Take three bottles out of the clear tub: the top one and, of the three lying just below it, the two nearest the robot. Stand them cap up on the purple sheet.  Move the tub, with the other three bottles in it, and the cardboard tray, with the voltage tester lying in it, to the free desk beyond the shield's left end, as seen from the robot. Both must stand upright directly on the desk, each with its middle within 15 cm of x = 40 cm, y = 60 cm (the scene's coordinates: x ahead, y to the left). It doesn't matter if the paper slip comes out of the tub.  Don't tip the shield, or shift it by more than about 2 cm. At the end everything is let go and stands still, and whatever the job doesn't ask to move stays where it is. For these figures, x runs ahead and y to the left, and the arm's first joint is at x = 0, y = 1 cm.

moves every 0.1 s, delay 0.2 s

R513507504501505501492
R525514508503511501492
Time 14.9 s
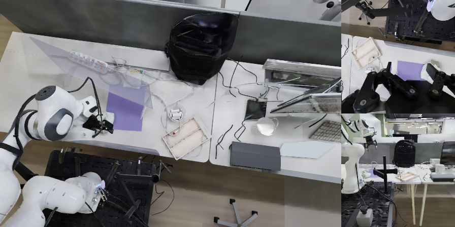C576 R418725284525594475404526502088e367634188

R537520512504516502494
R544524515505519502492
R547524517504520502492
R548524519504520502492
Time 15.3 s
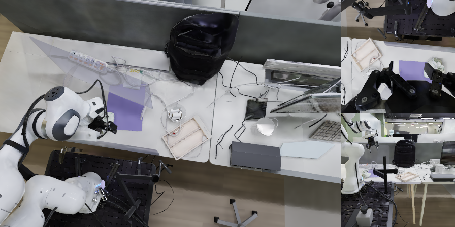C576 R423728285522595476404525511080e368633192

R547523520504520502491
R547523521505520502492
R545523521505520502492
R545524521505521502492
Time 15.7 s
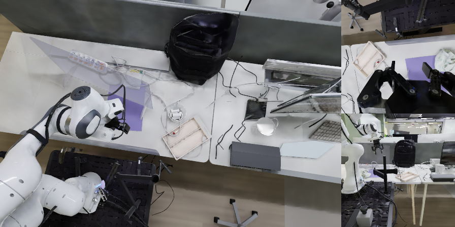C576 R436735288516596477407522529068e372630204

R545524521505521502492
R544524520505520503494
R544524520505521503492
R545524520505521502492
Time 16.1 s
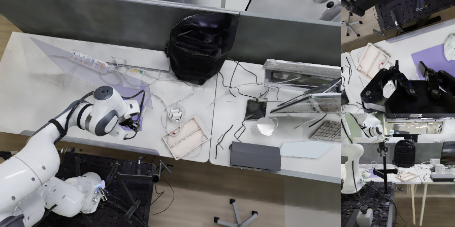C576 R448742292510597479414519547056e378629216

R544523519505520502492
R544524520505521502492
R545525520506522502492
R542523519505520502494
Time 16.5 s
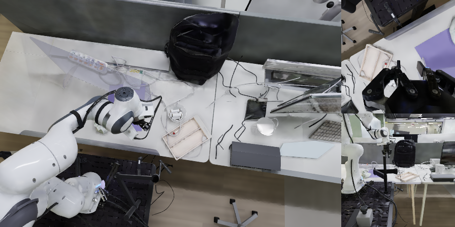C576 R459749296503598483423514563047e385630227

R544524518505520501494
R545525518505520501494
R544524518505519501495
R545526518505519501500
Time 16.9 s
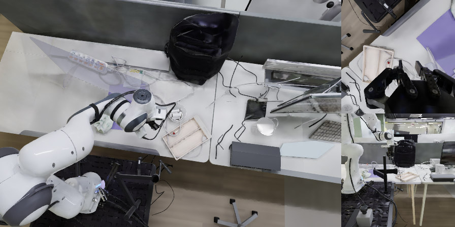C576 R470756300498599487437508577036e393633238

R546527518505518501500
R547528519504518501500
R539522516503515501500
R540523516503515501500
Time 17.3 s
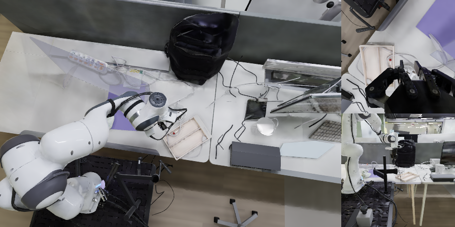C576 R481763304494600493451503587034e400638247

R541524517504516501500
R542525518505517501500
R537522516504514501500
R534520515504513500500
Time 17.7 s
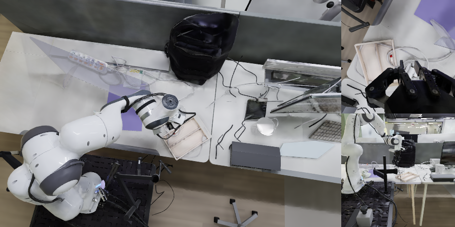C576 R490770307492600497463500593034e407644254

R529517515504512500500
R525515515504511500500
R522512513503510501500
R519510512503508500500
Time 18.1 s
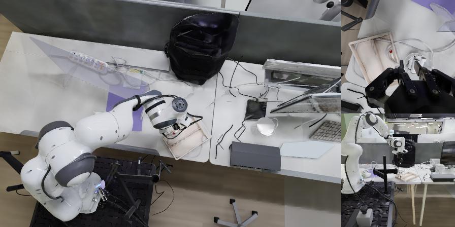C576 R499776309491600500474497597034e414651259

R517508511503507500500
R514506510503507501500
R513505510503506501500
R512505509503506501500
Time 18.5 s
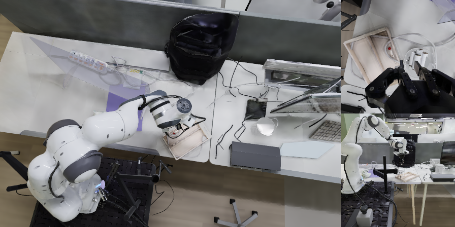C576 R503780310491600502481496598034e417654261

R511505509503506501500
R509504508502505501500
R507502507502504501500
R505500506502503501500
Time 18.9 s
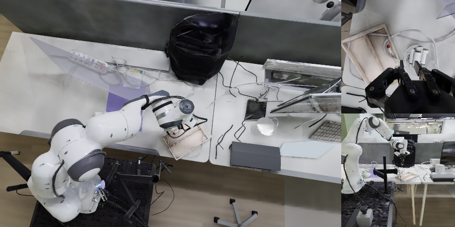C576 R506781311491599504484495599034e419657262

R503499506502503501500
R502498505502502501500
R502498505
R502499504
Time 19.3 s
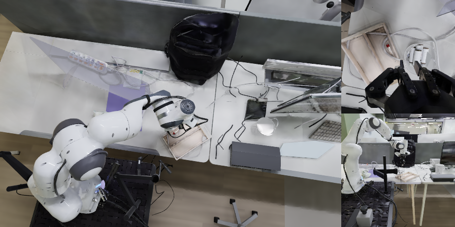C576 R507782312491599504485495599034e420658262

R501499502
hold
hold
hold
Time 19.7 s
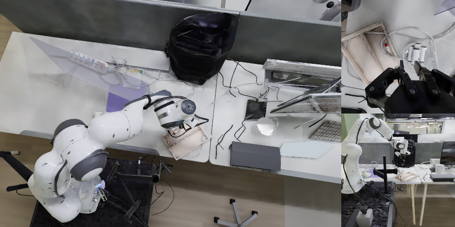C576 R507782313490599506487493599034e420658262

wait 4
R501513501
R502525502
R504535503
R507537503
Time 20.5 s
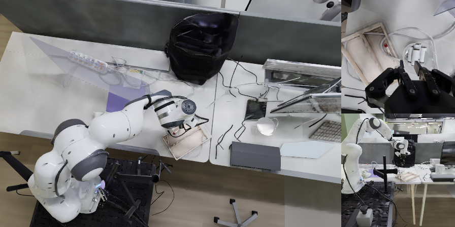C576 R507783313489599506487493599034e421659262

R509533503
R509527503
R508521503501499497500
R507514503501498497500
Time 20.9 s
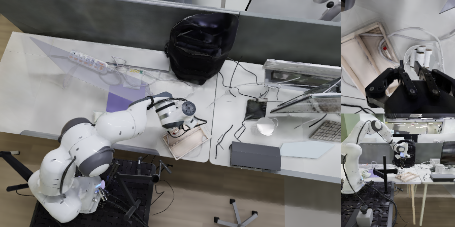C576 R506793313488599505488494599034e424663264

R507511503501498497500
R506510503502498498500
R506509502502498498500
R506509501502498498500
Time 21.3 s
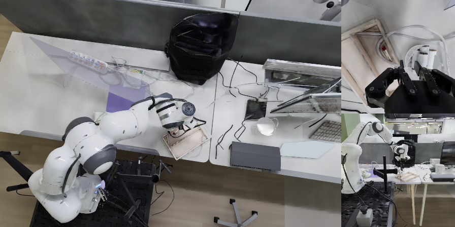C576 R507797314488599504489494599034e425667266

R506510501501498497500
R506509501501498497500
R505508502501498497500
R505505502502498497500
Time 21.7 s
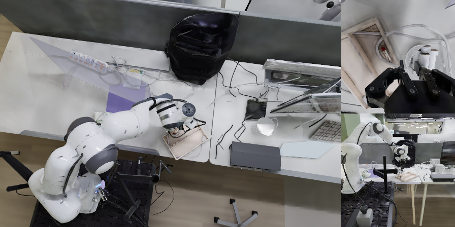C576 R507800314488599505489494599034e426668266

R505503501502498497500
R505502501502498498500
R504501500501497498500
R504501500501497498500
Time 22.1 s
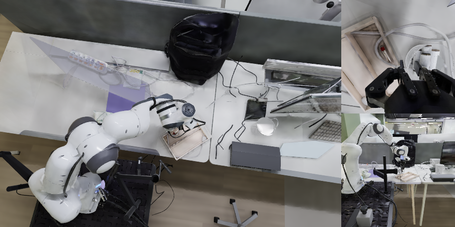C576 R507801314488599505489494599034e426669266

R504501501501498498500
R502501500
hold
hold
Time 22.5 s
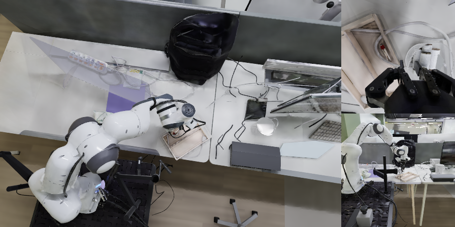C576 R508801314490599505488493599034e427669266

hold
hold
hold
R499500499500500500467
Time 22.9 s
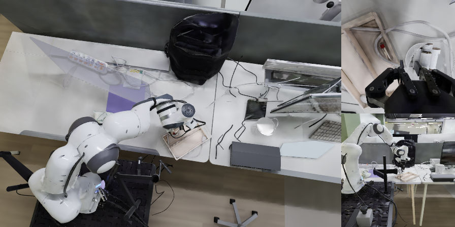C576 R509801314490599506487493599034e427669266

R499500499500500500467
R499500499500500500469
R499500499500500500479
R499500499500500500489
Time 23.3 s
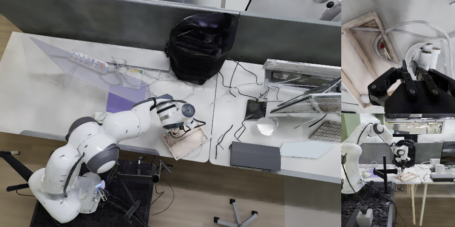C576 R509801314490599506487493599017e427669266

R499499499500500500494
R499500499500500500494
R499499499500500500494
hold
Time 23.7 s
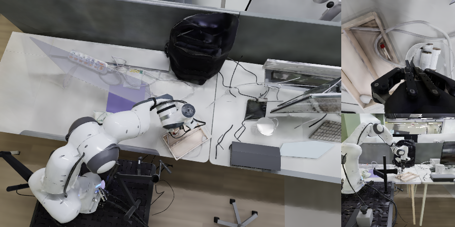C576 R509801314490599506487493599006e427669266

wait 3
R499492499
R499484499
R499470494
R498456489
R497441482
R496431476
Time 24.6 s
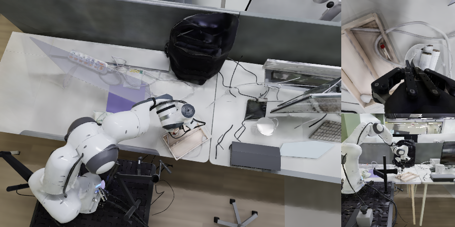C576 R509799314490599507487492599006e426667265

R494443479
R493459484
R493477489498499501495
R495488492497498501495
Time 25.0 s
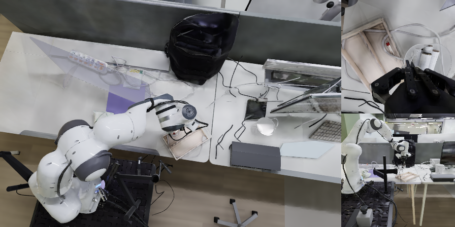C576 R509786310491599508488491599005e423659261

R497492494497498501495
R499491496497498501495
R500490498
R501490499
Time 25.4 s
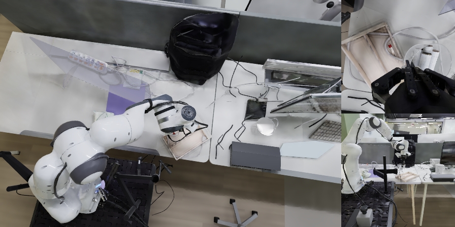C576 R507784308490599507488492599005e421657259

R502492501
R503496502
R503499502
R502502501
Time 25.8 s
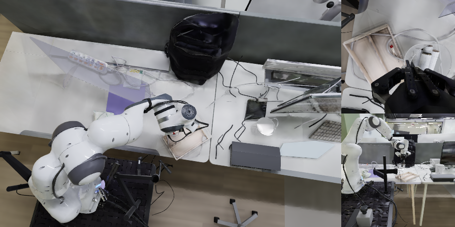C576 R507781307490599506486493599005e420656259

R502503501
R502503501
R502503501
R502503501
R502503501
R502503501
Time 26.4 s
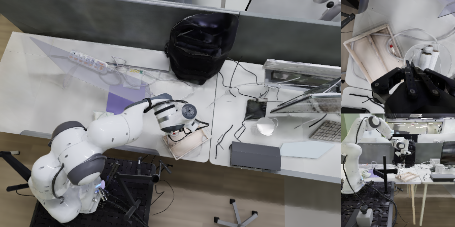C576 R507780308490599506486493599005e420656259

R502503501
R501502500
hold
hold
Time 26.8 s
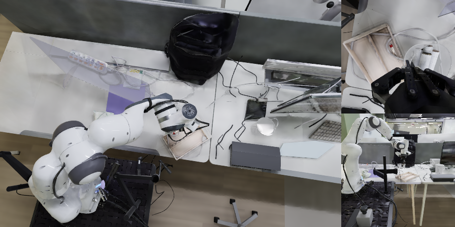C576 R508781308490599506487493599005e420656259

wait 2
R486495496500499499495
R472492492500497500495
R458488489501496500495
R458487488501497499495
R453484487502496499495
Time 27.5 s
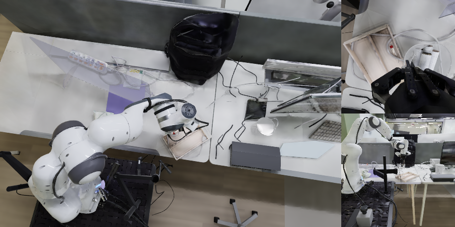C576 R506781308489599504486494599005e419655259

R449482485502496499495
R445482484503495499495
R453485485503496498495
R451485485503496498495
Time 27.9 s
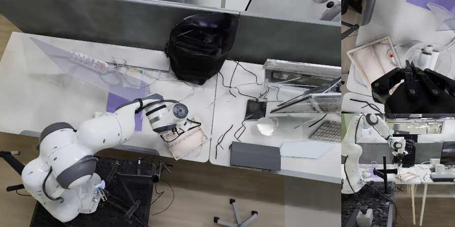C576 R495779306488599504483494598005e414649256

R449486486502495498495
R445486486502495498495
R453487488503496498495
R451487489503496498495
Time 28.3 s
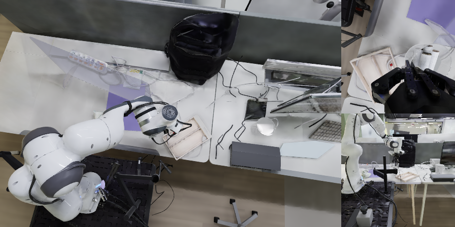C576 R483776303487599504479494598005e407643251

R450487489503496498495
R446487490503496498495
R454488492503497498495
R452488494503496498495
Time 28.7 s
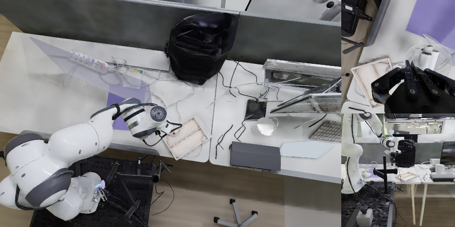C576 R471774301487599503475494596005e400638246

R450488494503496498495
R446489494503496498495
R454490495503497498495
R453490496504496497495
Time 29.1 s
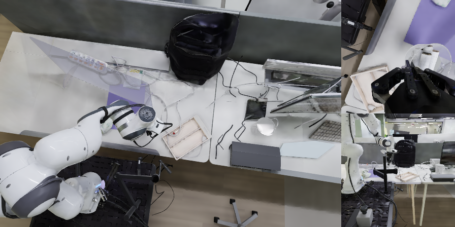C576 R459772300486599503471493595005e394634240

R452490496504496497495
R447491497504496498495
R455491496504496498495
R454492497504496498495
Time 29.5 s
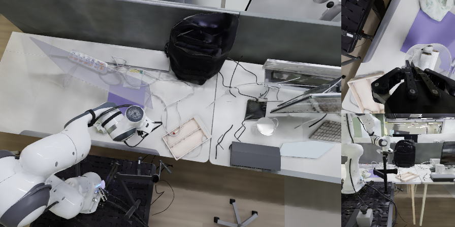C576 R446771300486599503467493594005e389631234

R454492498503496497495
R449493499503496497495
R457494499503497497495
R456494499504497497495
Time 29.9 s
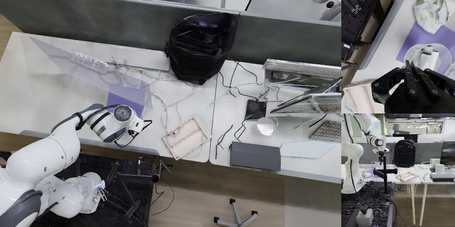C576 R434770301485599503464492593005e384630229

R456494499504496498495
R452494500504496498495
R459495500504497498495
R457495501504497498495
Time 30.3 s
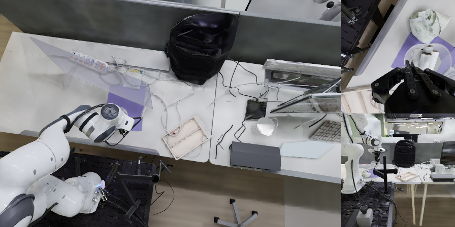C576 R421769302486599502460492591005e380629224

R456496501504497498495
R451496502505497499495
R459497502505498499495
R457497502505498499495
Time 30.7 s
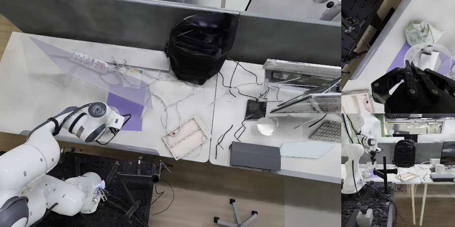C576 R409768303486599501456493589005e377628220

R456497502505498499495
R451498503505498500495
R459498502505498500495
R459498502504498500495
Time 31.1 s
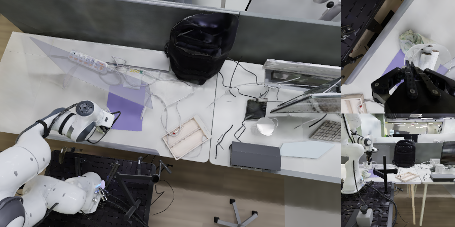C576 R397768304487599501452492588005e374628218

R459499503504498500495
R454499504504498500495
R461499503505498500495
R460500503505498500495
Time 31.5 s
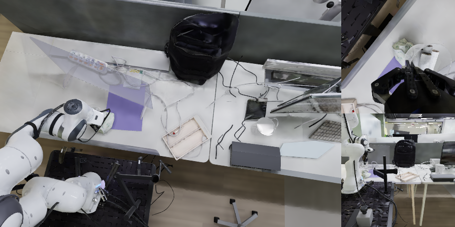C576 R385768306486599501449492586005e373628216

R459501504504498500495
R455501505504498500495
R463501504504498500495
R461502506504498500495
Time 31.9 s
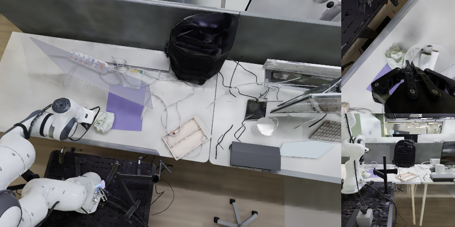C576 R372768308486599502446491584005e371629216

R460504507504498500495
R455505509503498501495
R462505509503498501495
R460505511502498501495
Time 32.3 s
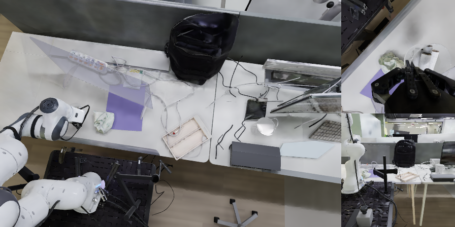C576 R361768309487599503443490581005e370629217

R459506513502498501495
R453507515502498502495
R460506513502498502495
R459507513502498502495
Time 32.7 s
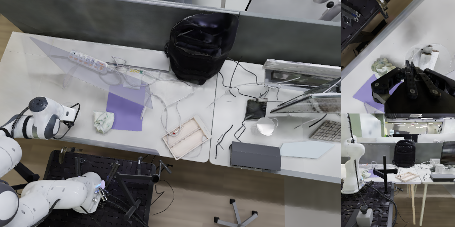C576 R349769310487599502440490579005e369629220

R457507513502498502495
R453508514503497501495
R460507512503498501495
R459507513502497501495
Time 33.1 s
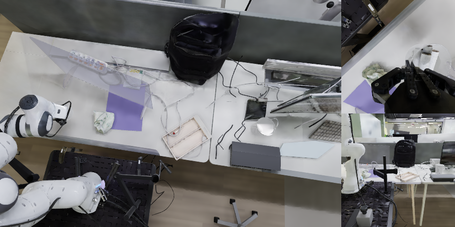C576 R337770313486599502437489577005e367629225

R459507513502497501495
R454507515502496501495
R461507513502497501495
R459508513502497501495
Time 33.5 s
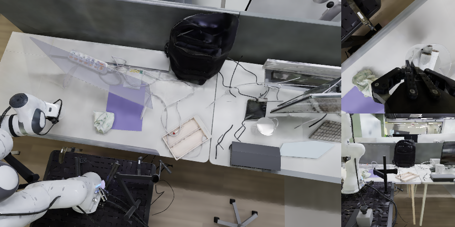C576 R325771315486599502435489575005e366630231

R457509513502496501495
R452510514502496501495
R459509512502497501495
R457512512502496502495
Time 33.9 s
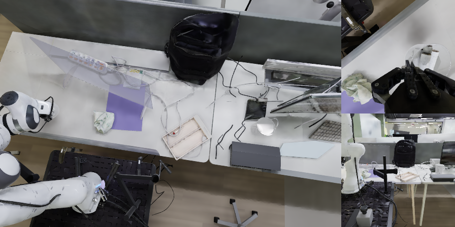C576 R314773318486599502432489572005e364632238

R456515512502496502495
R452518513502495502495
R459516511502496502495
R460522511502496503495
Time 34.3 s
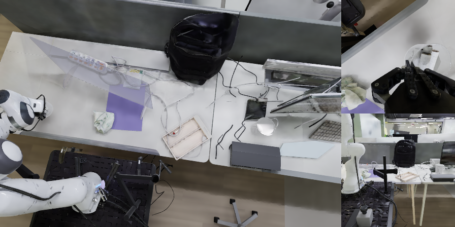C576 R303775320486599502429489569005e362635246

R462527512502496502495
R461532513502496502495
R467527511502497502495
R471530510502497503495
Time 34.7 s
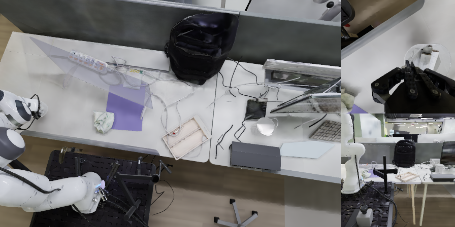C576 R293781322486599502426488566005e358639255

R477530510502497502495
R480529509502497502495
R482526507502497502495
R483522506502497502495
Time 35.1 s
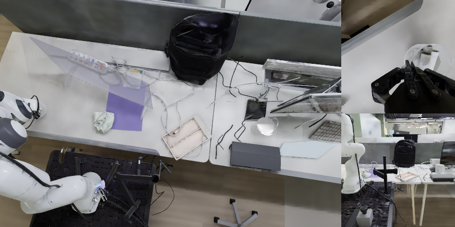C576 R286790324486599502424488563005e354646263

R485517505502498502495
R487512505502499502495
R490510504502499502495
R492509503502499502495
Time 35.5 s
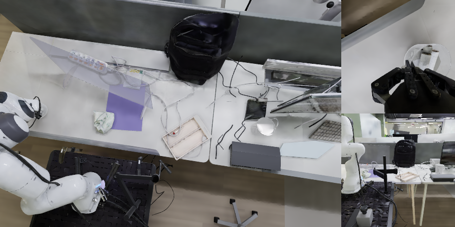C576 R283797325486599501422488561005e351650268

R494509502502500502495
R494507502502500502495
R494506501503500502495
R494506501503500502495
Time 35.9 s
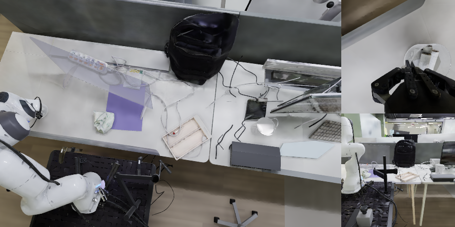C576 R282799326486599501422488561005e349653270

R494504501503500502495
R495502500502500502495
R495501500
R496501500
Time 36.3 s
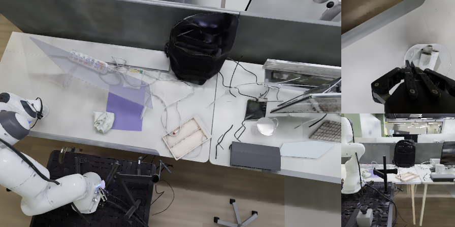C576 R282801326486599502422488561005e349654270

R496501500
R496501500
R496501500
R497500499
hold
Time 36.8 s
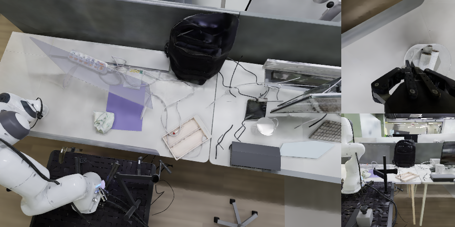C576 R281801326485599502422487561005e348654271

hold
hold
hold
R502499499
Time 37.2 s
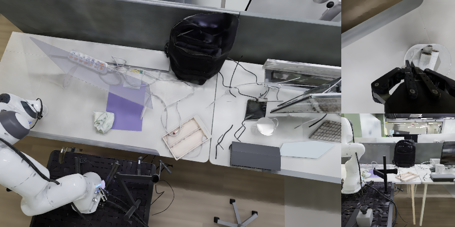C576 R280801326484599503422486561005e348654271

R502499499
R502499499
R502499499
R502499499
R502499499
R501499499
R501499499
R501499499
R501499499
R501499499
R501499499
R501499499
R501499499500500500527
R500499500500500500527
R499499500500500500526
R499501500500500500516
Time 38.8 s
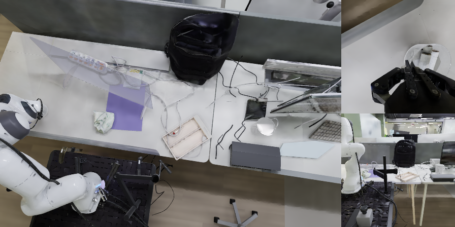C576 R280801326484599503422485561011e348654271

R498487501501500498507
R496472502502500497500
R495471503506502491500
R497476503510504485500
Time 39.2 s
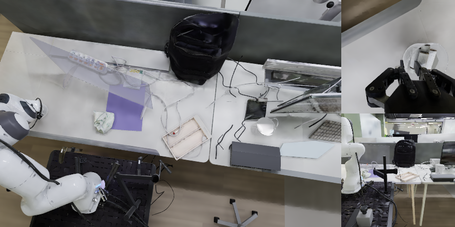C576 R280799327484599504422484561033e348653269

R496485502513505481500
R493492502514506480500
R492496506514506479500
R492499511514506479500
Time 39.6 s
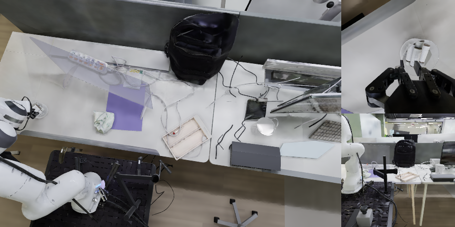C576 R279791327497599516422488562033e343649260

R492500515515506479500
R491503517515506479500
R489507517515506480505
R488509517514505480505
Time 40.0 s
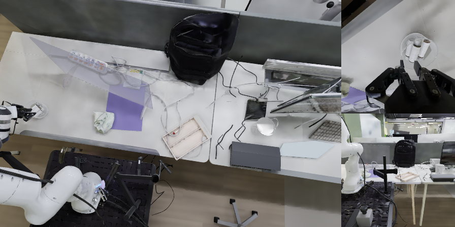C576 R278788327517594530424493565033e334649252

R489511516511504484500
R489511516511504484500
R489510516512504483500
R490509515510503484500
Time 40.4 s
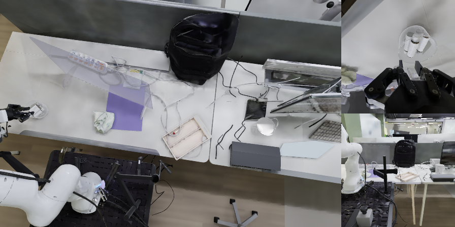C576 R276786329534585540427497569038e326653249

R490511511507501489500
R491512509504500493500
R495511508502500495500
R497510507501500496500
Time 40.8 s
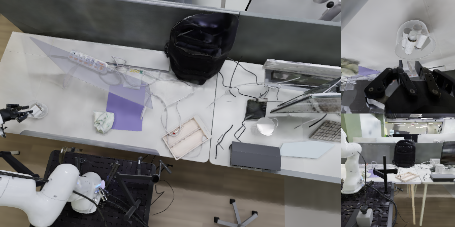C576 R274786331544577546429498571038e320658248

R498509506500500496500
R497509504500499497500
R496507502
R497504500
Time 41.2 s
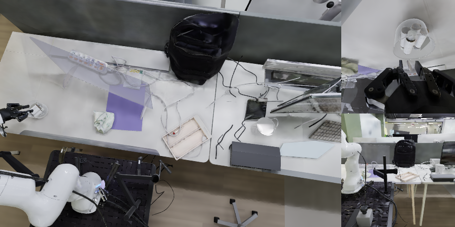C576 R274787333546575547430498571038e318661248

hold
hold
R501497500
R502498500
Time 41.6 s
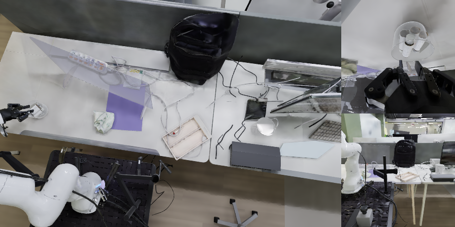C576 R273789333547574548429499571038e316663249

R502498499
R502499498
R501499498
R501499498
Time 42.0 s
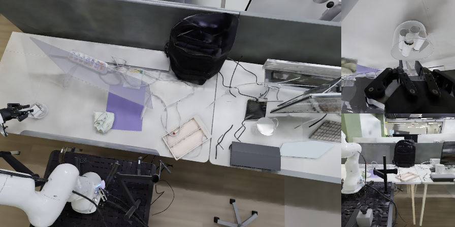C576 R273789334547574548429500570038e316663249

R501499498
R501499498
R501499498
R501499498
R502499498
R502500497
R502500497
R502501498
R501501498
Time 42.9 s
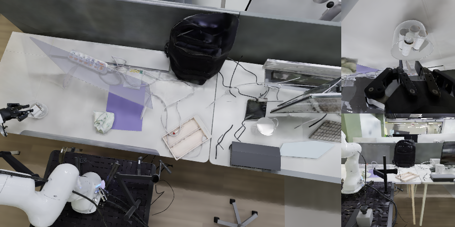C576 R273788334547574548429500570038e316663248

hold
hold
hold
R498501500
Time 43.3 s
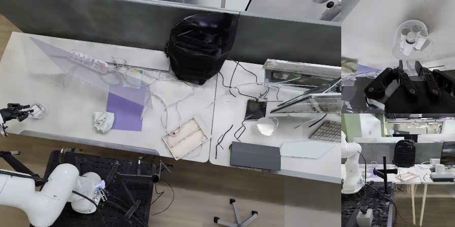C576 R274788333547574548429500570038e317662248

R498510500
R498517499
R498518500
R498522501
R497523502
R497521503
R496520504
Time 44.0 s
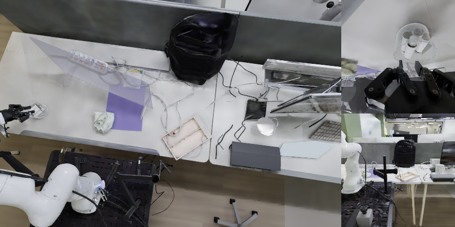C576 R274791332547574547428501570038e316663249

R495519505
R495517506
R494517506
R494517507
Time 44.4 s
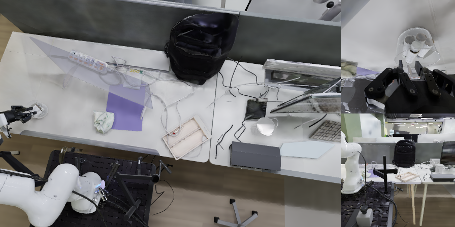C576 R275795331547575547428502569038e315665249

R494516507
R493515507
R493513508
R493513507
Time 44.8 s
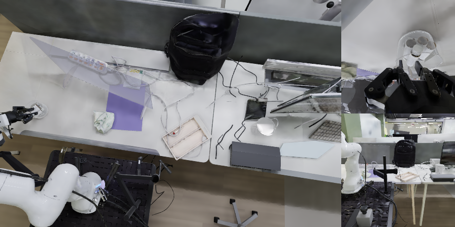C576 R275797331547575547428502569038e314666249

R493512507
R494512507
R495511507
R496507505
R497502504
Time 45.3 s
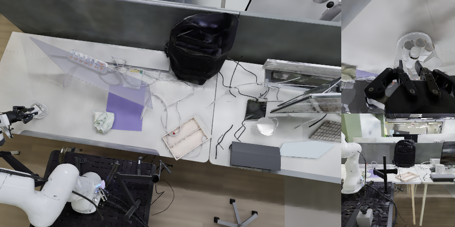C576 R274799332547575547429501570038e314667250

R497498503
R499496501
R500496500
R502496499
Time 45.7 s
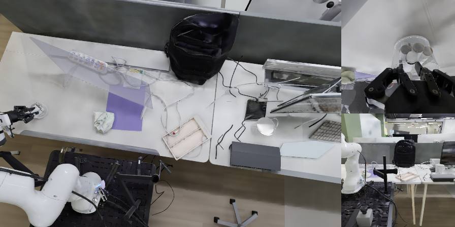C576 R273801333547575547429500571038e312670251

R502497499
R503497499
R503497498
R503497498
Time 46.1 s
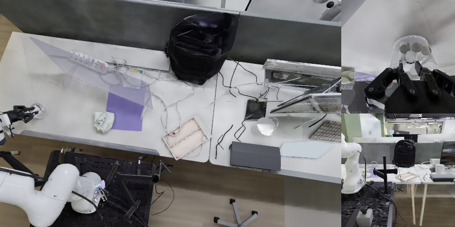C576 R273801333547574548429500570038e312670251

R502497498
R502497498
R502497498
R503498498
R503498498
R503499498
R502499498
hold
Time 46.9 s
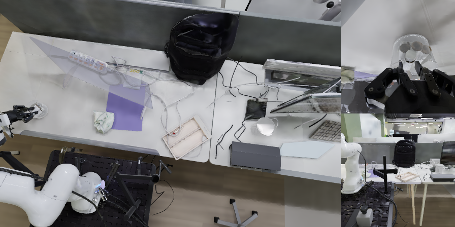C576 R273800333547574548429500570038e313669251

hold
hold
hold
hold
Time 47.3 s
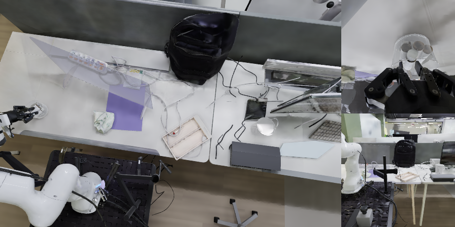C576 R274800333547574548429500570038e313669251

R500501501500500500463
R500501501500500500463
R500501501500500500465
R500501500500500500475
R500501500499500500478
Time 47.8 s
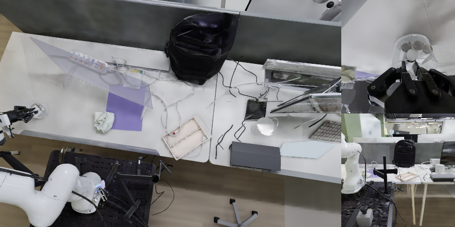C576 R274800333547574548429500570024e313669251

R500501500499500500478
R499492500499500500478
R499484500
R499474500
R499466499
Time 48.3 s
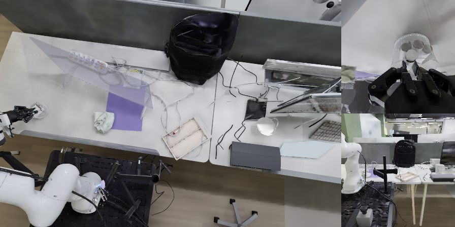C576 R274799333547574548429500571023e313668250

R516462498493494497490
R532461497487489495490
R545466496483485493490
R551471496482484494490
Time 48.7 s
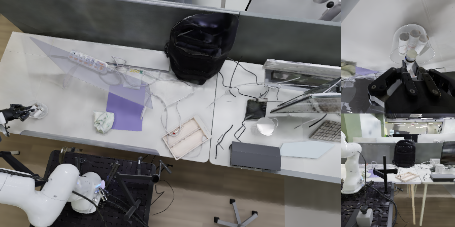C576 R274791334547574547428501569023e317664250

R543479495484486496490
R540485494483484496490
R539489494482482496490
R541492495481481495490
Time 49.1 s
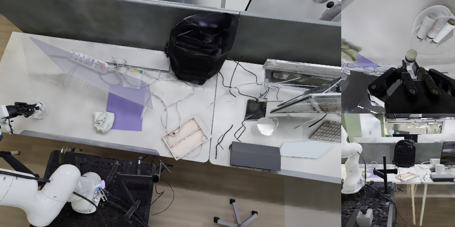C576 R288783334548578541421517559023e327653250

R544493496480481495490
R533494497485485497490
R533496496485486498490
R534497496484485498490
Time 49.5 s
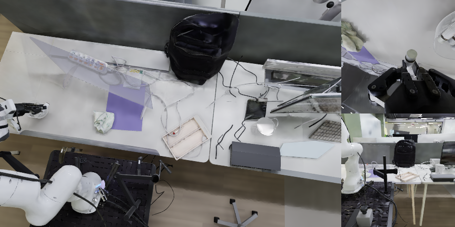C576 R302781334548581535415532542023e335647251

R529498496486487498490
R533498497485487498490
R536498497484486498490
R530498497486487499490
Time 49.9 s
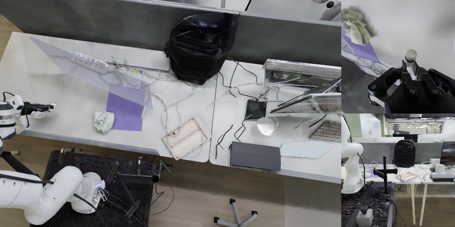C576 R313780333548582530413541527022e341644251

R533498498485487499490
R535498498484486498490
R530498498486488499490
R532498498485488499490
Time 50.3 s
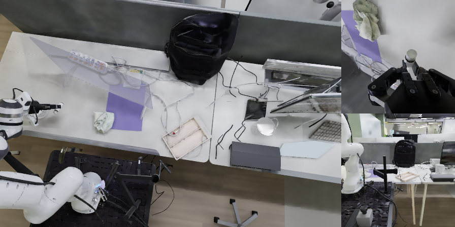C576 R325780333549583525413548510022e346641251

R535499498484487499490
R530499499486489499490
R533499500485488499490
R536499500484487499490
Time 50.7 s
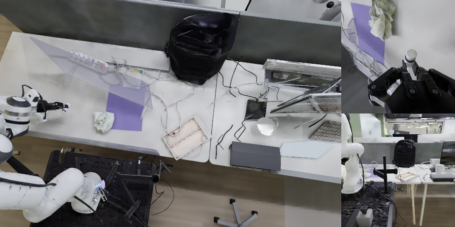C576 R336779333551584519416553492022e351640251

R531499500486489499490
R535498501485489499490
R538498501485488498490
R532498501487489499490
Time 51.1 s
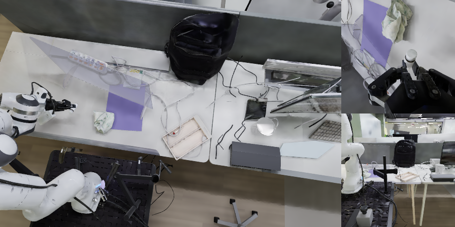C576 R348780332553584513420555475022e354639252

R536498501486489498490
R539498502485487497490
R535498502487488497490
R539497503486488497490
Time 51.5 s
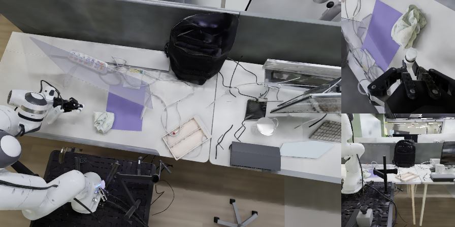C576 R359780332555583508426553459022e357639253

R542497504486486496490
R537496505488488496490
R541497506487487495490
R544498506486486495490
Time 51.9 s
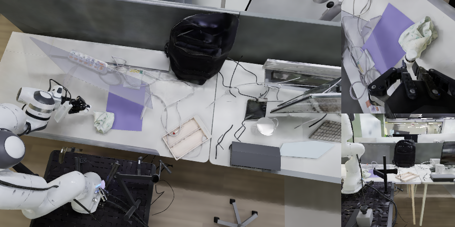C576 R370780331557582503433549443022e360638254

R538499506488488495490
R541500506487487495490
R544501507485486495490
R538502507487488495490
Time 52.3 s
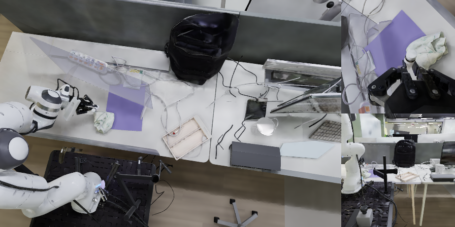C576 R381780331561579500443544430022e362638255

R542504508486487495490
R545506508485486494490
R536505508487488495490
R537507509486487494490
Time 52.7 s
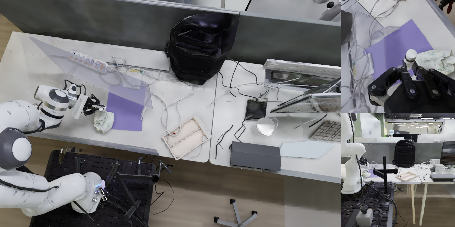C576 R393780331565576498455536418022e364639256

R538508510484485494490
R543514511483484493490
R547519511484485493490
R544521512486487494490
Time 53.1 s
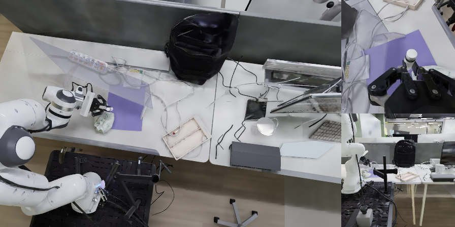C576 R403782329569572496468525409022e366640259

R540529513486487494490
R536536515485485495490
R528533516488487496490
R522536516490490497490
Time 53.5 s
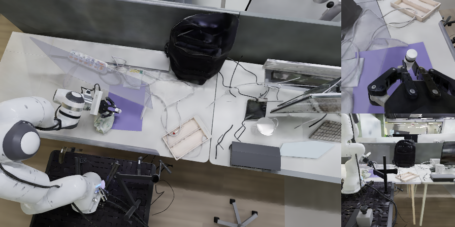C576 R415787328574567494482512402022e366644265

R517534516493493497490
R514532517495494498490
R513529517496495499490
R512525517498495499490
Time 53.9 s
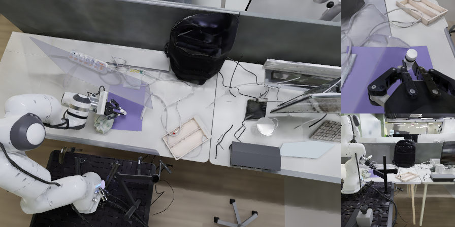C576 R420795327577563494490503400022e365651273

R511520516498496499490
R510517515
R508516515
R507513515
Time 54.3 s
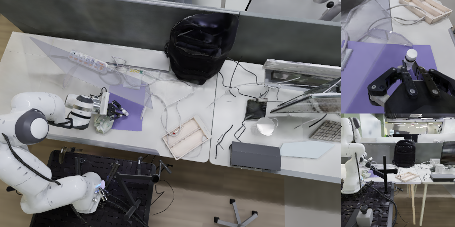C576 R422801328578562495494499400022e364655277

R507513515
R506512515
R506512514
R506512514
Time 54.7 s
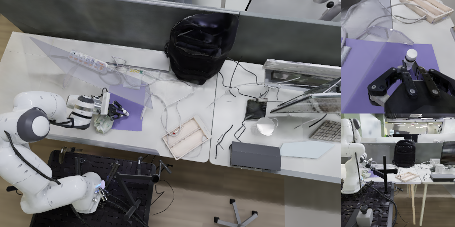C576 R422804328579562495495498400022e364658279

R506511513
R506509513
R506507513
R506506514503500501490
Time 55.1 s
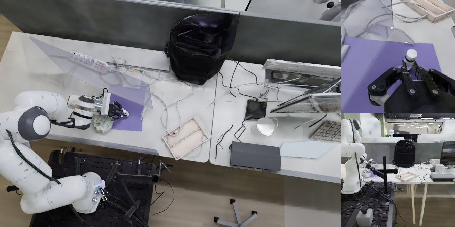C576 R422805328579562494495497400022e364659280

R505506514503500501490
R506505511
R504504507
R502504504
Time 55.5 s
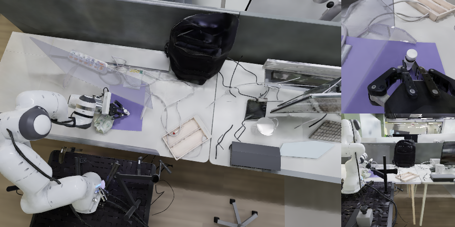C576 R423806330578562495495499400022e364660281

R500503502
R499503500
R498503500
R498503500
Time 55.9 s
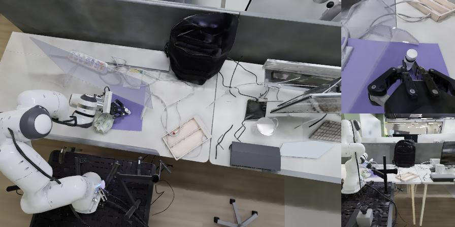C576 R424806332578562496495500400022e364661282

R499501500500500500522
R499500499500500500522
R499501499500500500522
R500499499500500500514
R495490499500500500505
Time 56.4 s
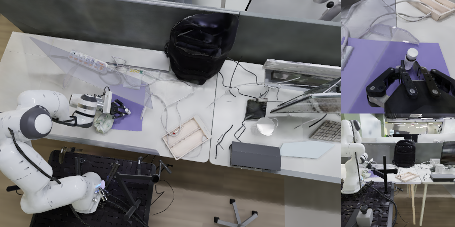C576 R424807332578562496495500400034e364661282

R490481499
R480468499
R472455498
R457443496496497505500
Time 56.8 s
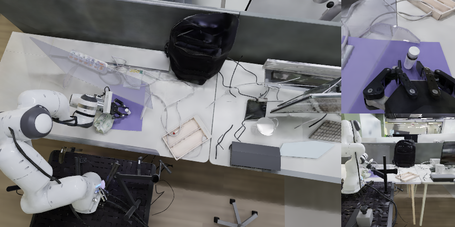C576 R423807333578563497496500400044e364661282

R444435492493495510500
R455446486492496510500
R459451482492496510500
R461460478491495510500
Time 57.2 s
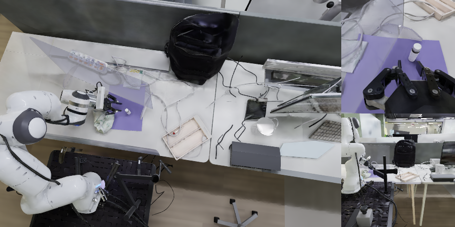C576 R412797338575566500500501400044e363654276

R458465477490494511500
R464471478491496509500
R462473479491495510489
R460475479491495511489
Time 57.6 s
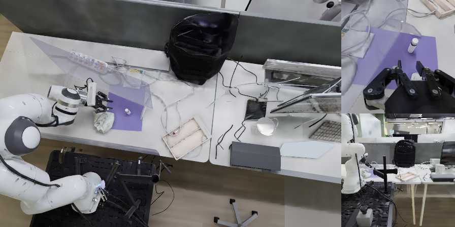C576 R401788338568574502506497400044e365646267

R455476479491494512491
R463479480492495510500
R461482479492494511491
R459485478491494511491
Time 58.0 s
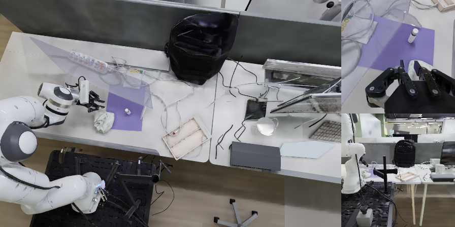C576 R389784338560580502511493401033e365642261

R454487478491493512493
R462488480492494511500
R460488481493493511492
R458489481493493512492
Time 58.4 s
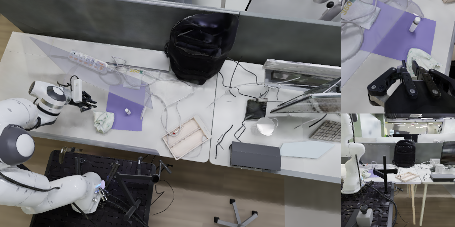C576 R377782337553585501517490402023e365640258

R452490481492493513493
R461490481493494511500
R460490483493493511491
R458490485493492511491
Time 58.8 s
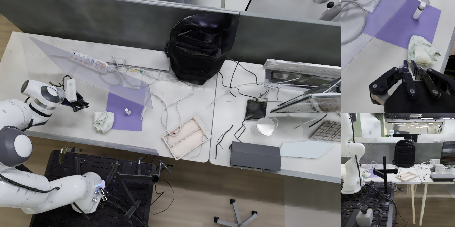C576 R365782335544590500524488404015e364639256

R453490485493492512492
R461490486494493510500
R459490487494493511494
R457490487493492512494
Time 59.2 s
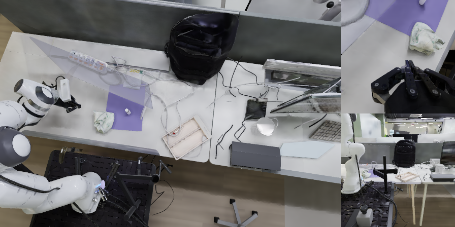C576 R353782334536593498530487406006e363639255

R452491487492492513494
R460491488493493510500
R459493488493492510500
R457495488493492511500
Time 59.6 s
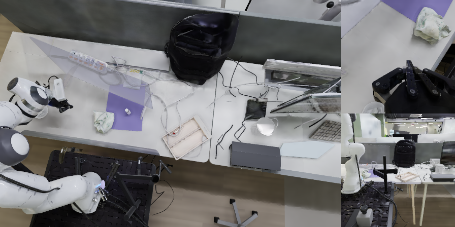C576 R341781333526596496536486408000e362639255

R451497487492491513500
R459498489493492511500
R457499489493492511500
R455499490493492512500
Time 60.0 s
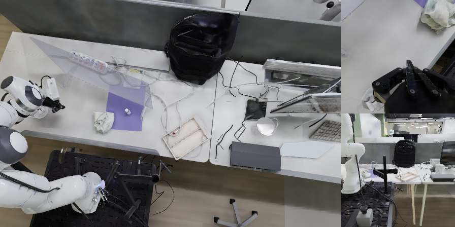C576 R329780331518598494542487410000e361639255

R449499489492491513500
R457499490493492511500
R455499490493492511500
R453499489493491512500
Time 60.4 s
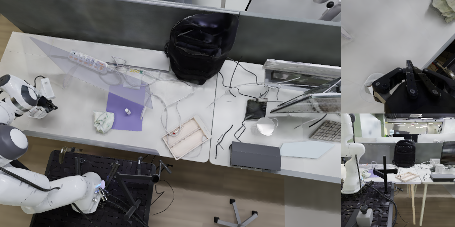C576 R317780331509599491548488413000e359640257

R448499488492491513500
R457498489493492511500
R455498489493491512500
R453498489493491512500
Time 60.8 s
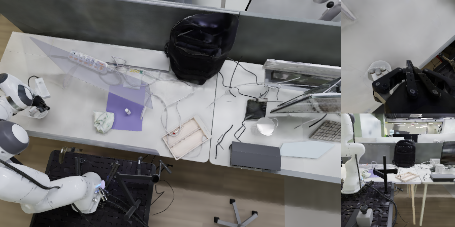C576 R305781330500599488554489416000e358643260

R447498488492490514500
R455498488493491512500
R454501489493491512500
R453503490492491513500
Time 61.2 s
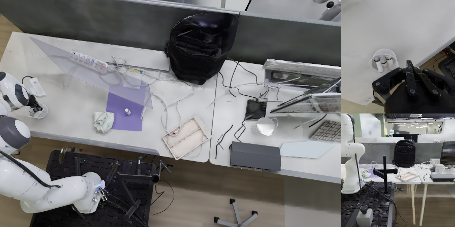C576 R293781329492598484559492420000e356646264

R449504490492490514500
R455503490493491512500
R459504491493491511500
R463503491494492511500
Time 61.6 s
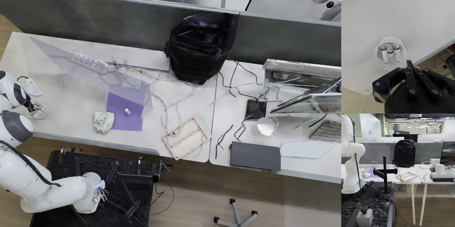C576 R281784329484597479564494423000e354650269

R466502491494492510500
R470501491494493510500
R474499491495493509500
R477497490495494508500
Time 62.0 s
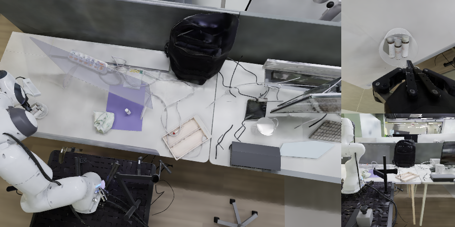C576 R273787330479595476568497426000e353656274

R479496490495494507500
R480495489495494507500
R480494488495494507500
R481494487495494507500
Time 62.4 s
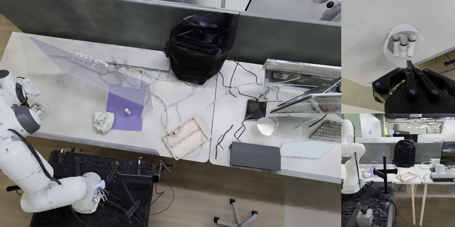C576 R269790331476593474569498428000e352659277

R483492487496494506500
R486491487496495505500
R489490487496495505500
R490489486496495504500
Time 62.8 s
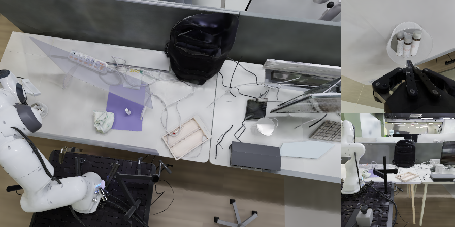C576 R266791331474593473570499428000e352662279

R491489486496495504500
R491489486496495504500
R493490488497496503500
R497492492498497502500
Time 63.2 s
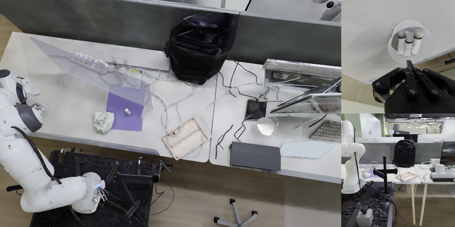C576 R265791330473592472571499429000e352662279

R500495495
R502497498
R503498499
R503498499
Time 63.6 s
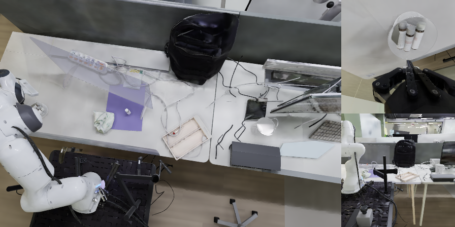C576 R263789328471590469573500431000e352662279

R502498499
R502498499
R502499499
R502500498
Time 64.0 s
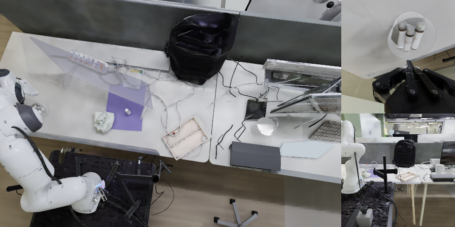C576 R263788328471590468573500432000e352662279

R502501498
R502501498
R502501498
hold
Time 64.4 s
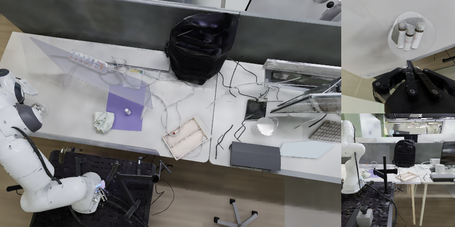C576 R263788328471590468573500432000e352661279

hold
hold
hold
R500501502
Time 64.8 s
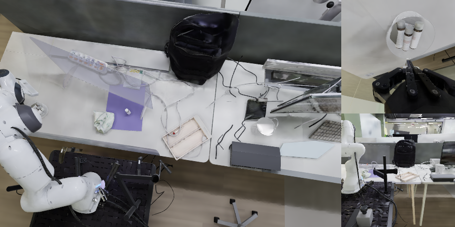C576 R264788327471590468573499432000e352661279

R500501502
R500501502
R499514501
R498525501
R497526500
R495531501
R494532502
R494528503
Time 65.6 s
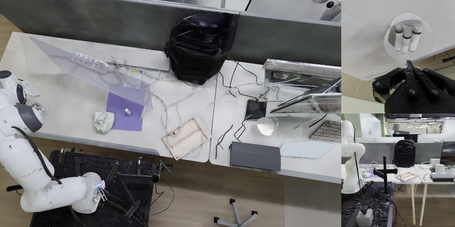C576 R265791327471590468572499431000e352662280

R494526504
R494523505
R493520506502497501500
R493519507502497501500
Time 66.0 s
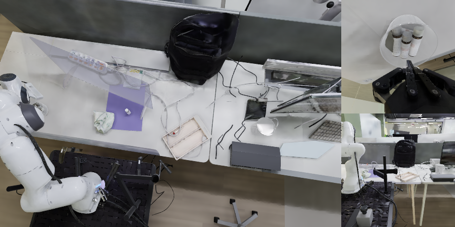C576 R265797326471590468571498430000e351665282

R493519507502497501500
R493518507502497500500
R493519507502497500500
R493519507502497500500
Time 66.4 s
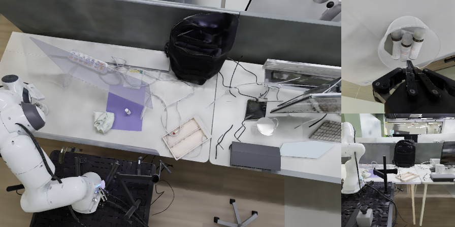C576 R265800325471590468571499430000e351667283

R493517508502497500500
R493515508502497500500
R493513508502497500500
R494512508502497500500
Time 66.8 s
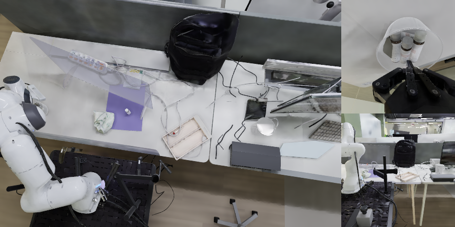C576 R265802325471590468571498430000e350668283

R494512508502497500500
R494512508502497500500
R495511507501497500500
R496509505
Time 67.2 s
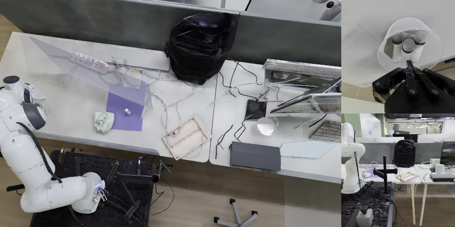C576 R264803326471590469572499430000e350669283

R498506504
R500502502
R502502500
R502502499
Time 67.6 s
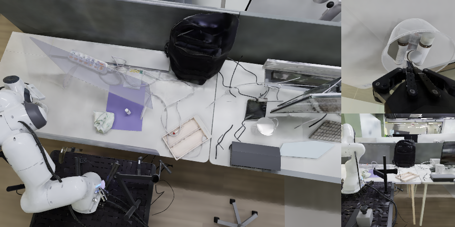C576 R263805327471591469573500432000e349671285

R503502499
R503502499
R503493499
R503484499
R504473500500500499500
R506463500501500498500
R509460499501500497538
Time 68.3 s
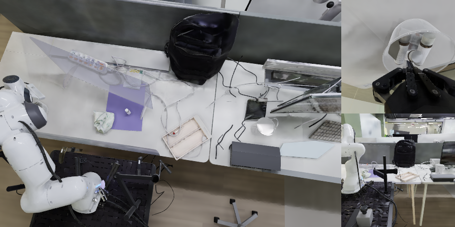C576 R262805328471591470573501432000e349671285

R511460497502500495538
R514469496502501494535
R517477496502501493526
R519486495503502492517
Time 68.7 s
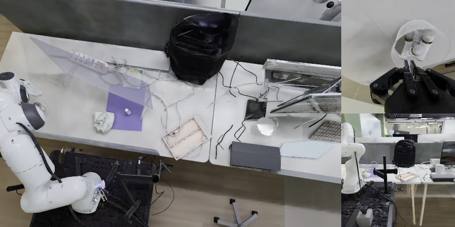C576 R262798332471592473574503433017e349668283

R521491495503502491508
R521495496504502491500
R520498497505502491500
R516496495504503493500
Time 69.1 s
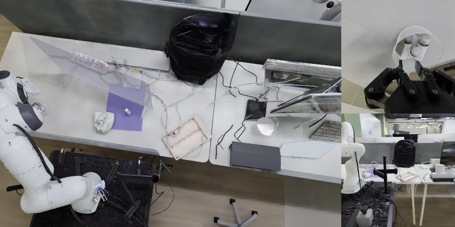C576 R264797334476594476574502433038e349666281

R514496495503503494500
R513496495503503496500
R513497496502503496500
R513497496502504497500
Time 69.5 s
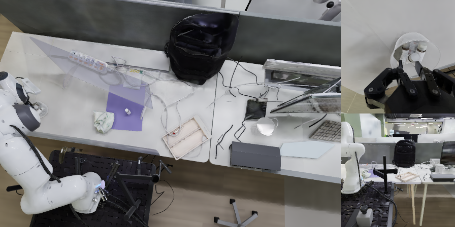C576 R267799336481596480575501434038e347666281

R512498495501504497500
R510500495501504498500
R509501494500503498500
R507501494500503498500
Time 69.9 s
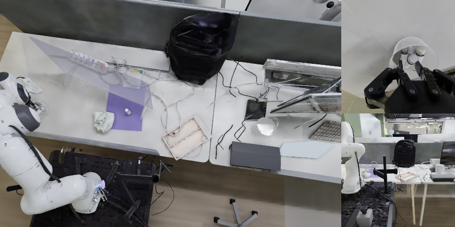C576 R269800337483597481575501434038e347666281

R505499493500503499500
R504497493500503499500
R503496493500503499500
R504495493500503499500
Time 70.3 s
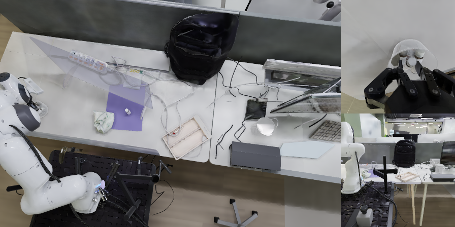C576 R270802337483597482575500434038e347667281

R504495493500503499500
R504495493500503499500
R504495493
R504495494
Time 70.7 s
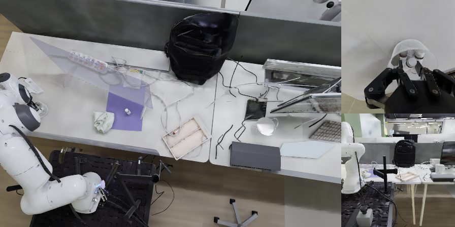C576 R270802337483597482574500433038e347667281

R503495496
R501495498
R500496500
R499498501
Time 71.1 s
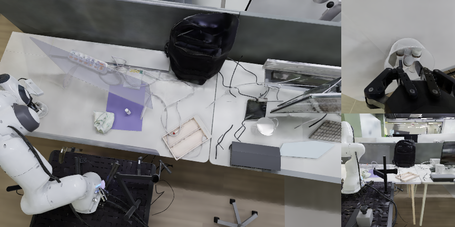C576 R271801335484597482573499432038e347665280

hold
hold
R499502501
R499502501
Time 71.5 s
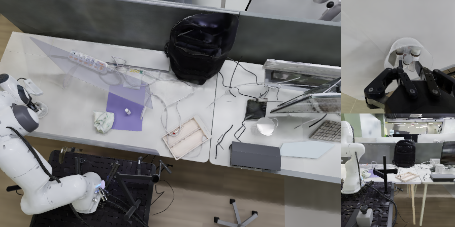C576 R271800335484597482573500432038e347664279

R499502501
hold
hold
R499502500
R499502500
R498502500
R498502500
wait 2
R499500502
R499500502
R499499502
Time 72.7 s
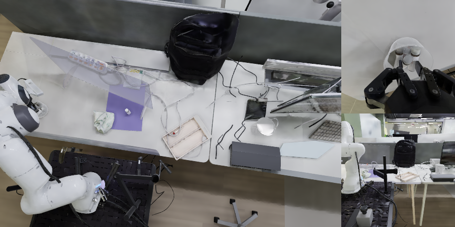C576 R271801335484597482573500431038e347665280

R500500504500501500500
R500501505500503500500
R501502506500505500500
R501502506500506500500
R501502504500505500500
R500501502500503500500
hold
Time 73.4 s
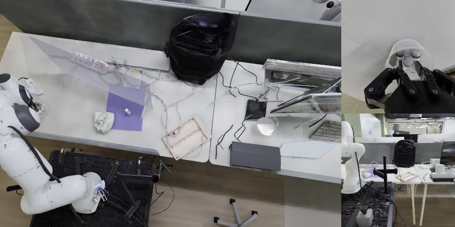C576 R272801337483597483571500429038e348665280

hold
hold
R500500500499502500462
R500500500499501500462
R500500500500501500465
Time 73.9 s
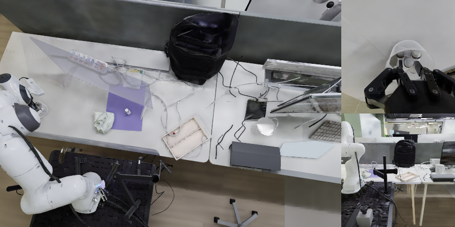C576 R272801337483597483570500428037e348665280

R500500500500501500474
R500500500500501500479
R500500500500500500479
R500500500500500500479
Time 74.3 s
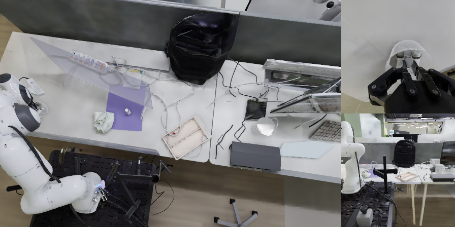C576 R272801337483597483569500428021e348665280

hold
R504484504
R508468508
R514446513
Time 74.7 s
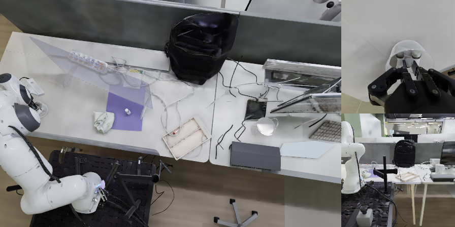C576 R272801337482597483568500427021e348665280

R521427515
R538426509501502495490
R553432500502504491490
R560450491502506489490
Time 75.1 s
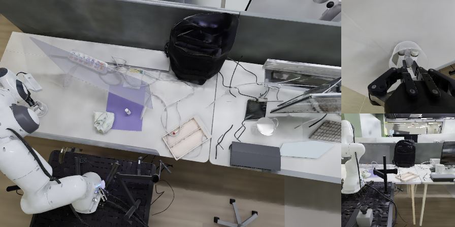C576 R274790343482597485567501426021e350660277

R564467485502508487490
R565478483503508486490
R566485484503508485490
R566487485503508484490
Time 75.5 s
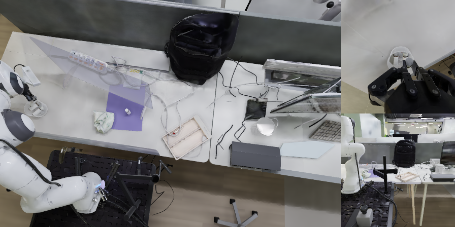C576 R286775345488599489562499421021e355650269

R566488486504508484490
R550489487503506488490
R550490487503505488490
R552491487503506488490
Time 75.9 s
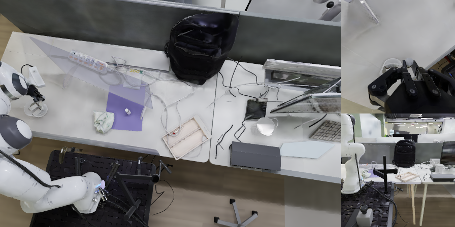C576 R302773344498600492554494416021e357645264

R559492488504506487490
R548493488503505489490
R548493488503505489490
R550493489503505489490
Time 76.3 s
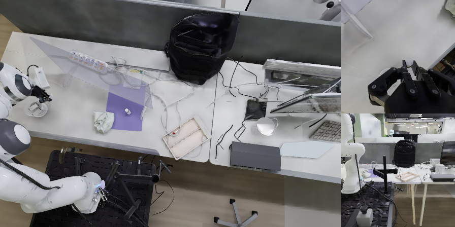C576 R313772344506600495548492412021e359642260

R557493489504506487490
R547493490503505490490
R548493489503505489490
R550493489503506489490
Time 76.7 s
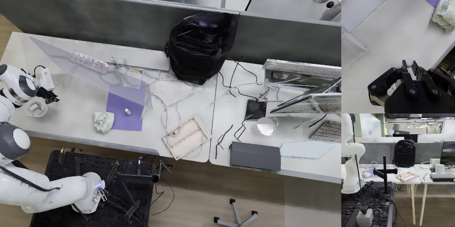C576 R325772343514599497542491409021e361640258

R557494489504506487490
R546494489503505490490
R548494489503505490490
R550494490503506489490
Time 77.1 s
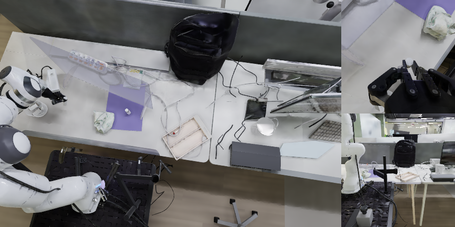C576 R336772343522598498535490407021e363639256

R556494490504506488490
R545494490503505490490
R546495489503505490490
R549495490503506489490
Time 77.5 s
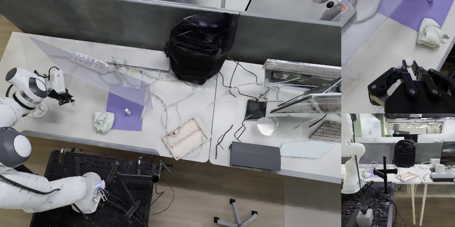C576 R348772343529596499528491404021e364638254

R555495490504506487490
R545495490503505490490
R546495489503505489490
R548496490503506488490
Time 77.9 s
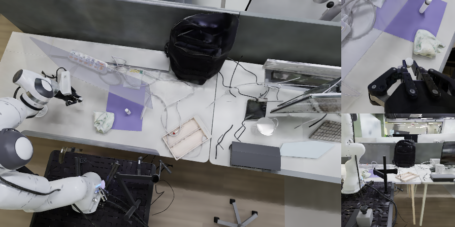C576 R360773342537593500521491403021e366638254

R554497490504507487490
R543497490503505489490
R544501490503506489490
R545505491503506488490
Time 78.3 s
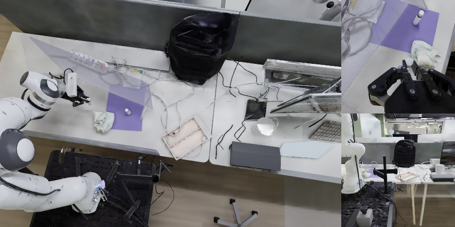C576 R372774342544590500514493401021e367638254

R550509491503507487490
R550519492503508487490
R548527492503508487490
R545533493503508487490
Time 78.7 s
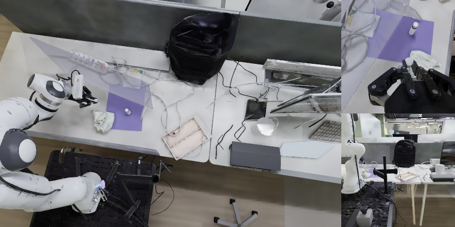C576 R383775340552585499507495400021e368638256

R535537495503506489490
R526536499503504491490
R519532503503502494490
R515527505502501495490
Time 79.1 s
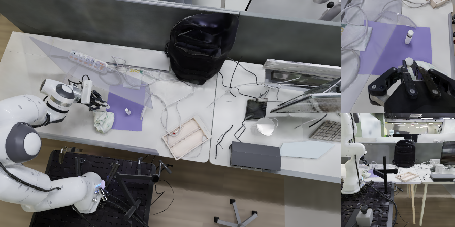C576 R394784337560580496497497400021e368642262

R513521506502500496490
R511517506502500496490
R509511506502499496490
R507509505502499497490
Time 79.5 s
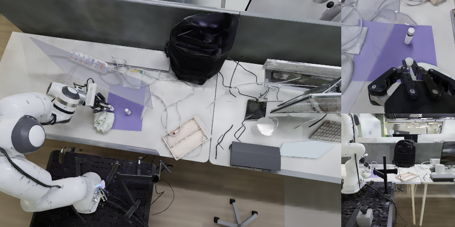C576 R397793337563578495494498400021e367647269

R506508505501498497490
R506507504501498498490
R506507504501498498490
R505507504502498498490
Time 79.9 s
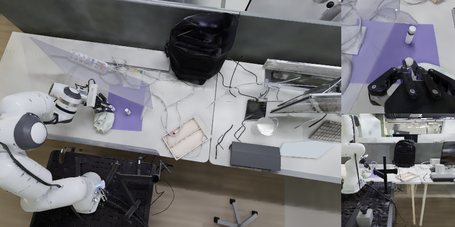C576 R398795337564577495494498400021e367649271

R505507504502498498490
R505507503501498498490
R505505503501498498490
R506504503
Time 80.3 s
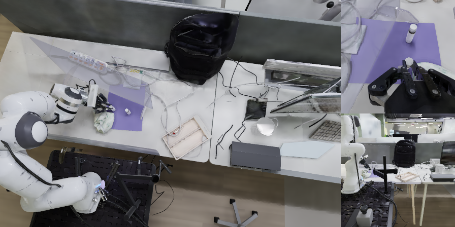C576 R398797337563577495494499400021e367650272

R506504503
R505504503
R505504503
R505504503
R505504502
R504504501
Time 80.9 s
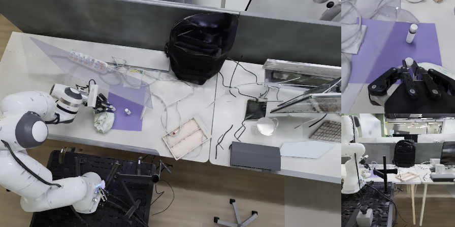C576 R398797337564577496494499400021e367650273

R503504501
R503504500
R503504500
R503504500
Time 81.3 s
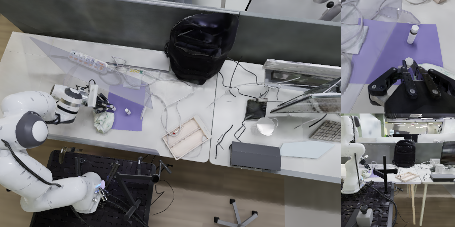C576 R399797338565576497496500400021e366650273

R501502501500500500523
R500500501500500500523
R500501501500500500523
R500500501500500500516
R495491501500500500506
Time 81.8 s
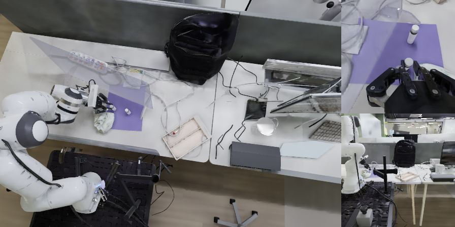C576 R399798338565576497496500400033e366651273

R491482501
R484467501
R478454499
R467452496497499503500
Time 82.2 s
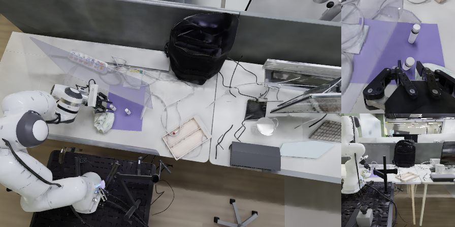C576 R398798339565576498496500400044e366650273

R458455494493497507500
R453462491491495510500
R465471489491496508500
R466476488491495509500
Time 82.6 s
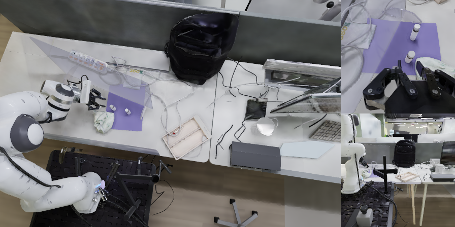C576 R389789342562578499498501400044e365647268

R463479487490495510500
R457480487489494512500
R452480488488493513500
R451480488488492513500
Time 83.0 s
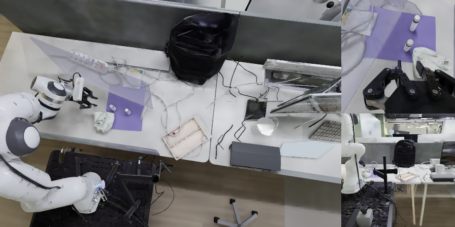C576 R377785342555584497503495400044e365644264

R451481487488492514500
R466484488490494510500
R466485487490494510493
R463487486490494511493
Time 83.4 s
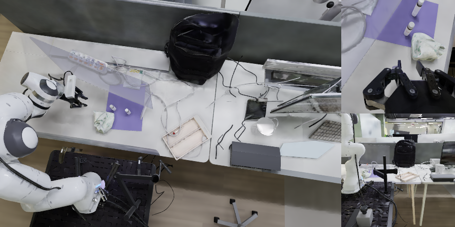C576 R363782341545589494510488401044e364643262

R456487485489493513494
R465487486491494510500
R463488486490493510500
R460489486490493511500
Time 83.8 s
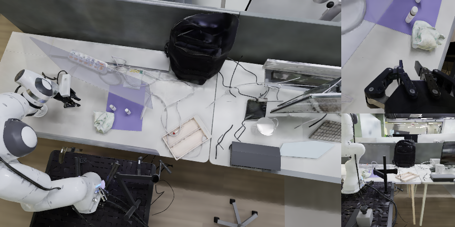C576 R352781340536593490517483403037e364642262

R453490486489492513500
R463492488490494511500
R462494488490494511495
R459495488489493512495
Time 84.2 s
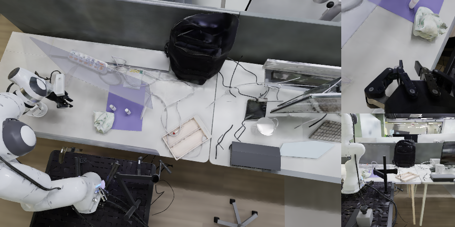C576 R340780338528595487524480405037e363643262

R452496487488492513500
R461495489490493511500
R459496489490493511500
R456496489489492513500
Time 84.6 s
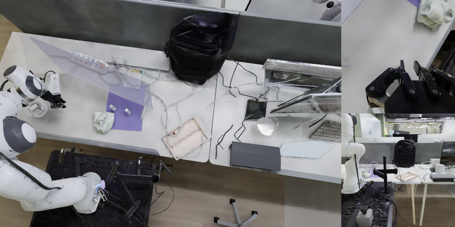C576 R329780336520596482530477408032e362644264

R450496488488492514500
R460495490490493512500
R459495490490493512500
R456495489489492513500
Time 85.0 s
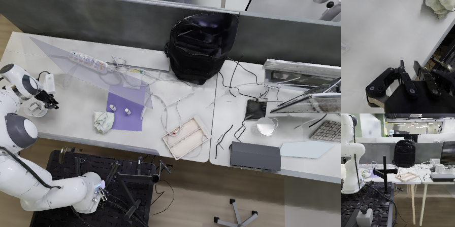C576 R318781335512597477538474411032e361646267

R449495487488491515500
R459494489490493513500
R457495489490492513500
R455495489490492514500
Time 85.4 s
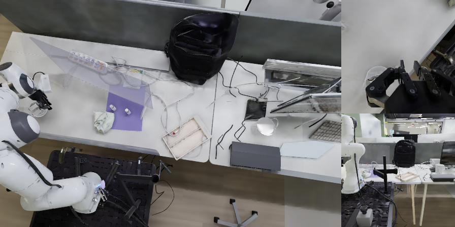C576 R306782333504596471545472415032e359650271

R448495489489491516500
R458494490490492513500
R457498491489492514500
R455501492489491515500
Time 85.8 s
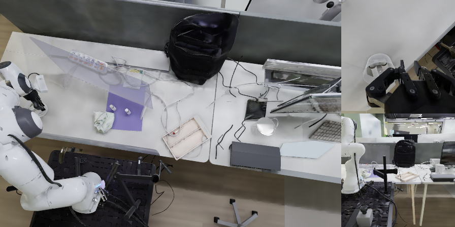C576 R295783332497594466552472419032e358654275

R452503493488491516500
R459501494490492514500
R463502495490493514500
R467501496491493513500
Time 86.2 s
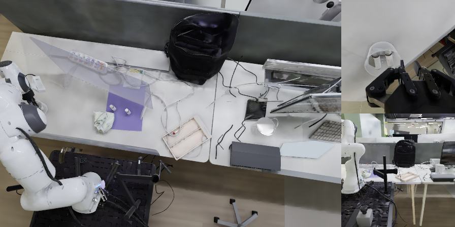C576 R285786331490591459559472424032e357661280

R469500496492494512500
R472498495493494511500
R475495495493494510500
R477493494494494509500
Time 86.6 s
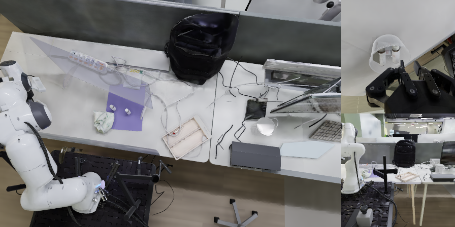C576 R278791331485588455563473427032e355669285

R479491494494495509500
R480490494495495509500
R481489494495495509500
R481489494495495508500
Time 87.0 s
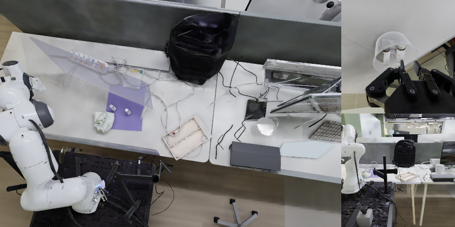C576 R274794332483586452566474429032e354673288

R484488493495496507500
R486486493495496507500
R488485493496496506500
R489484493496496506500
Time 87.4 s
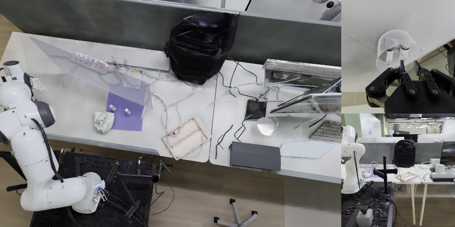C576 R272796332482585451567474430032e354676289

R490483493496496506500
R490483492496496506500
R492485494497497505500
R496490496498498503500
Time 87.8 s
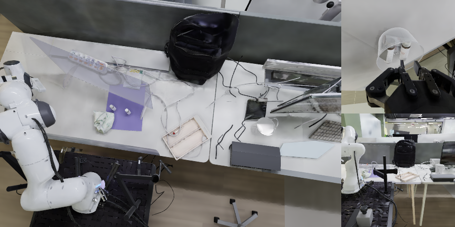C576 R271795331481584449568474432032e353677289

R500495498
R502498499
R502499499
R502499500
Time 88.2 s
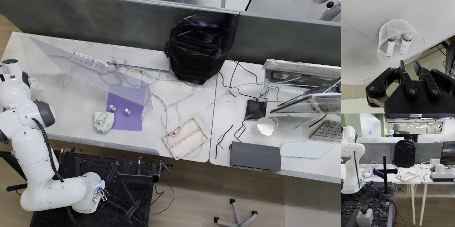C576 R268792330479582447571475434032e353677289

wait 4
R499505502501503500500
R497510506501505500500
R499517504501505500500
R500525503501505499500
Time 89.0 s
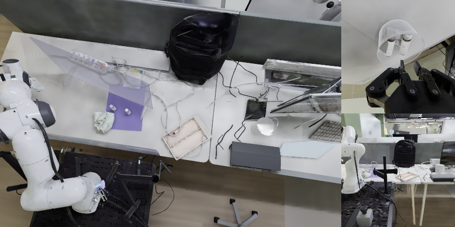C576 R269792330478582447571475434032e354677289

R500524501501504499500
R501525501501504499500
R502523501502503499500
R502520502502503499500
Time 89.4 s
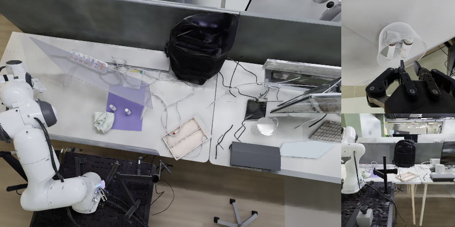C576 R269795330477581446570475433032e354679290

R503518502502502499500
R503517502502502499500
R503516502502501499500
R503517502503501499500
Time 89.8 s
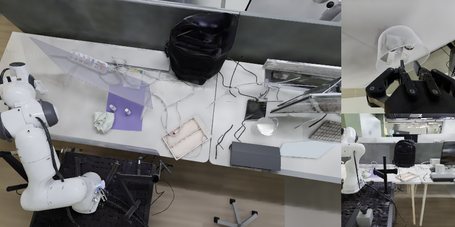C576 R269799330476581446569475432032e354681291

R503517503503501499500
R503516503503501499500
R503516503503501499500
R503514503503500499500
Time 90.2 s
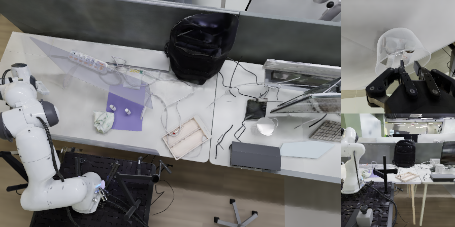C576 R270801329476581446568475431032e354682291

R503512503503500499500
R502510504503500499500
R502510504503500499500
R502509504503500499500
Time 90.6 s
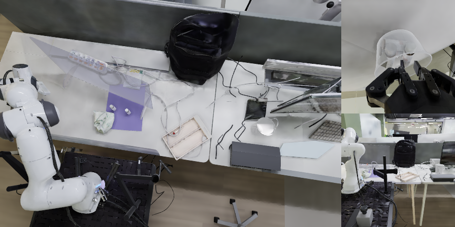C576 R270802329476580446568474431032e354682292

R502509504503500499500
R502509503503500499500
R502507502
R501504500
hold
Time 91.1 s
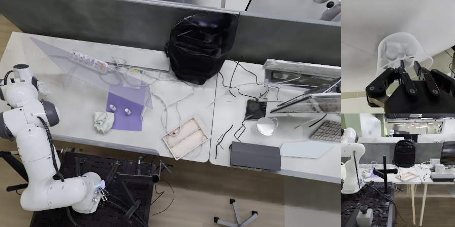C576 R270804330475581447567475430032e354682292

hold
hold
R502499501
R502499501
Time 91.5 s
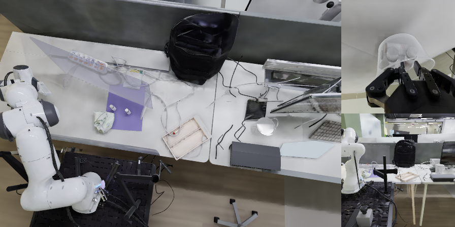C576 R270805330476582448568476430032e354683292

hold
hold
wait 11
R500499499499500500468
R500499499499500500468
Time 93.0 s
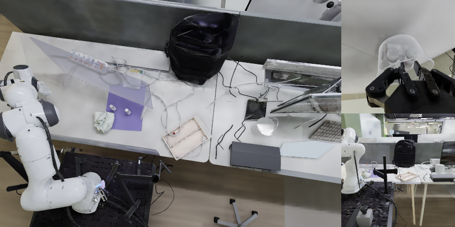C576 R270805330476582449568476430032e354682292

R500499499499500500471
R500499499499500500478
R500499499499500500478
R500499499499500500478
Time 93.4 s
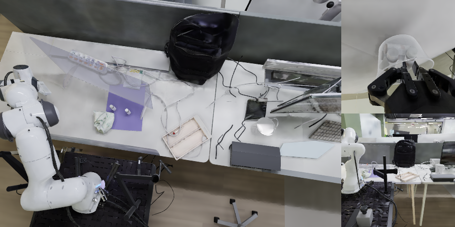C576 R270805330476582449568476430022e354682291

R498491500
R496483501
R491464505
R487447508
R508442510504502494490
R531443511507504488490
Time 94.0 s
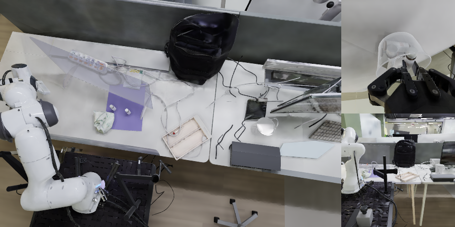C576 R270801331477582448568475431022e354680291

R547457509509505484490
R556471505510505483490
R553482501509505484490
R551490500509505484490
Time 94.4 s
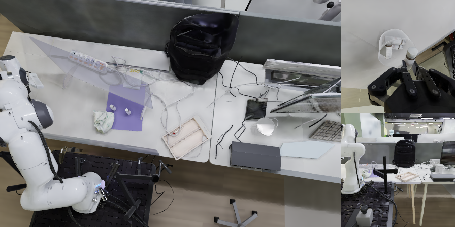C576 R276785336484587454563473427022e356670286

R549493501510505484490
R546495503511505485490
R546496505512505485490
R546497505512504486490
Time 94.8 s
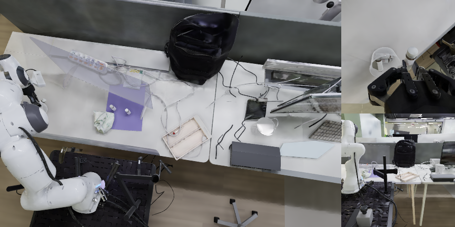C576 R292781337497592461555469422022e358660280

R546497506512504486490
R533498504510503490490
R533498505510503490490
R535499506510503489490
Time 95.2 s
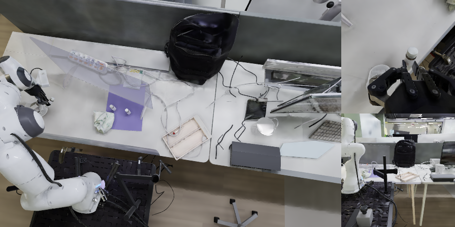C576 R307780339510595469546468417022e359654275

R540500507511503487490
R531500506509503490490
R531500506509503490490
R533500507510503490490
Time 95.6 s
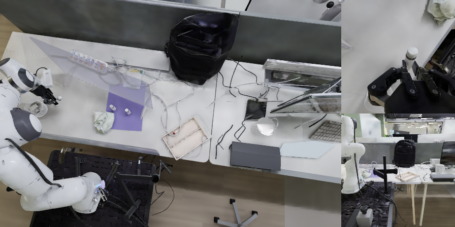C576 R320780340521595475540469414022e360651272

R539500509511503488490
R530500507509502491490
R530500506509502491490
R532501507510502490490
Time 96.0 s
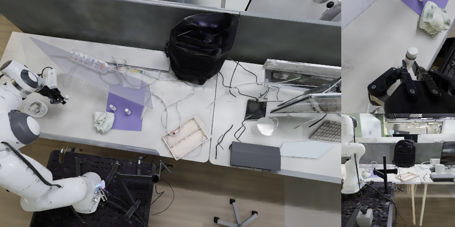C576 R332780342531593480533470410022e360649270

R537502508511502488490
R528502507509502491490
R529502507509502491490
R532502508510502490490
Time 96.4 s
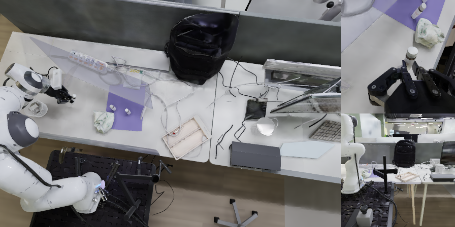C576 R344780344542590486526473407022e361648268

R537502509511502488490
R527503507509501491490
R528504507509502491490
R530505508510502490490
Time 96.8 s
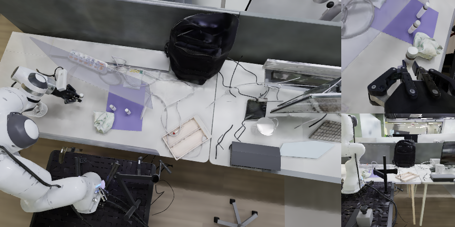C576 R357780346552585490520477405022e361647268

R534506509511502488490
R537511509511502487490
R537517508511503486490
R532520508510503488490
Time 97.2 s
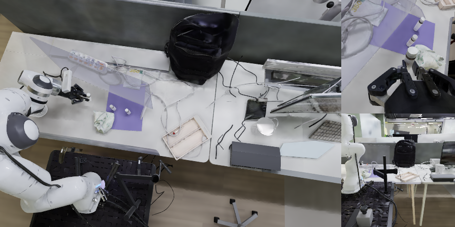C576 R369780347563578495514482403022e361648268

R529529507510502488490
R527535507509502488490
R527540507509502487490
R517535507507501490490
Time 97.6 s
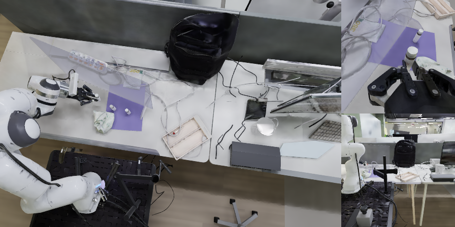C576 R382784347573569499508490401022e360650271

R510537508506501493490
R504536511506500494490
R502534513505500495490
R501533513505499496490
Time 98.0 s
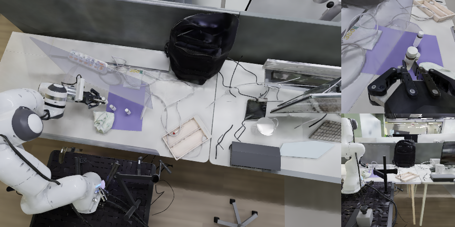C576 R390793346579561500504495400022e358656277

R500530513504499497490
R499527513504499497490
R497521513503498498490
R495519513502498499490
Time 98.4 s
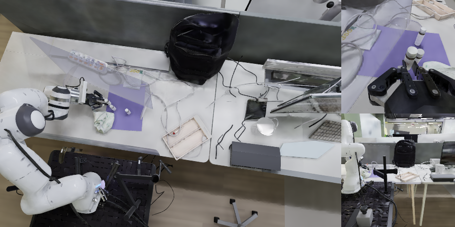C576 R392799346582557501502497400022e356662281

R494518512
R493516511
R493517511
R493517510
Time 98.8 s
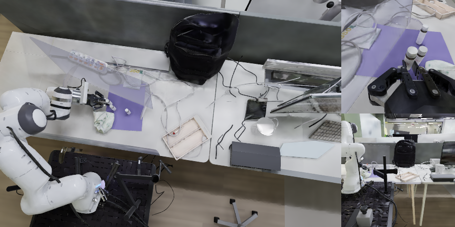C576 R393802346583556501502498400022e355665283

R493517510
R494517510502498501490
R494516510502498501490
R494514510502498501490
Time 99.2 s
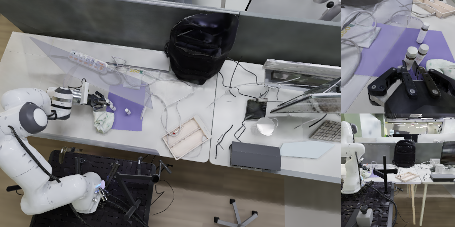C576 R393804346583556500502498400022e355666283

R494512510502498501490
R493511510502498501490
R493511510502498501490
R494510508
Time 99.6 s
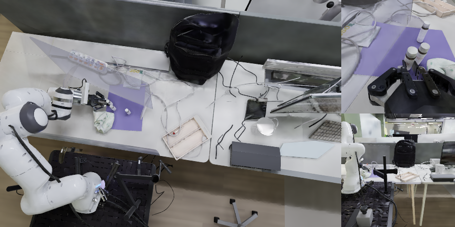C576 R393805347583556501502498400022e354667284

R496508506
R498504503
R499503502
R499503501
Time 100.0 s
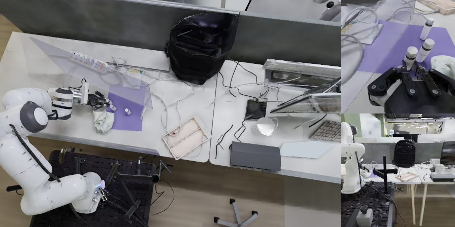C576 R391807348583556503504499400022e353669285

R499503500
R499503500
R499502500
R500501500500500500522
R500500500500500500522
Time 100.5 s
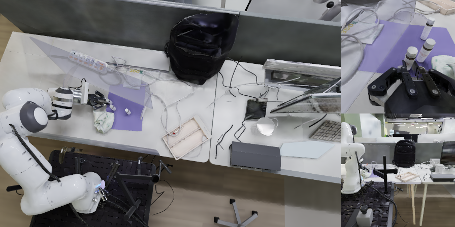C576 R391807349583556503504500400022e353669285

R500500500500500500522
R501499499500500500514
R496490498500500500505
R490482497
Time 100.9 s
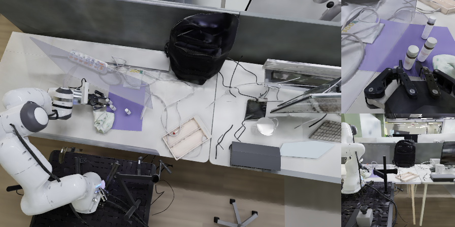C576 R391808349583556503504500400041e353669285

R481469497
R473457494
R475447482499508504500
R479442468499516508500
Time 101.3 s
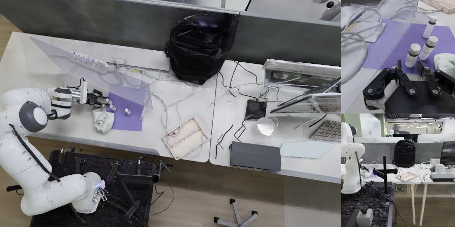C576 R388806351583556505506501400044e352668284

R490442458498522512500
R498443452497524514500
R506449449497524515500
R511454448497524516500
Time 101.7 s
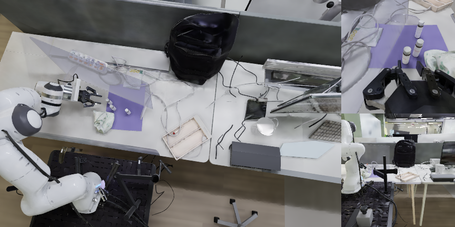C576 R381794348579561497491505401044e354660279

R516460447499524515500
R518464448502523514500
R522470449504523513500
R525475450507523513500
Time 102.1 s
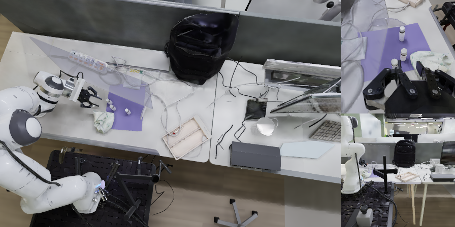C576 R385784340567571480467505406044e361650271

R530481452509523513500
R534485454510523512500
R525488461508518510500
R524491463508517510500
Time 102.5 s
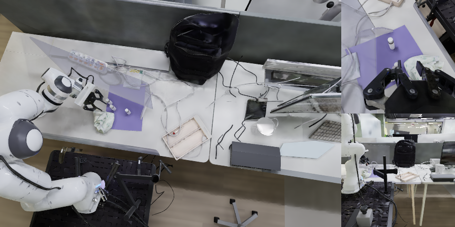C576 R395778331555579472446508416044e369643263

R524493464508518510500
R520494468507515509500
R525494467507517509494
R527494467508518510494
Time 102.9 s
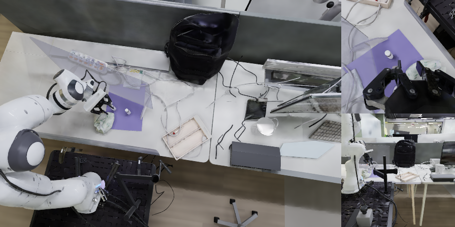C576 R406777325544585470432510427044e374638257

R522495470508516509500
R525495470508516510500
R526495469509517510500
R521495472508514510500
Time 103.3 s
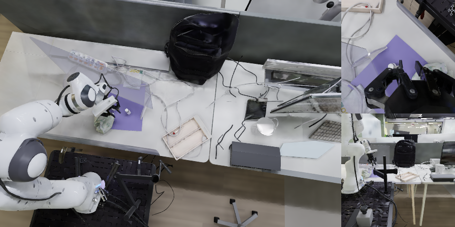C576 R416777319534589470420511440038e379636253

R525495472508514510500
R526495473508515511500
R522496476508513510500
R526497476508513510500
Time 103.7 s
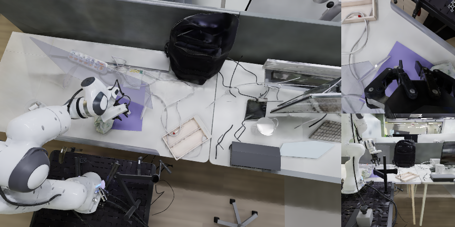C576 R427778314525593473411511456038e383635249

R527498477509514510500
R524498479509513510500
R527498479509513510500
R529500480509514510500
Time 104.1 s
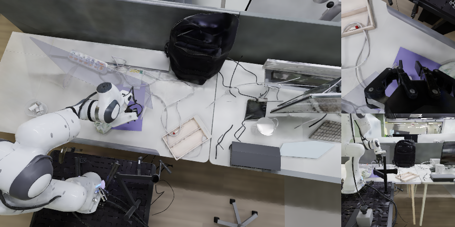C576 R439778309515596477404508472038e386635247

R527501482508513509500
R530502484507515506500
R534504487506517504500
R528504492504514503500
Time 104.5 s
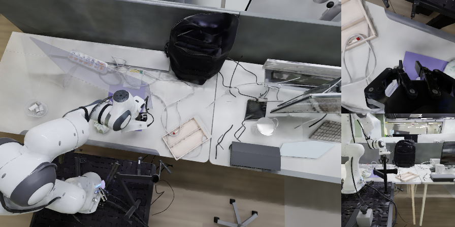C576 R449778304505598483401503488038e390635246

R531505492504515502500
R534506493504517502500
R530506494503515502500
R534507493503517501500
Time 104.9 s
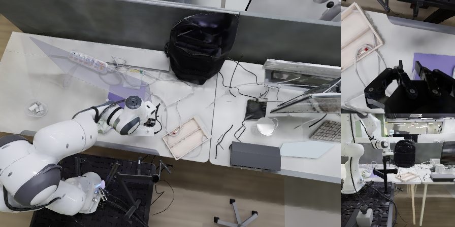C576 R460778300502599486400503505038e394636247

R536507494503519501500
R532507495503517501500
R535507495504518501500
R537508495504519501500
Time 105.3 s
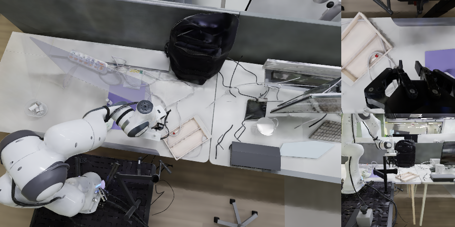C576 R472780297501599488403504522038e398639250

R534507496504518501500
R537508496504519501500
R539509497504520501500
R536508498503518502500
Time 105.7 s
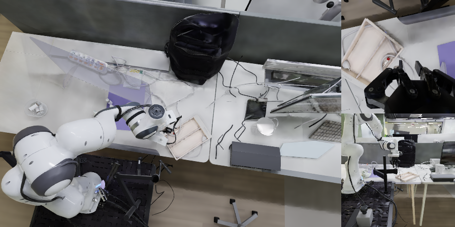C576 R484781295501600491408504539038e403642254

R538509498503518502500
R539509498503519502500
R535508498503518503500
R536508498504519503500
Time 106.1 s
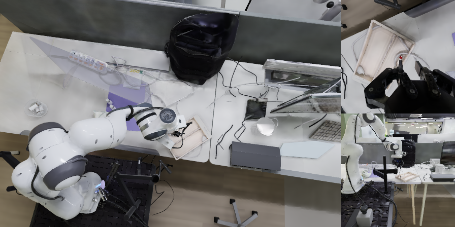C576 R496783293502600494417505556038e409647257

R536508498504519503500
R534507499504518503500
R523505501503513504500
R518505502503511504500
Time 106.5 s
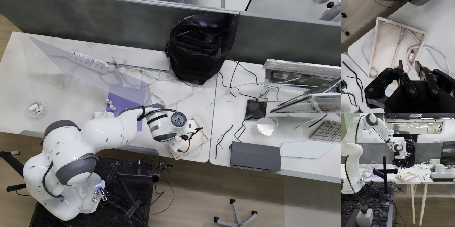C576 R509785291503600496429505570038e415652260

R514504503503509504500
R512503503504509503500
R511502503504508503500
R508502502504507504500
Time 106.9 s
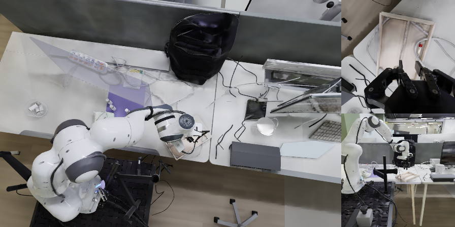C576 R517787290503600496437505578038e420657261

R506501502503506504500
R504501503503506504500
R504501503503506504500
R503501503503505504500
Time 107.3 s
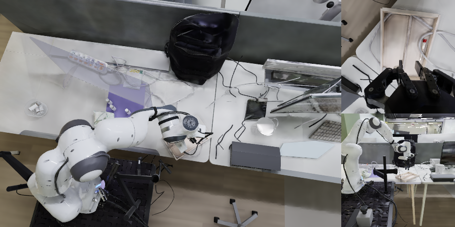C576 R521788289503600497442504581038e422659261

R501500503503504504500
R499500503503503504500
R496499503503502504500
R494499504503502504500
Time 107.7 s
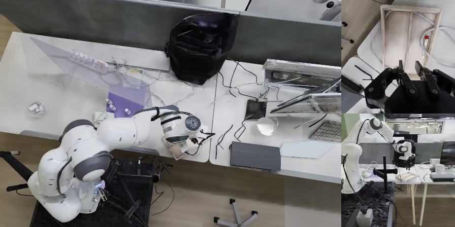C576 R524788289504600497445504584038e424661262

R493498503503502504500
R493498503503501504500
R494498502503501504500
R496498501502500503500
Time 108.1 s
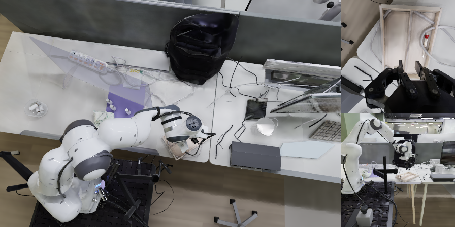C576 R524788289503600498446503584038e424662262

R498498501
R499499501
hold
hold
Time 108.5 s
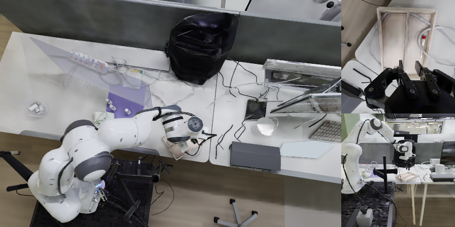C576 R523788289500600499448500585038e424662262

hold
hold
hold
R499512501
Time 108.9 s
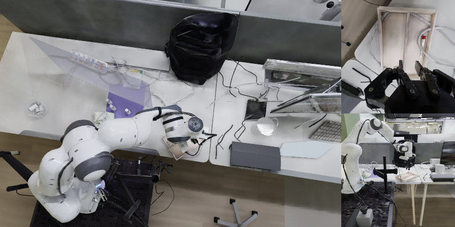C576 R523788289500600500447500585038e425662261

R500524502500499500500
R501535501
R504541501500498498500
R508535501500499497500
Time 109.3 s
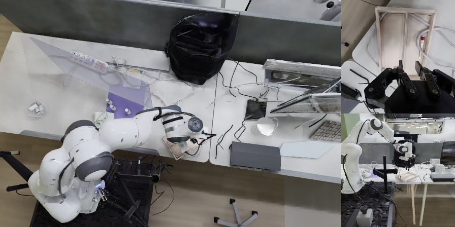C576 R522790290498600500446499584038e425663262

R509531501500499497500
R509525502
R509521502
R509518502
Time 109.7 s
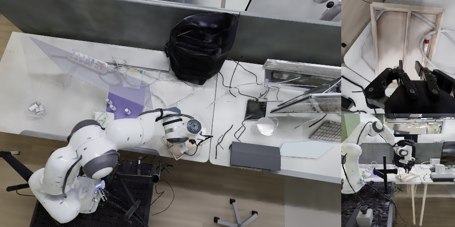C576 R521800290497600500445498584038e428667263

R508516501
R508515501
R508514501
R508512501
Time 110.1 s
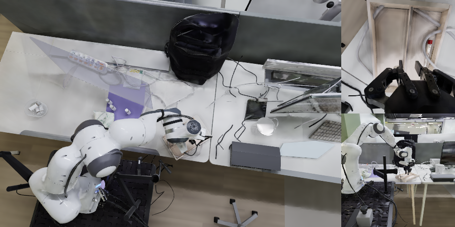C576 R521805290497600500445498584038e430670264

R508511501
R507511501
R507509501
R507508501
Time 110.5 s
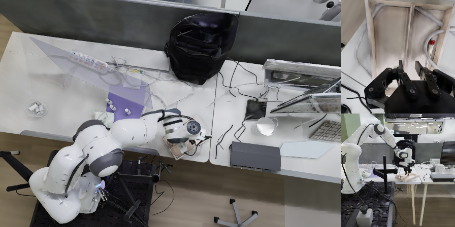C576 R521807290497600500445498584038e431672264

R507506501
R507505501
R507504501
R507504501
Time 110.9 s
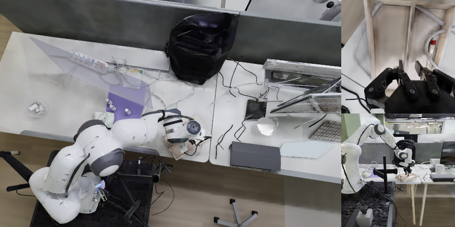C576 R522808290497600500445498584038e431673264

R505504500
R503503500
R502502500
hold
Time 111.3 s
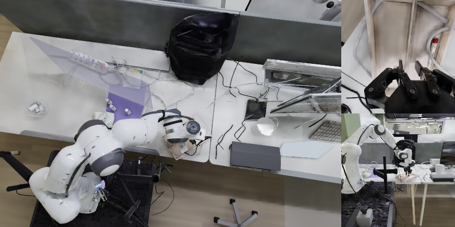C576 R523809290499600500445499584038e431673264

hold
hold
hold
hold
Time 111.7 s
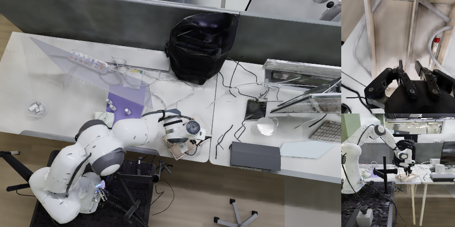C576 R523809290500600500445500584038e432674265

hold
R499499499500500500462
R499499500500500500462
R499499500500500500465
R499499500500500500475
R499499500500500500484
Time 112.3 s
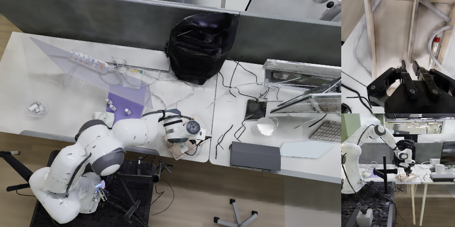C576 R524809290500600500445500584021e432674265

R499499500500500500494
hold
hold
hold
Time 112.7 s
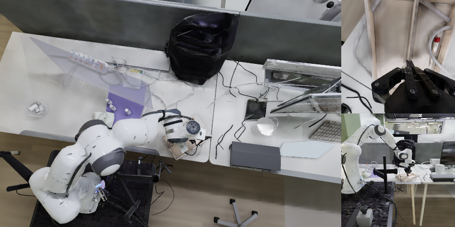C576 R523809290500600500445500584004e431673264

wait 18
R495485499
R492470498
R473458496499498500496
R455451492499496501496
R445455489498494501496
R443461487498494501496
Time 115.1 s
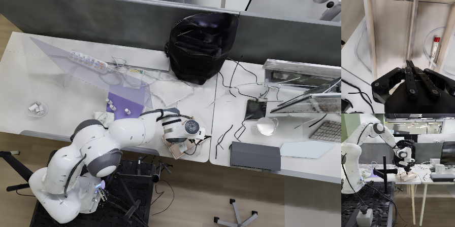C576 R521803292501600502445499583004e428668263

R447467485498494500496
R461476485497495499496
R464478485497495499496
R464479487498496498496
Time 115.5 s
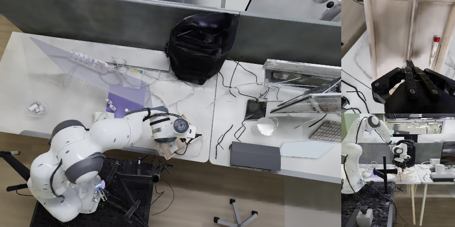C576 R505792291499600502441497581004e418654260

R461478489498496498496
R469481490498497498496
R468481492498497498496
R466481493498498498496
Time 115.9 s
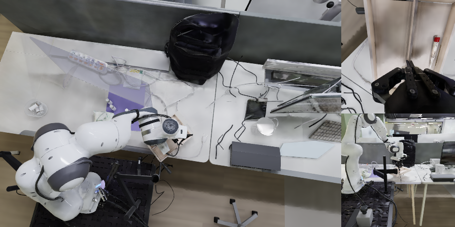C576 R493788289498600502437498577004e410647255

R462481494498498498496
R470484495
R469484497499499498496
R468485497499499498496
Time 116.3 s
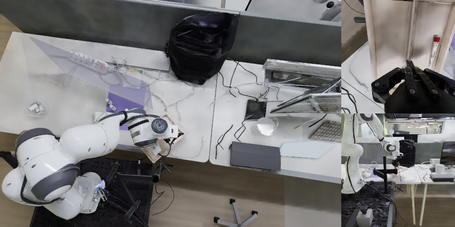C576 R481784289498600501433498574004e403641250

R464486498499498498496
R472488498
R470489500499499497496
R469489501499499497496
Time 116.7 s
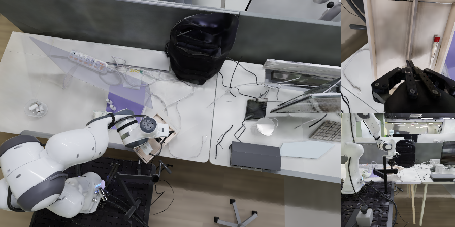C576 R469781289498600501430498572004e397636244

R464490502499499497496
R473491502
R472491503500500498496
R470492504500500498496
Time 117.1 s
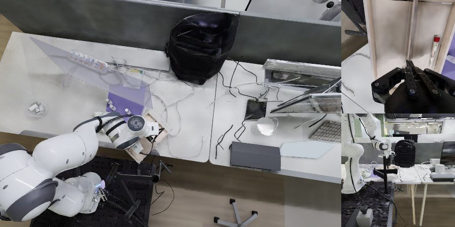C576 R457780290498600500428499569004e392633239

R466493506500499497496
R473493506
R471493507501500497496
R470493508501500498496
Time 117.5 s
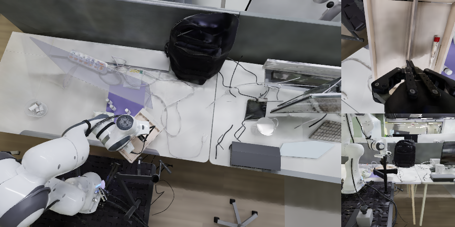C576 R445780290498600499426499567004e389631233

R465493509501499498496
R474494508
R472494509500500497496
R471494509500500497496
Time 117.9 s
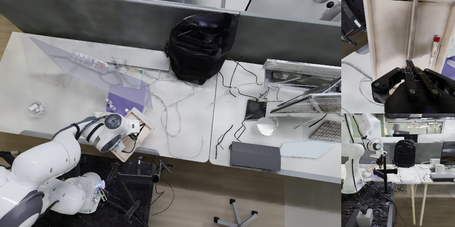C576 R433779292498600500423498564004e385630228

R466494511500499497496
R474494510
R472494511501500498496
R471494512501500498496
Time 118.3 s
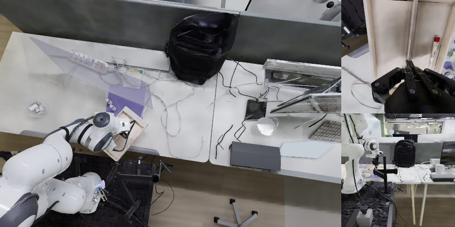C576 R421779293498600499421499562004e382629225

R465494513
R472495513501501498496
R470495514501500498496
R468495514
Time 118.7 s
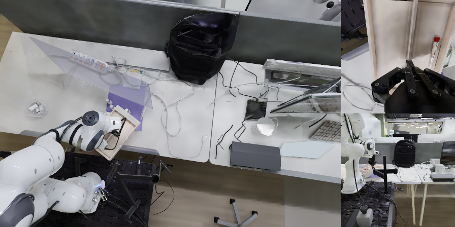C576 R410779295498600499419499559004e380629222

R463495516501500498496
R470495515
R468496516
R466496517501502500496
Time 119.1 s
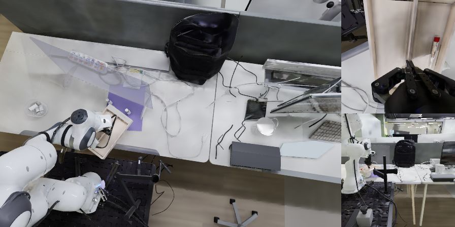C576 R398779296499600499417500556004e378629221

R460496518501501500496
R467496517
R465496518501501500496
R463496519501501500496
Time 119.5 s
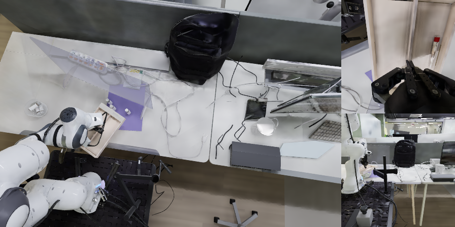C576 R387779298500600499416500554005e376628221

R458496521501500500496
R465497520
R463497522501500500496
R461498524500500500496
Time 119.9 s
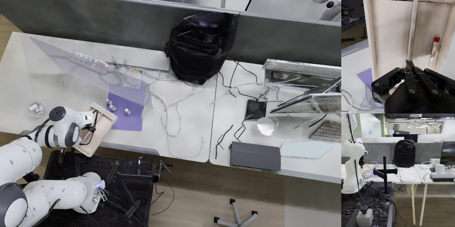C576 R376779300500600499414500551005e374628221

R455499526500500500496
R462500525
R459502525499501501496
R457503525499500501496
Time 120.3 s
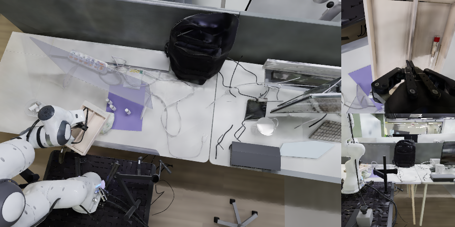C576 R365778302501600501412500548005e372629221

R452503526498500501496
R458503524
R456503524498501501496
R455504524498500501496
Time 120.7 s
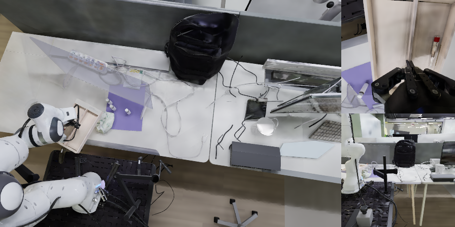C576 R354777305501600502410500545005e370629225

R450504525
R457504523497500500496
R456504523497500500496
R455504524497500500496
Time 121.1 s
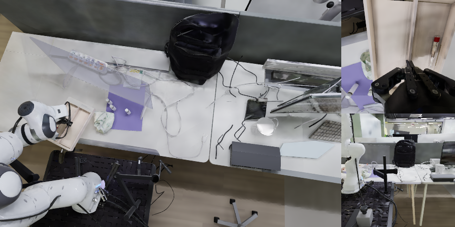C576 R343778308500600502409499542005e368630229

R451504525497499499496
R459504522
R458505523497500499496
R457505523497500499496
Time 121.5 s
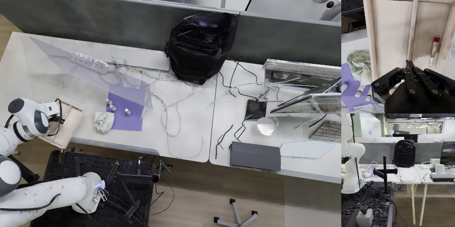C576 R330778311499600502408498539005e366631234

R452505525498499498496
R459505523
R457506523498500498496
R456506524497500498496
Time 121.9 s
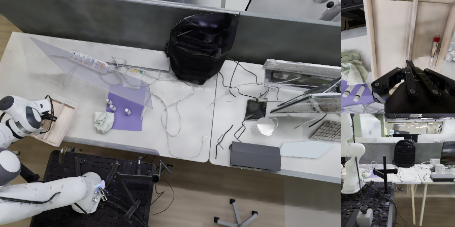C576 R319778314499600502407498536005e363632240

R452506525497500498496
R459506524
R458506524498500498496
R457507525498500498496
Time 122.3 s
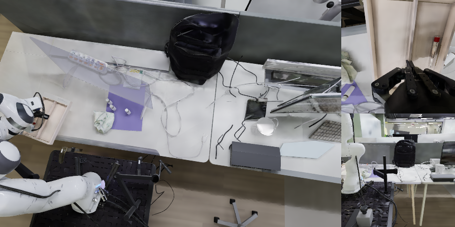C576 R307778317499600502405498533005e360635246

R452507526498499498496
R460507524
R458507524499500498496
R457508525
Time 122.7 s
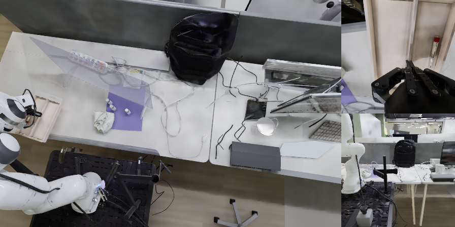C576 R295778320498600501404498529005e357638251

R453507526499500497496
R461507524499501497496
R460508526499501497496
R458509527499500497496
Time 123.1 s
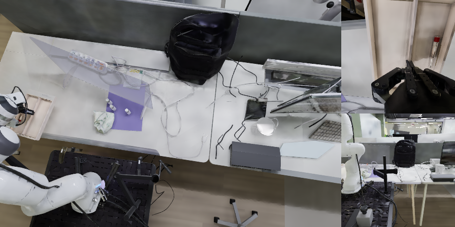C576 R283778322498600501403498526005e352642256

R456509528
R462509526499501497496
R465510525499501497496
R471510525499501497496
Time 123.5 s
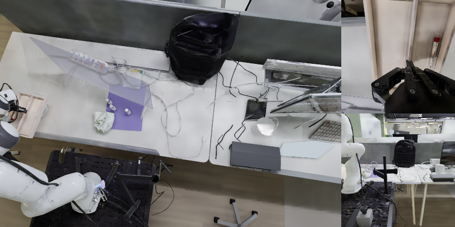C576 R272778325498600501403498523005e348646260

R475509524500502497496
R478508523500502497496
R482508521500503497496
R486508520500503497496
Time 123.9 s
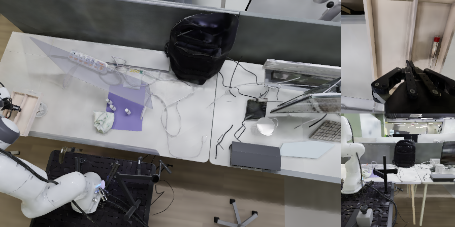C576 R263779328497600500402497520005e344651264

R488508519500503496496
R490508519500503496496
R491508518500503496496
R491508518501503497496
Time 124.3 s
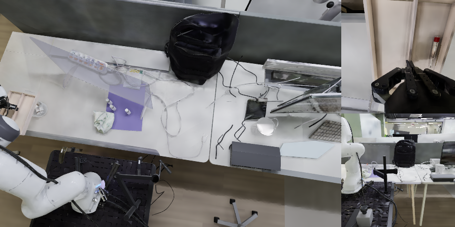C576 R258779329497600499402497519005e341653266

R494508517501504497496
R497507517501504496496
R499507516500504496496
R501507516500504496496
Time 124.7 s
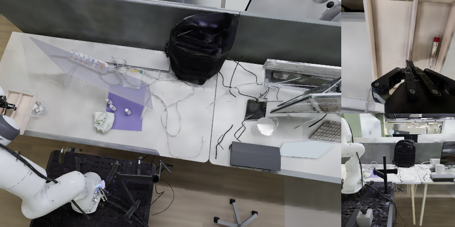C576 R255779330497600499402497518005e340655267

R502507515501504496496
R502507515501504497496
R501506514501503497496
R499503512
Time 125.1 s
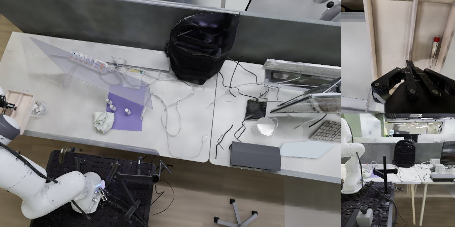C576 R255780330499600499402499519005e339656267

R498500509
R497497505
R498497501
R500497499
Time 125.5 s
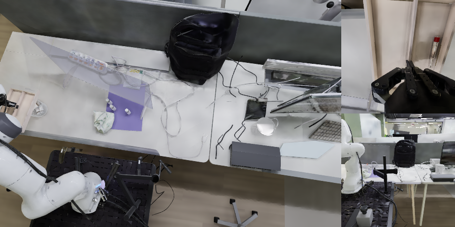C576 R256782334501600500402501521005e338659269

R501498498
R503499498
R503499499
R503499499
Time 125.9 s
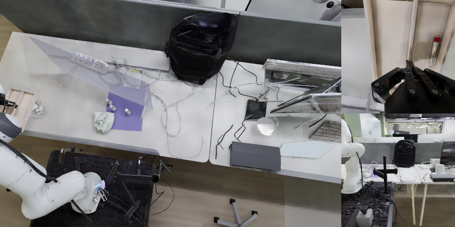C576 R255781334501600500402501521005e338659269

R503499498
R502499498
R502499498
R502499498
R502499498
R502499498
R502499498
R501498499
R501498499
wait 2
R485500504500499501496
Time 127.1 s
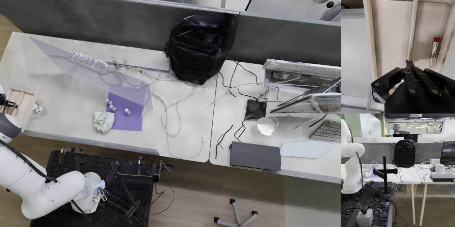C576 R255781334501600500402501521005e338659269

R470501508500498501496
R456502512500497501496
R458504512499497501496
R454513515499496500496
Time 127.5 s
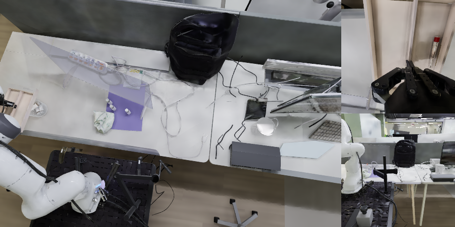C576 R253779334500600501402500520005e337659269

R453521518499496500496
R449525521499495500496
R457524520499496500496
R461532519499497500496
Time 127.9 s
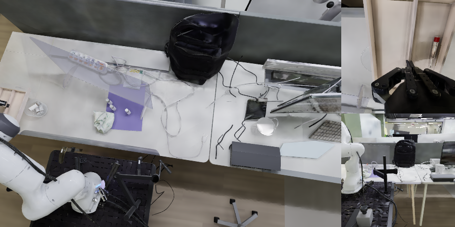C576 R242779335500600501401500517005e332665270

R464540518
R464546518
R470540516
R477543514
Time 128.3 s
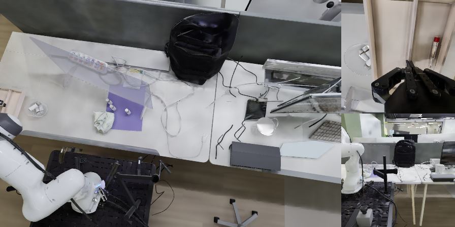C576 R232785337500600501401500515005e325677273

R483541512
R488540511
R490536510
R492532509
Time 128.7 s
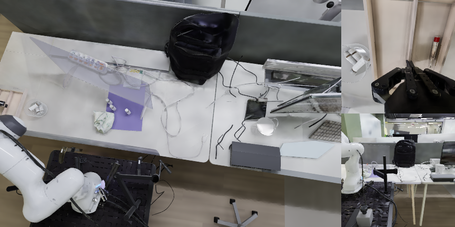C576 R227795339500600500401500515005e320689274

R492527508
R494524508
R496521507
R497519506
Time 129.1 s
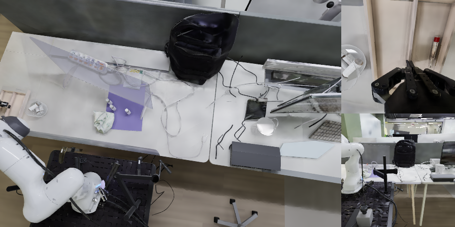C576 R225802340500600500401500515005e318696274

R498518506
R499517505
R499517505
R500517505
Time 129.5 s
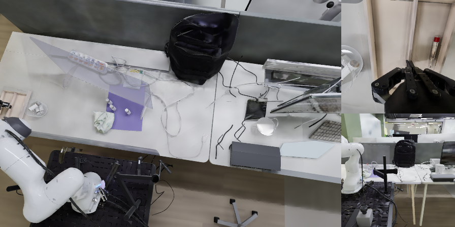C576 R224805340500600500401500515005e317699274

R499515505
R499513505
R499511505
R500510505
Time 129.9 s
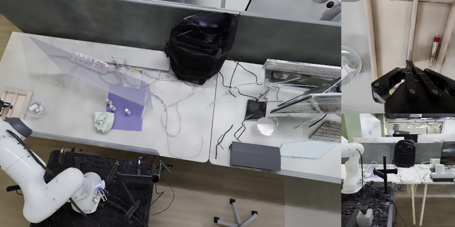C576 R224807340500600500401500515005e317701274

R500510504
R499508505
R498504505
R497500505
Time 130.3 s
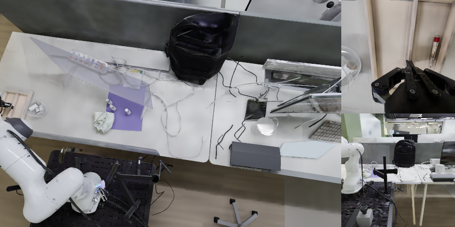C576 R225809340501600500401501514005e316703274

R499500503
R499500502
hold
hold
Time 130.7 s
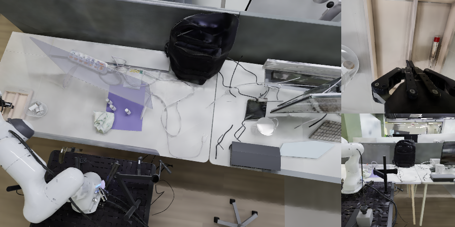C576 R224810341500600500401500514005e316705274

hold
hold
R500500500500499500530
R500500500500499500530
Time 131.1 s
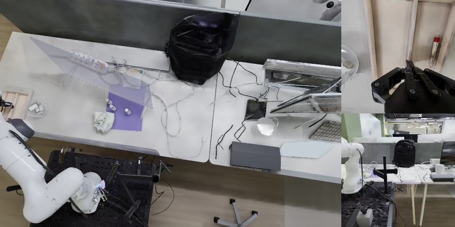C576 R224810342500600500401500514005e316706274

R500500500500499500529
R499499500500500500519
R500475499500500500511
R501451499
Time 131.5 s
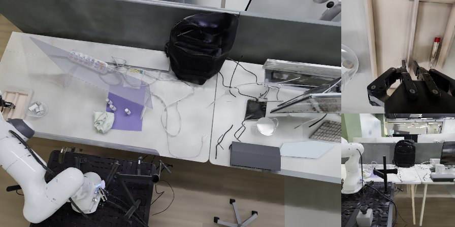C576 R224810342500600500401500513029e316705274

R506430495499500500528
R513416489499500499527
R521412481497500498540
R522436478496500498540
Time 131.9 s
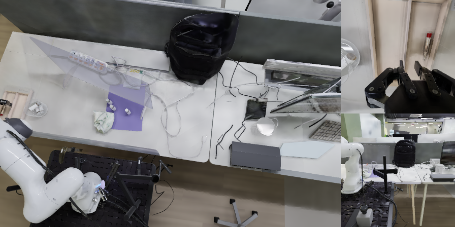C576 R222800344499600503401498513040e317700273

R525439475495501498535
R521463476495501499526
R518479478495501499517
R514491480496501500507
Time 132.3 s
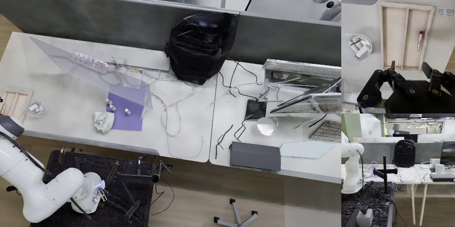C576 R225779344500600504401499512076e320685272

R511497482496501500500
R508498484496502500500
R505496486496502501500
R505496487497502501500
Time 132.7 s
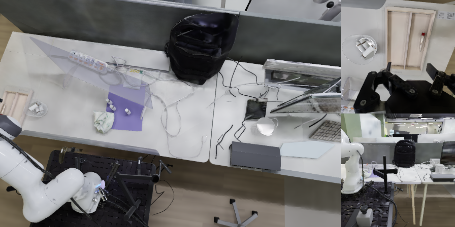C576 R228776342501600503401501512088e322680272

R505500489
R505505491
R503509493
R501509496
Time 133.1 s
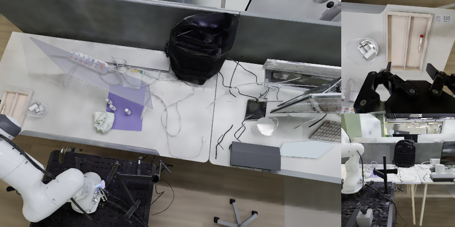C576 R228773340500600501401500513088e323677271

R499506499
R499502502
R498499503
R498499503
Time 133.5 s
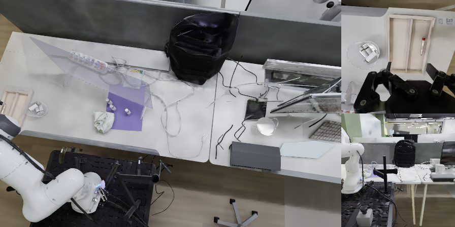C576 R229775338500600500401501514088e324676271

R498499503
R498499503
R498499503
R498499502
R499500502
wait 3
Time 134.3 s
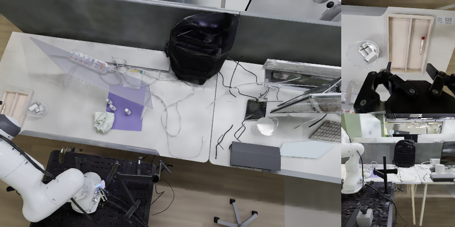C576 R229774338500600500401500514088e324676271

hold
hold
hold
hold
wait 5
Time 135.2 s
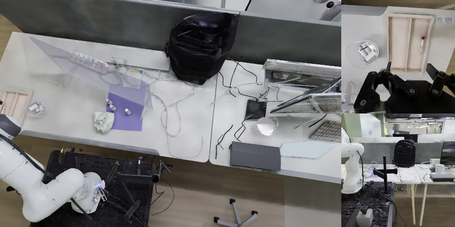C576 R229775338500600500401500514088e324676271

hold
hold
hold
hold
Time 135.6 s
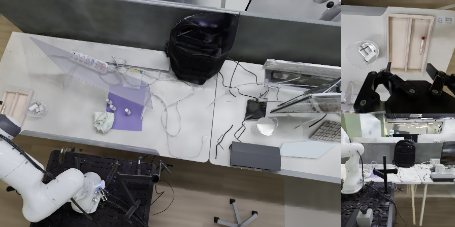C576 R229775338500600500401500514088e324677271

done
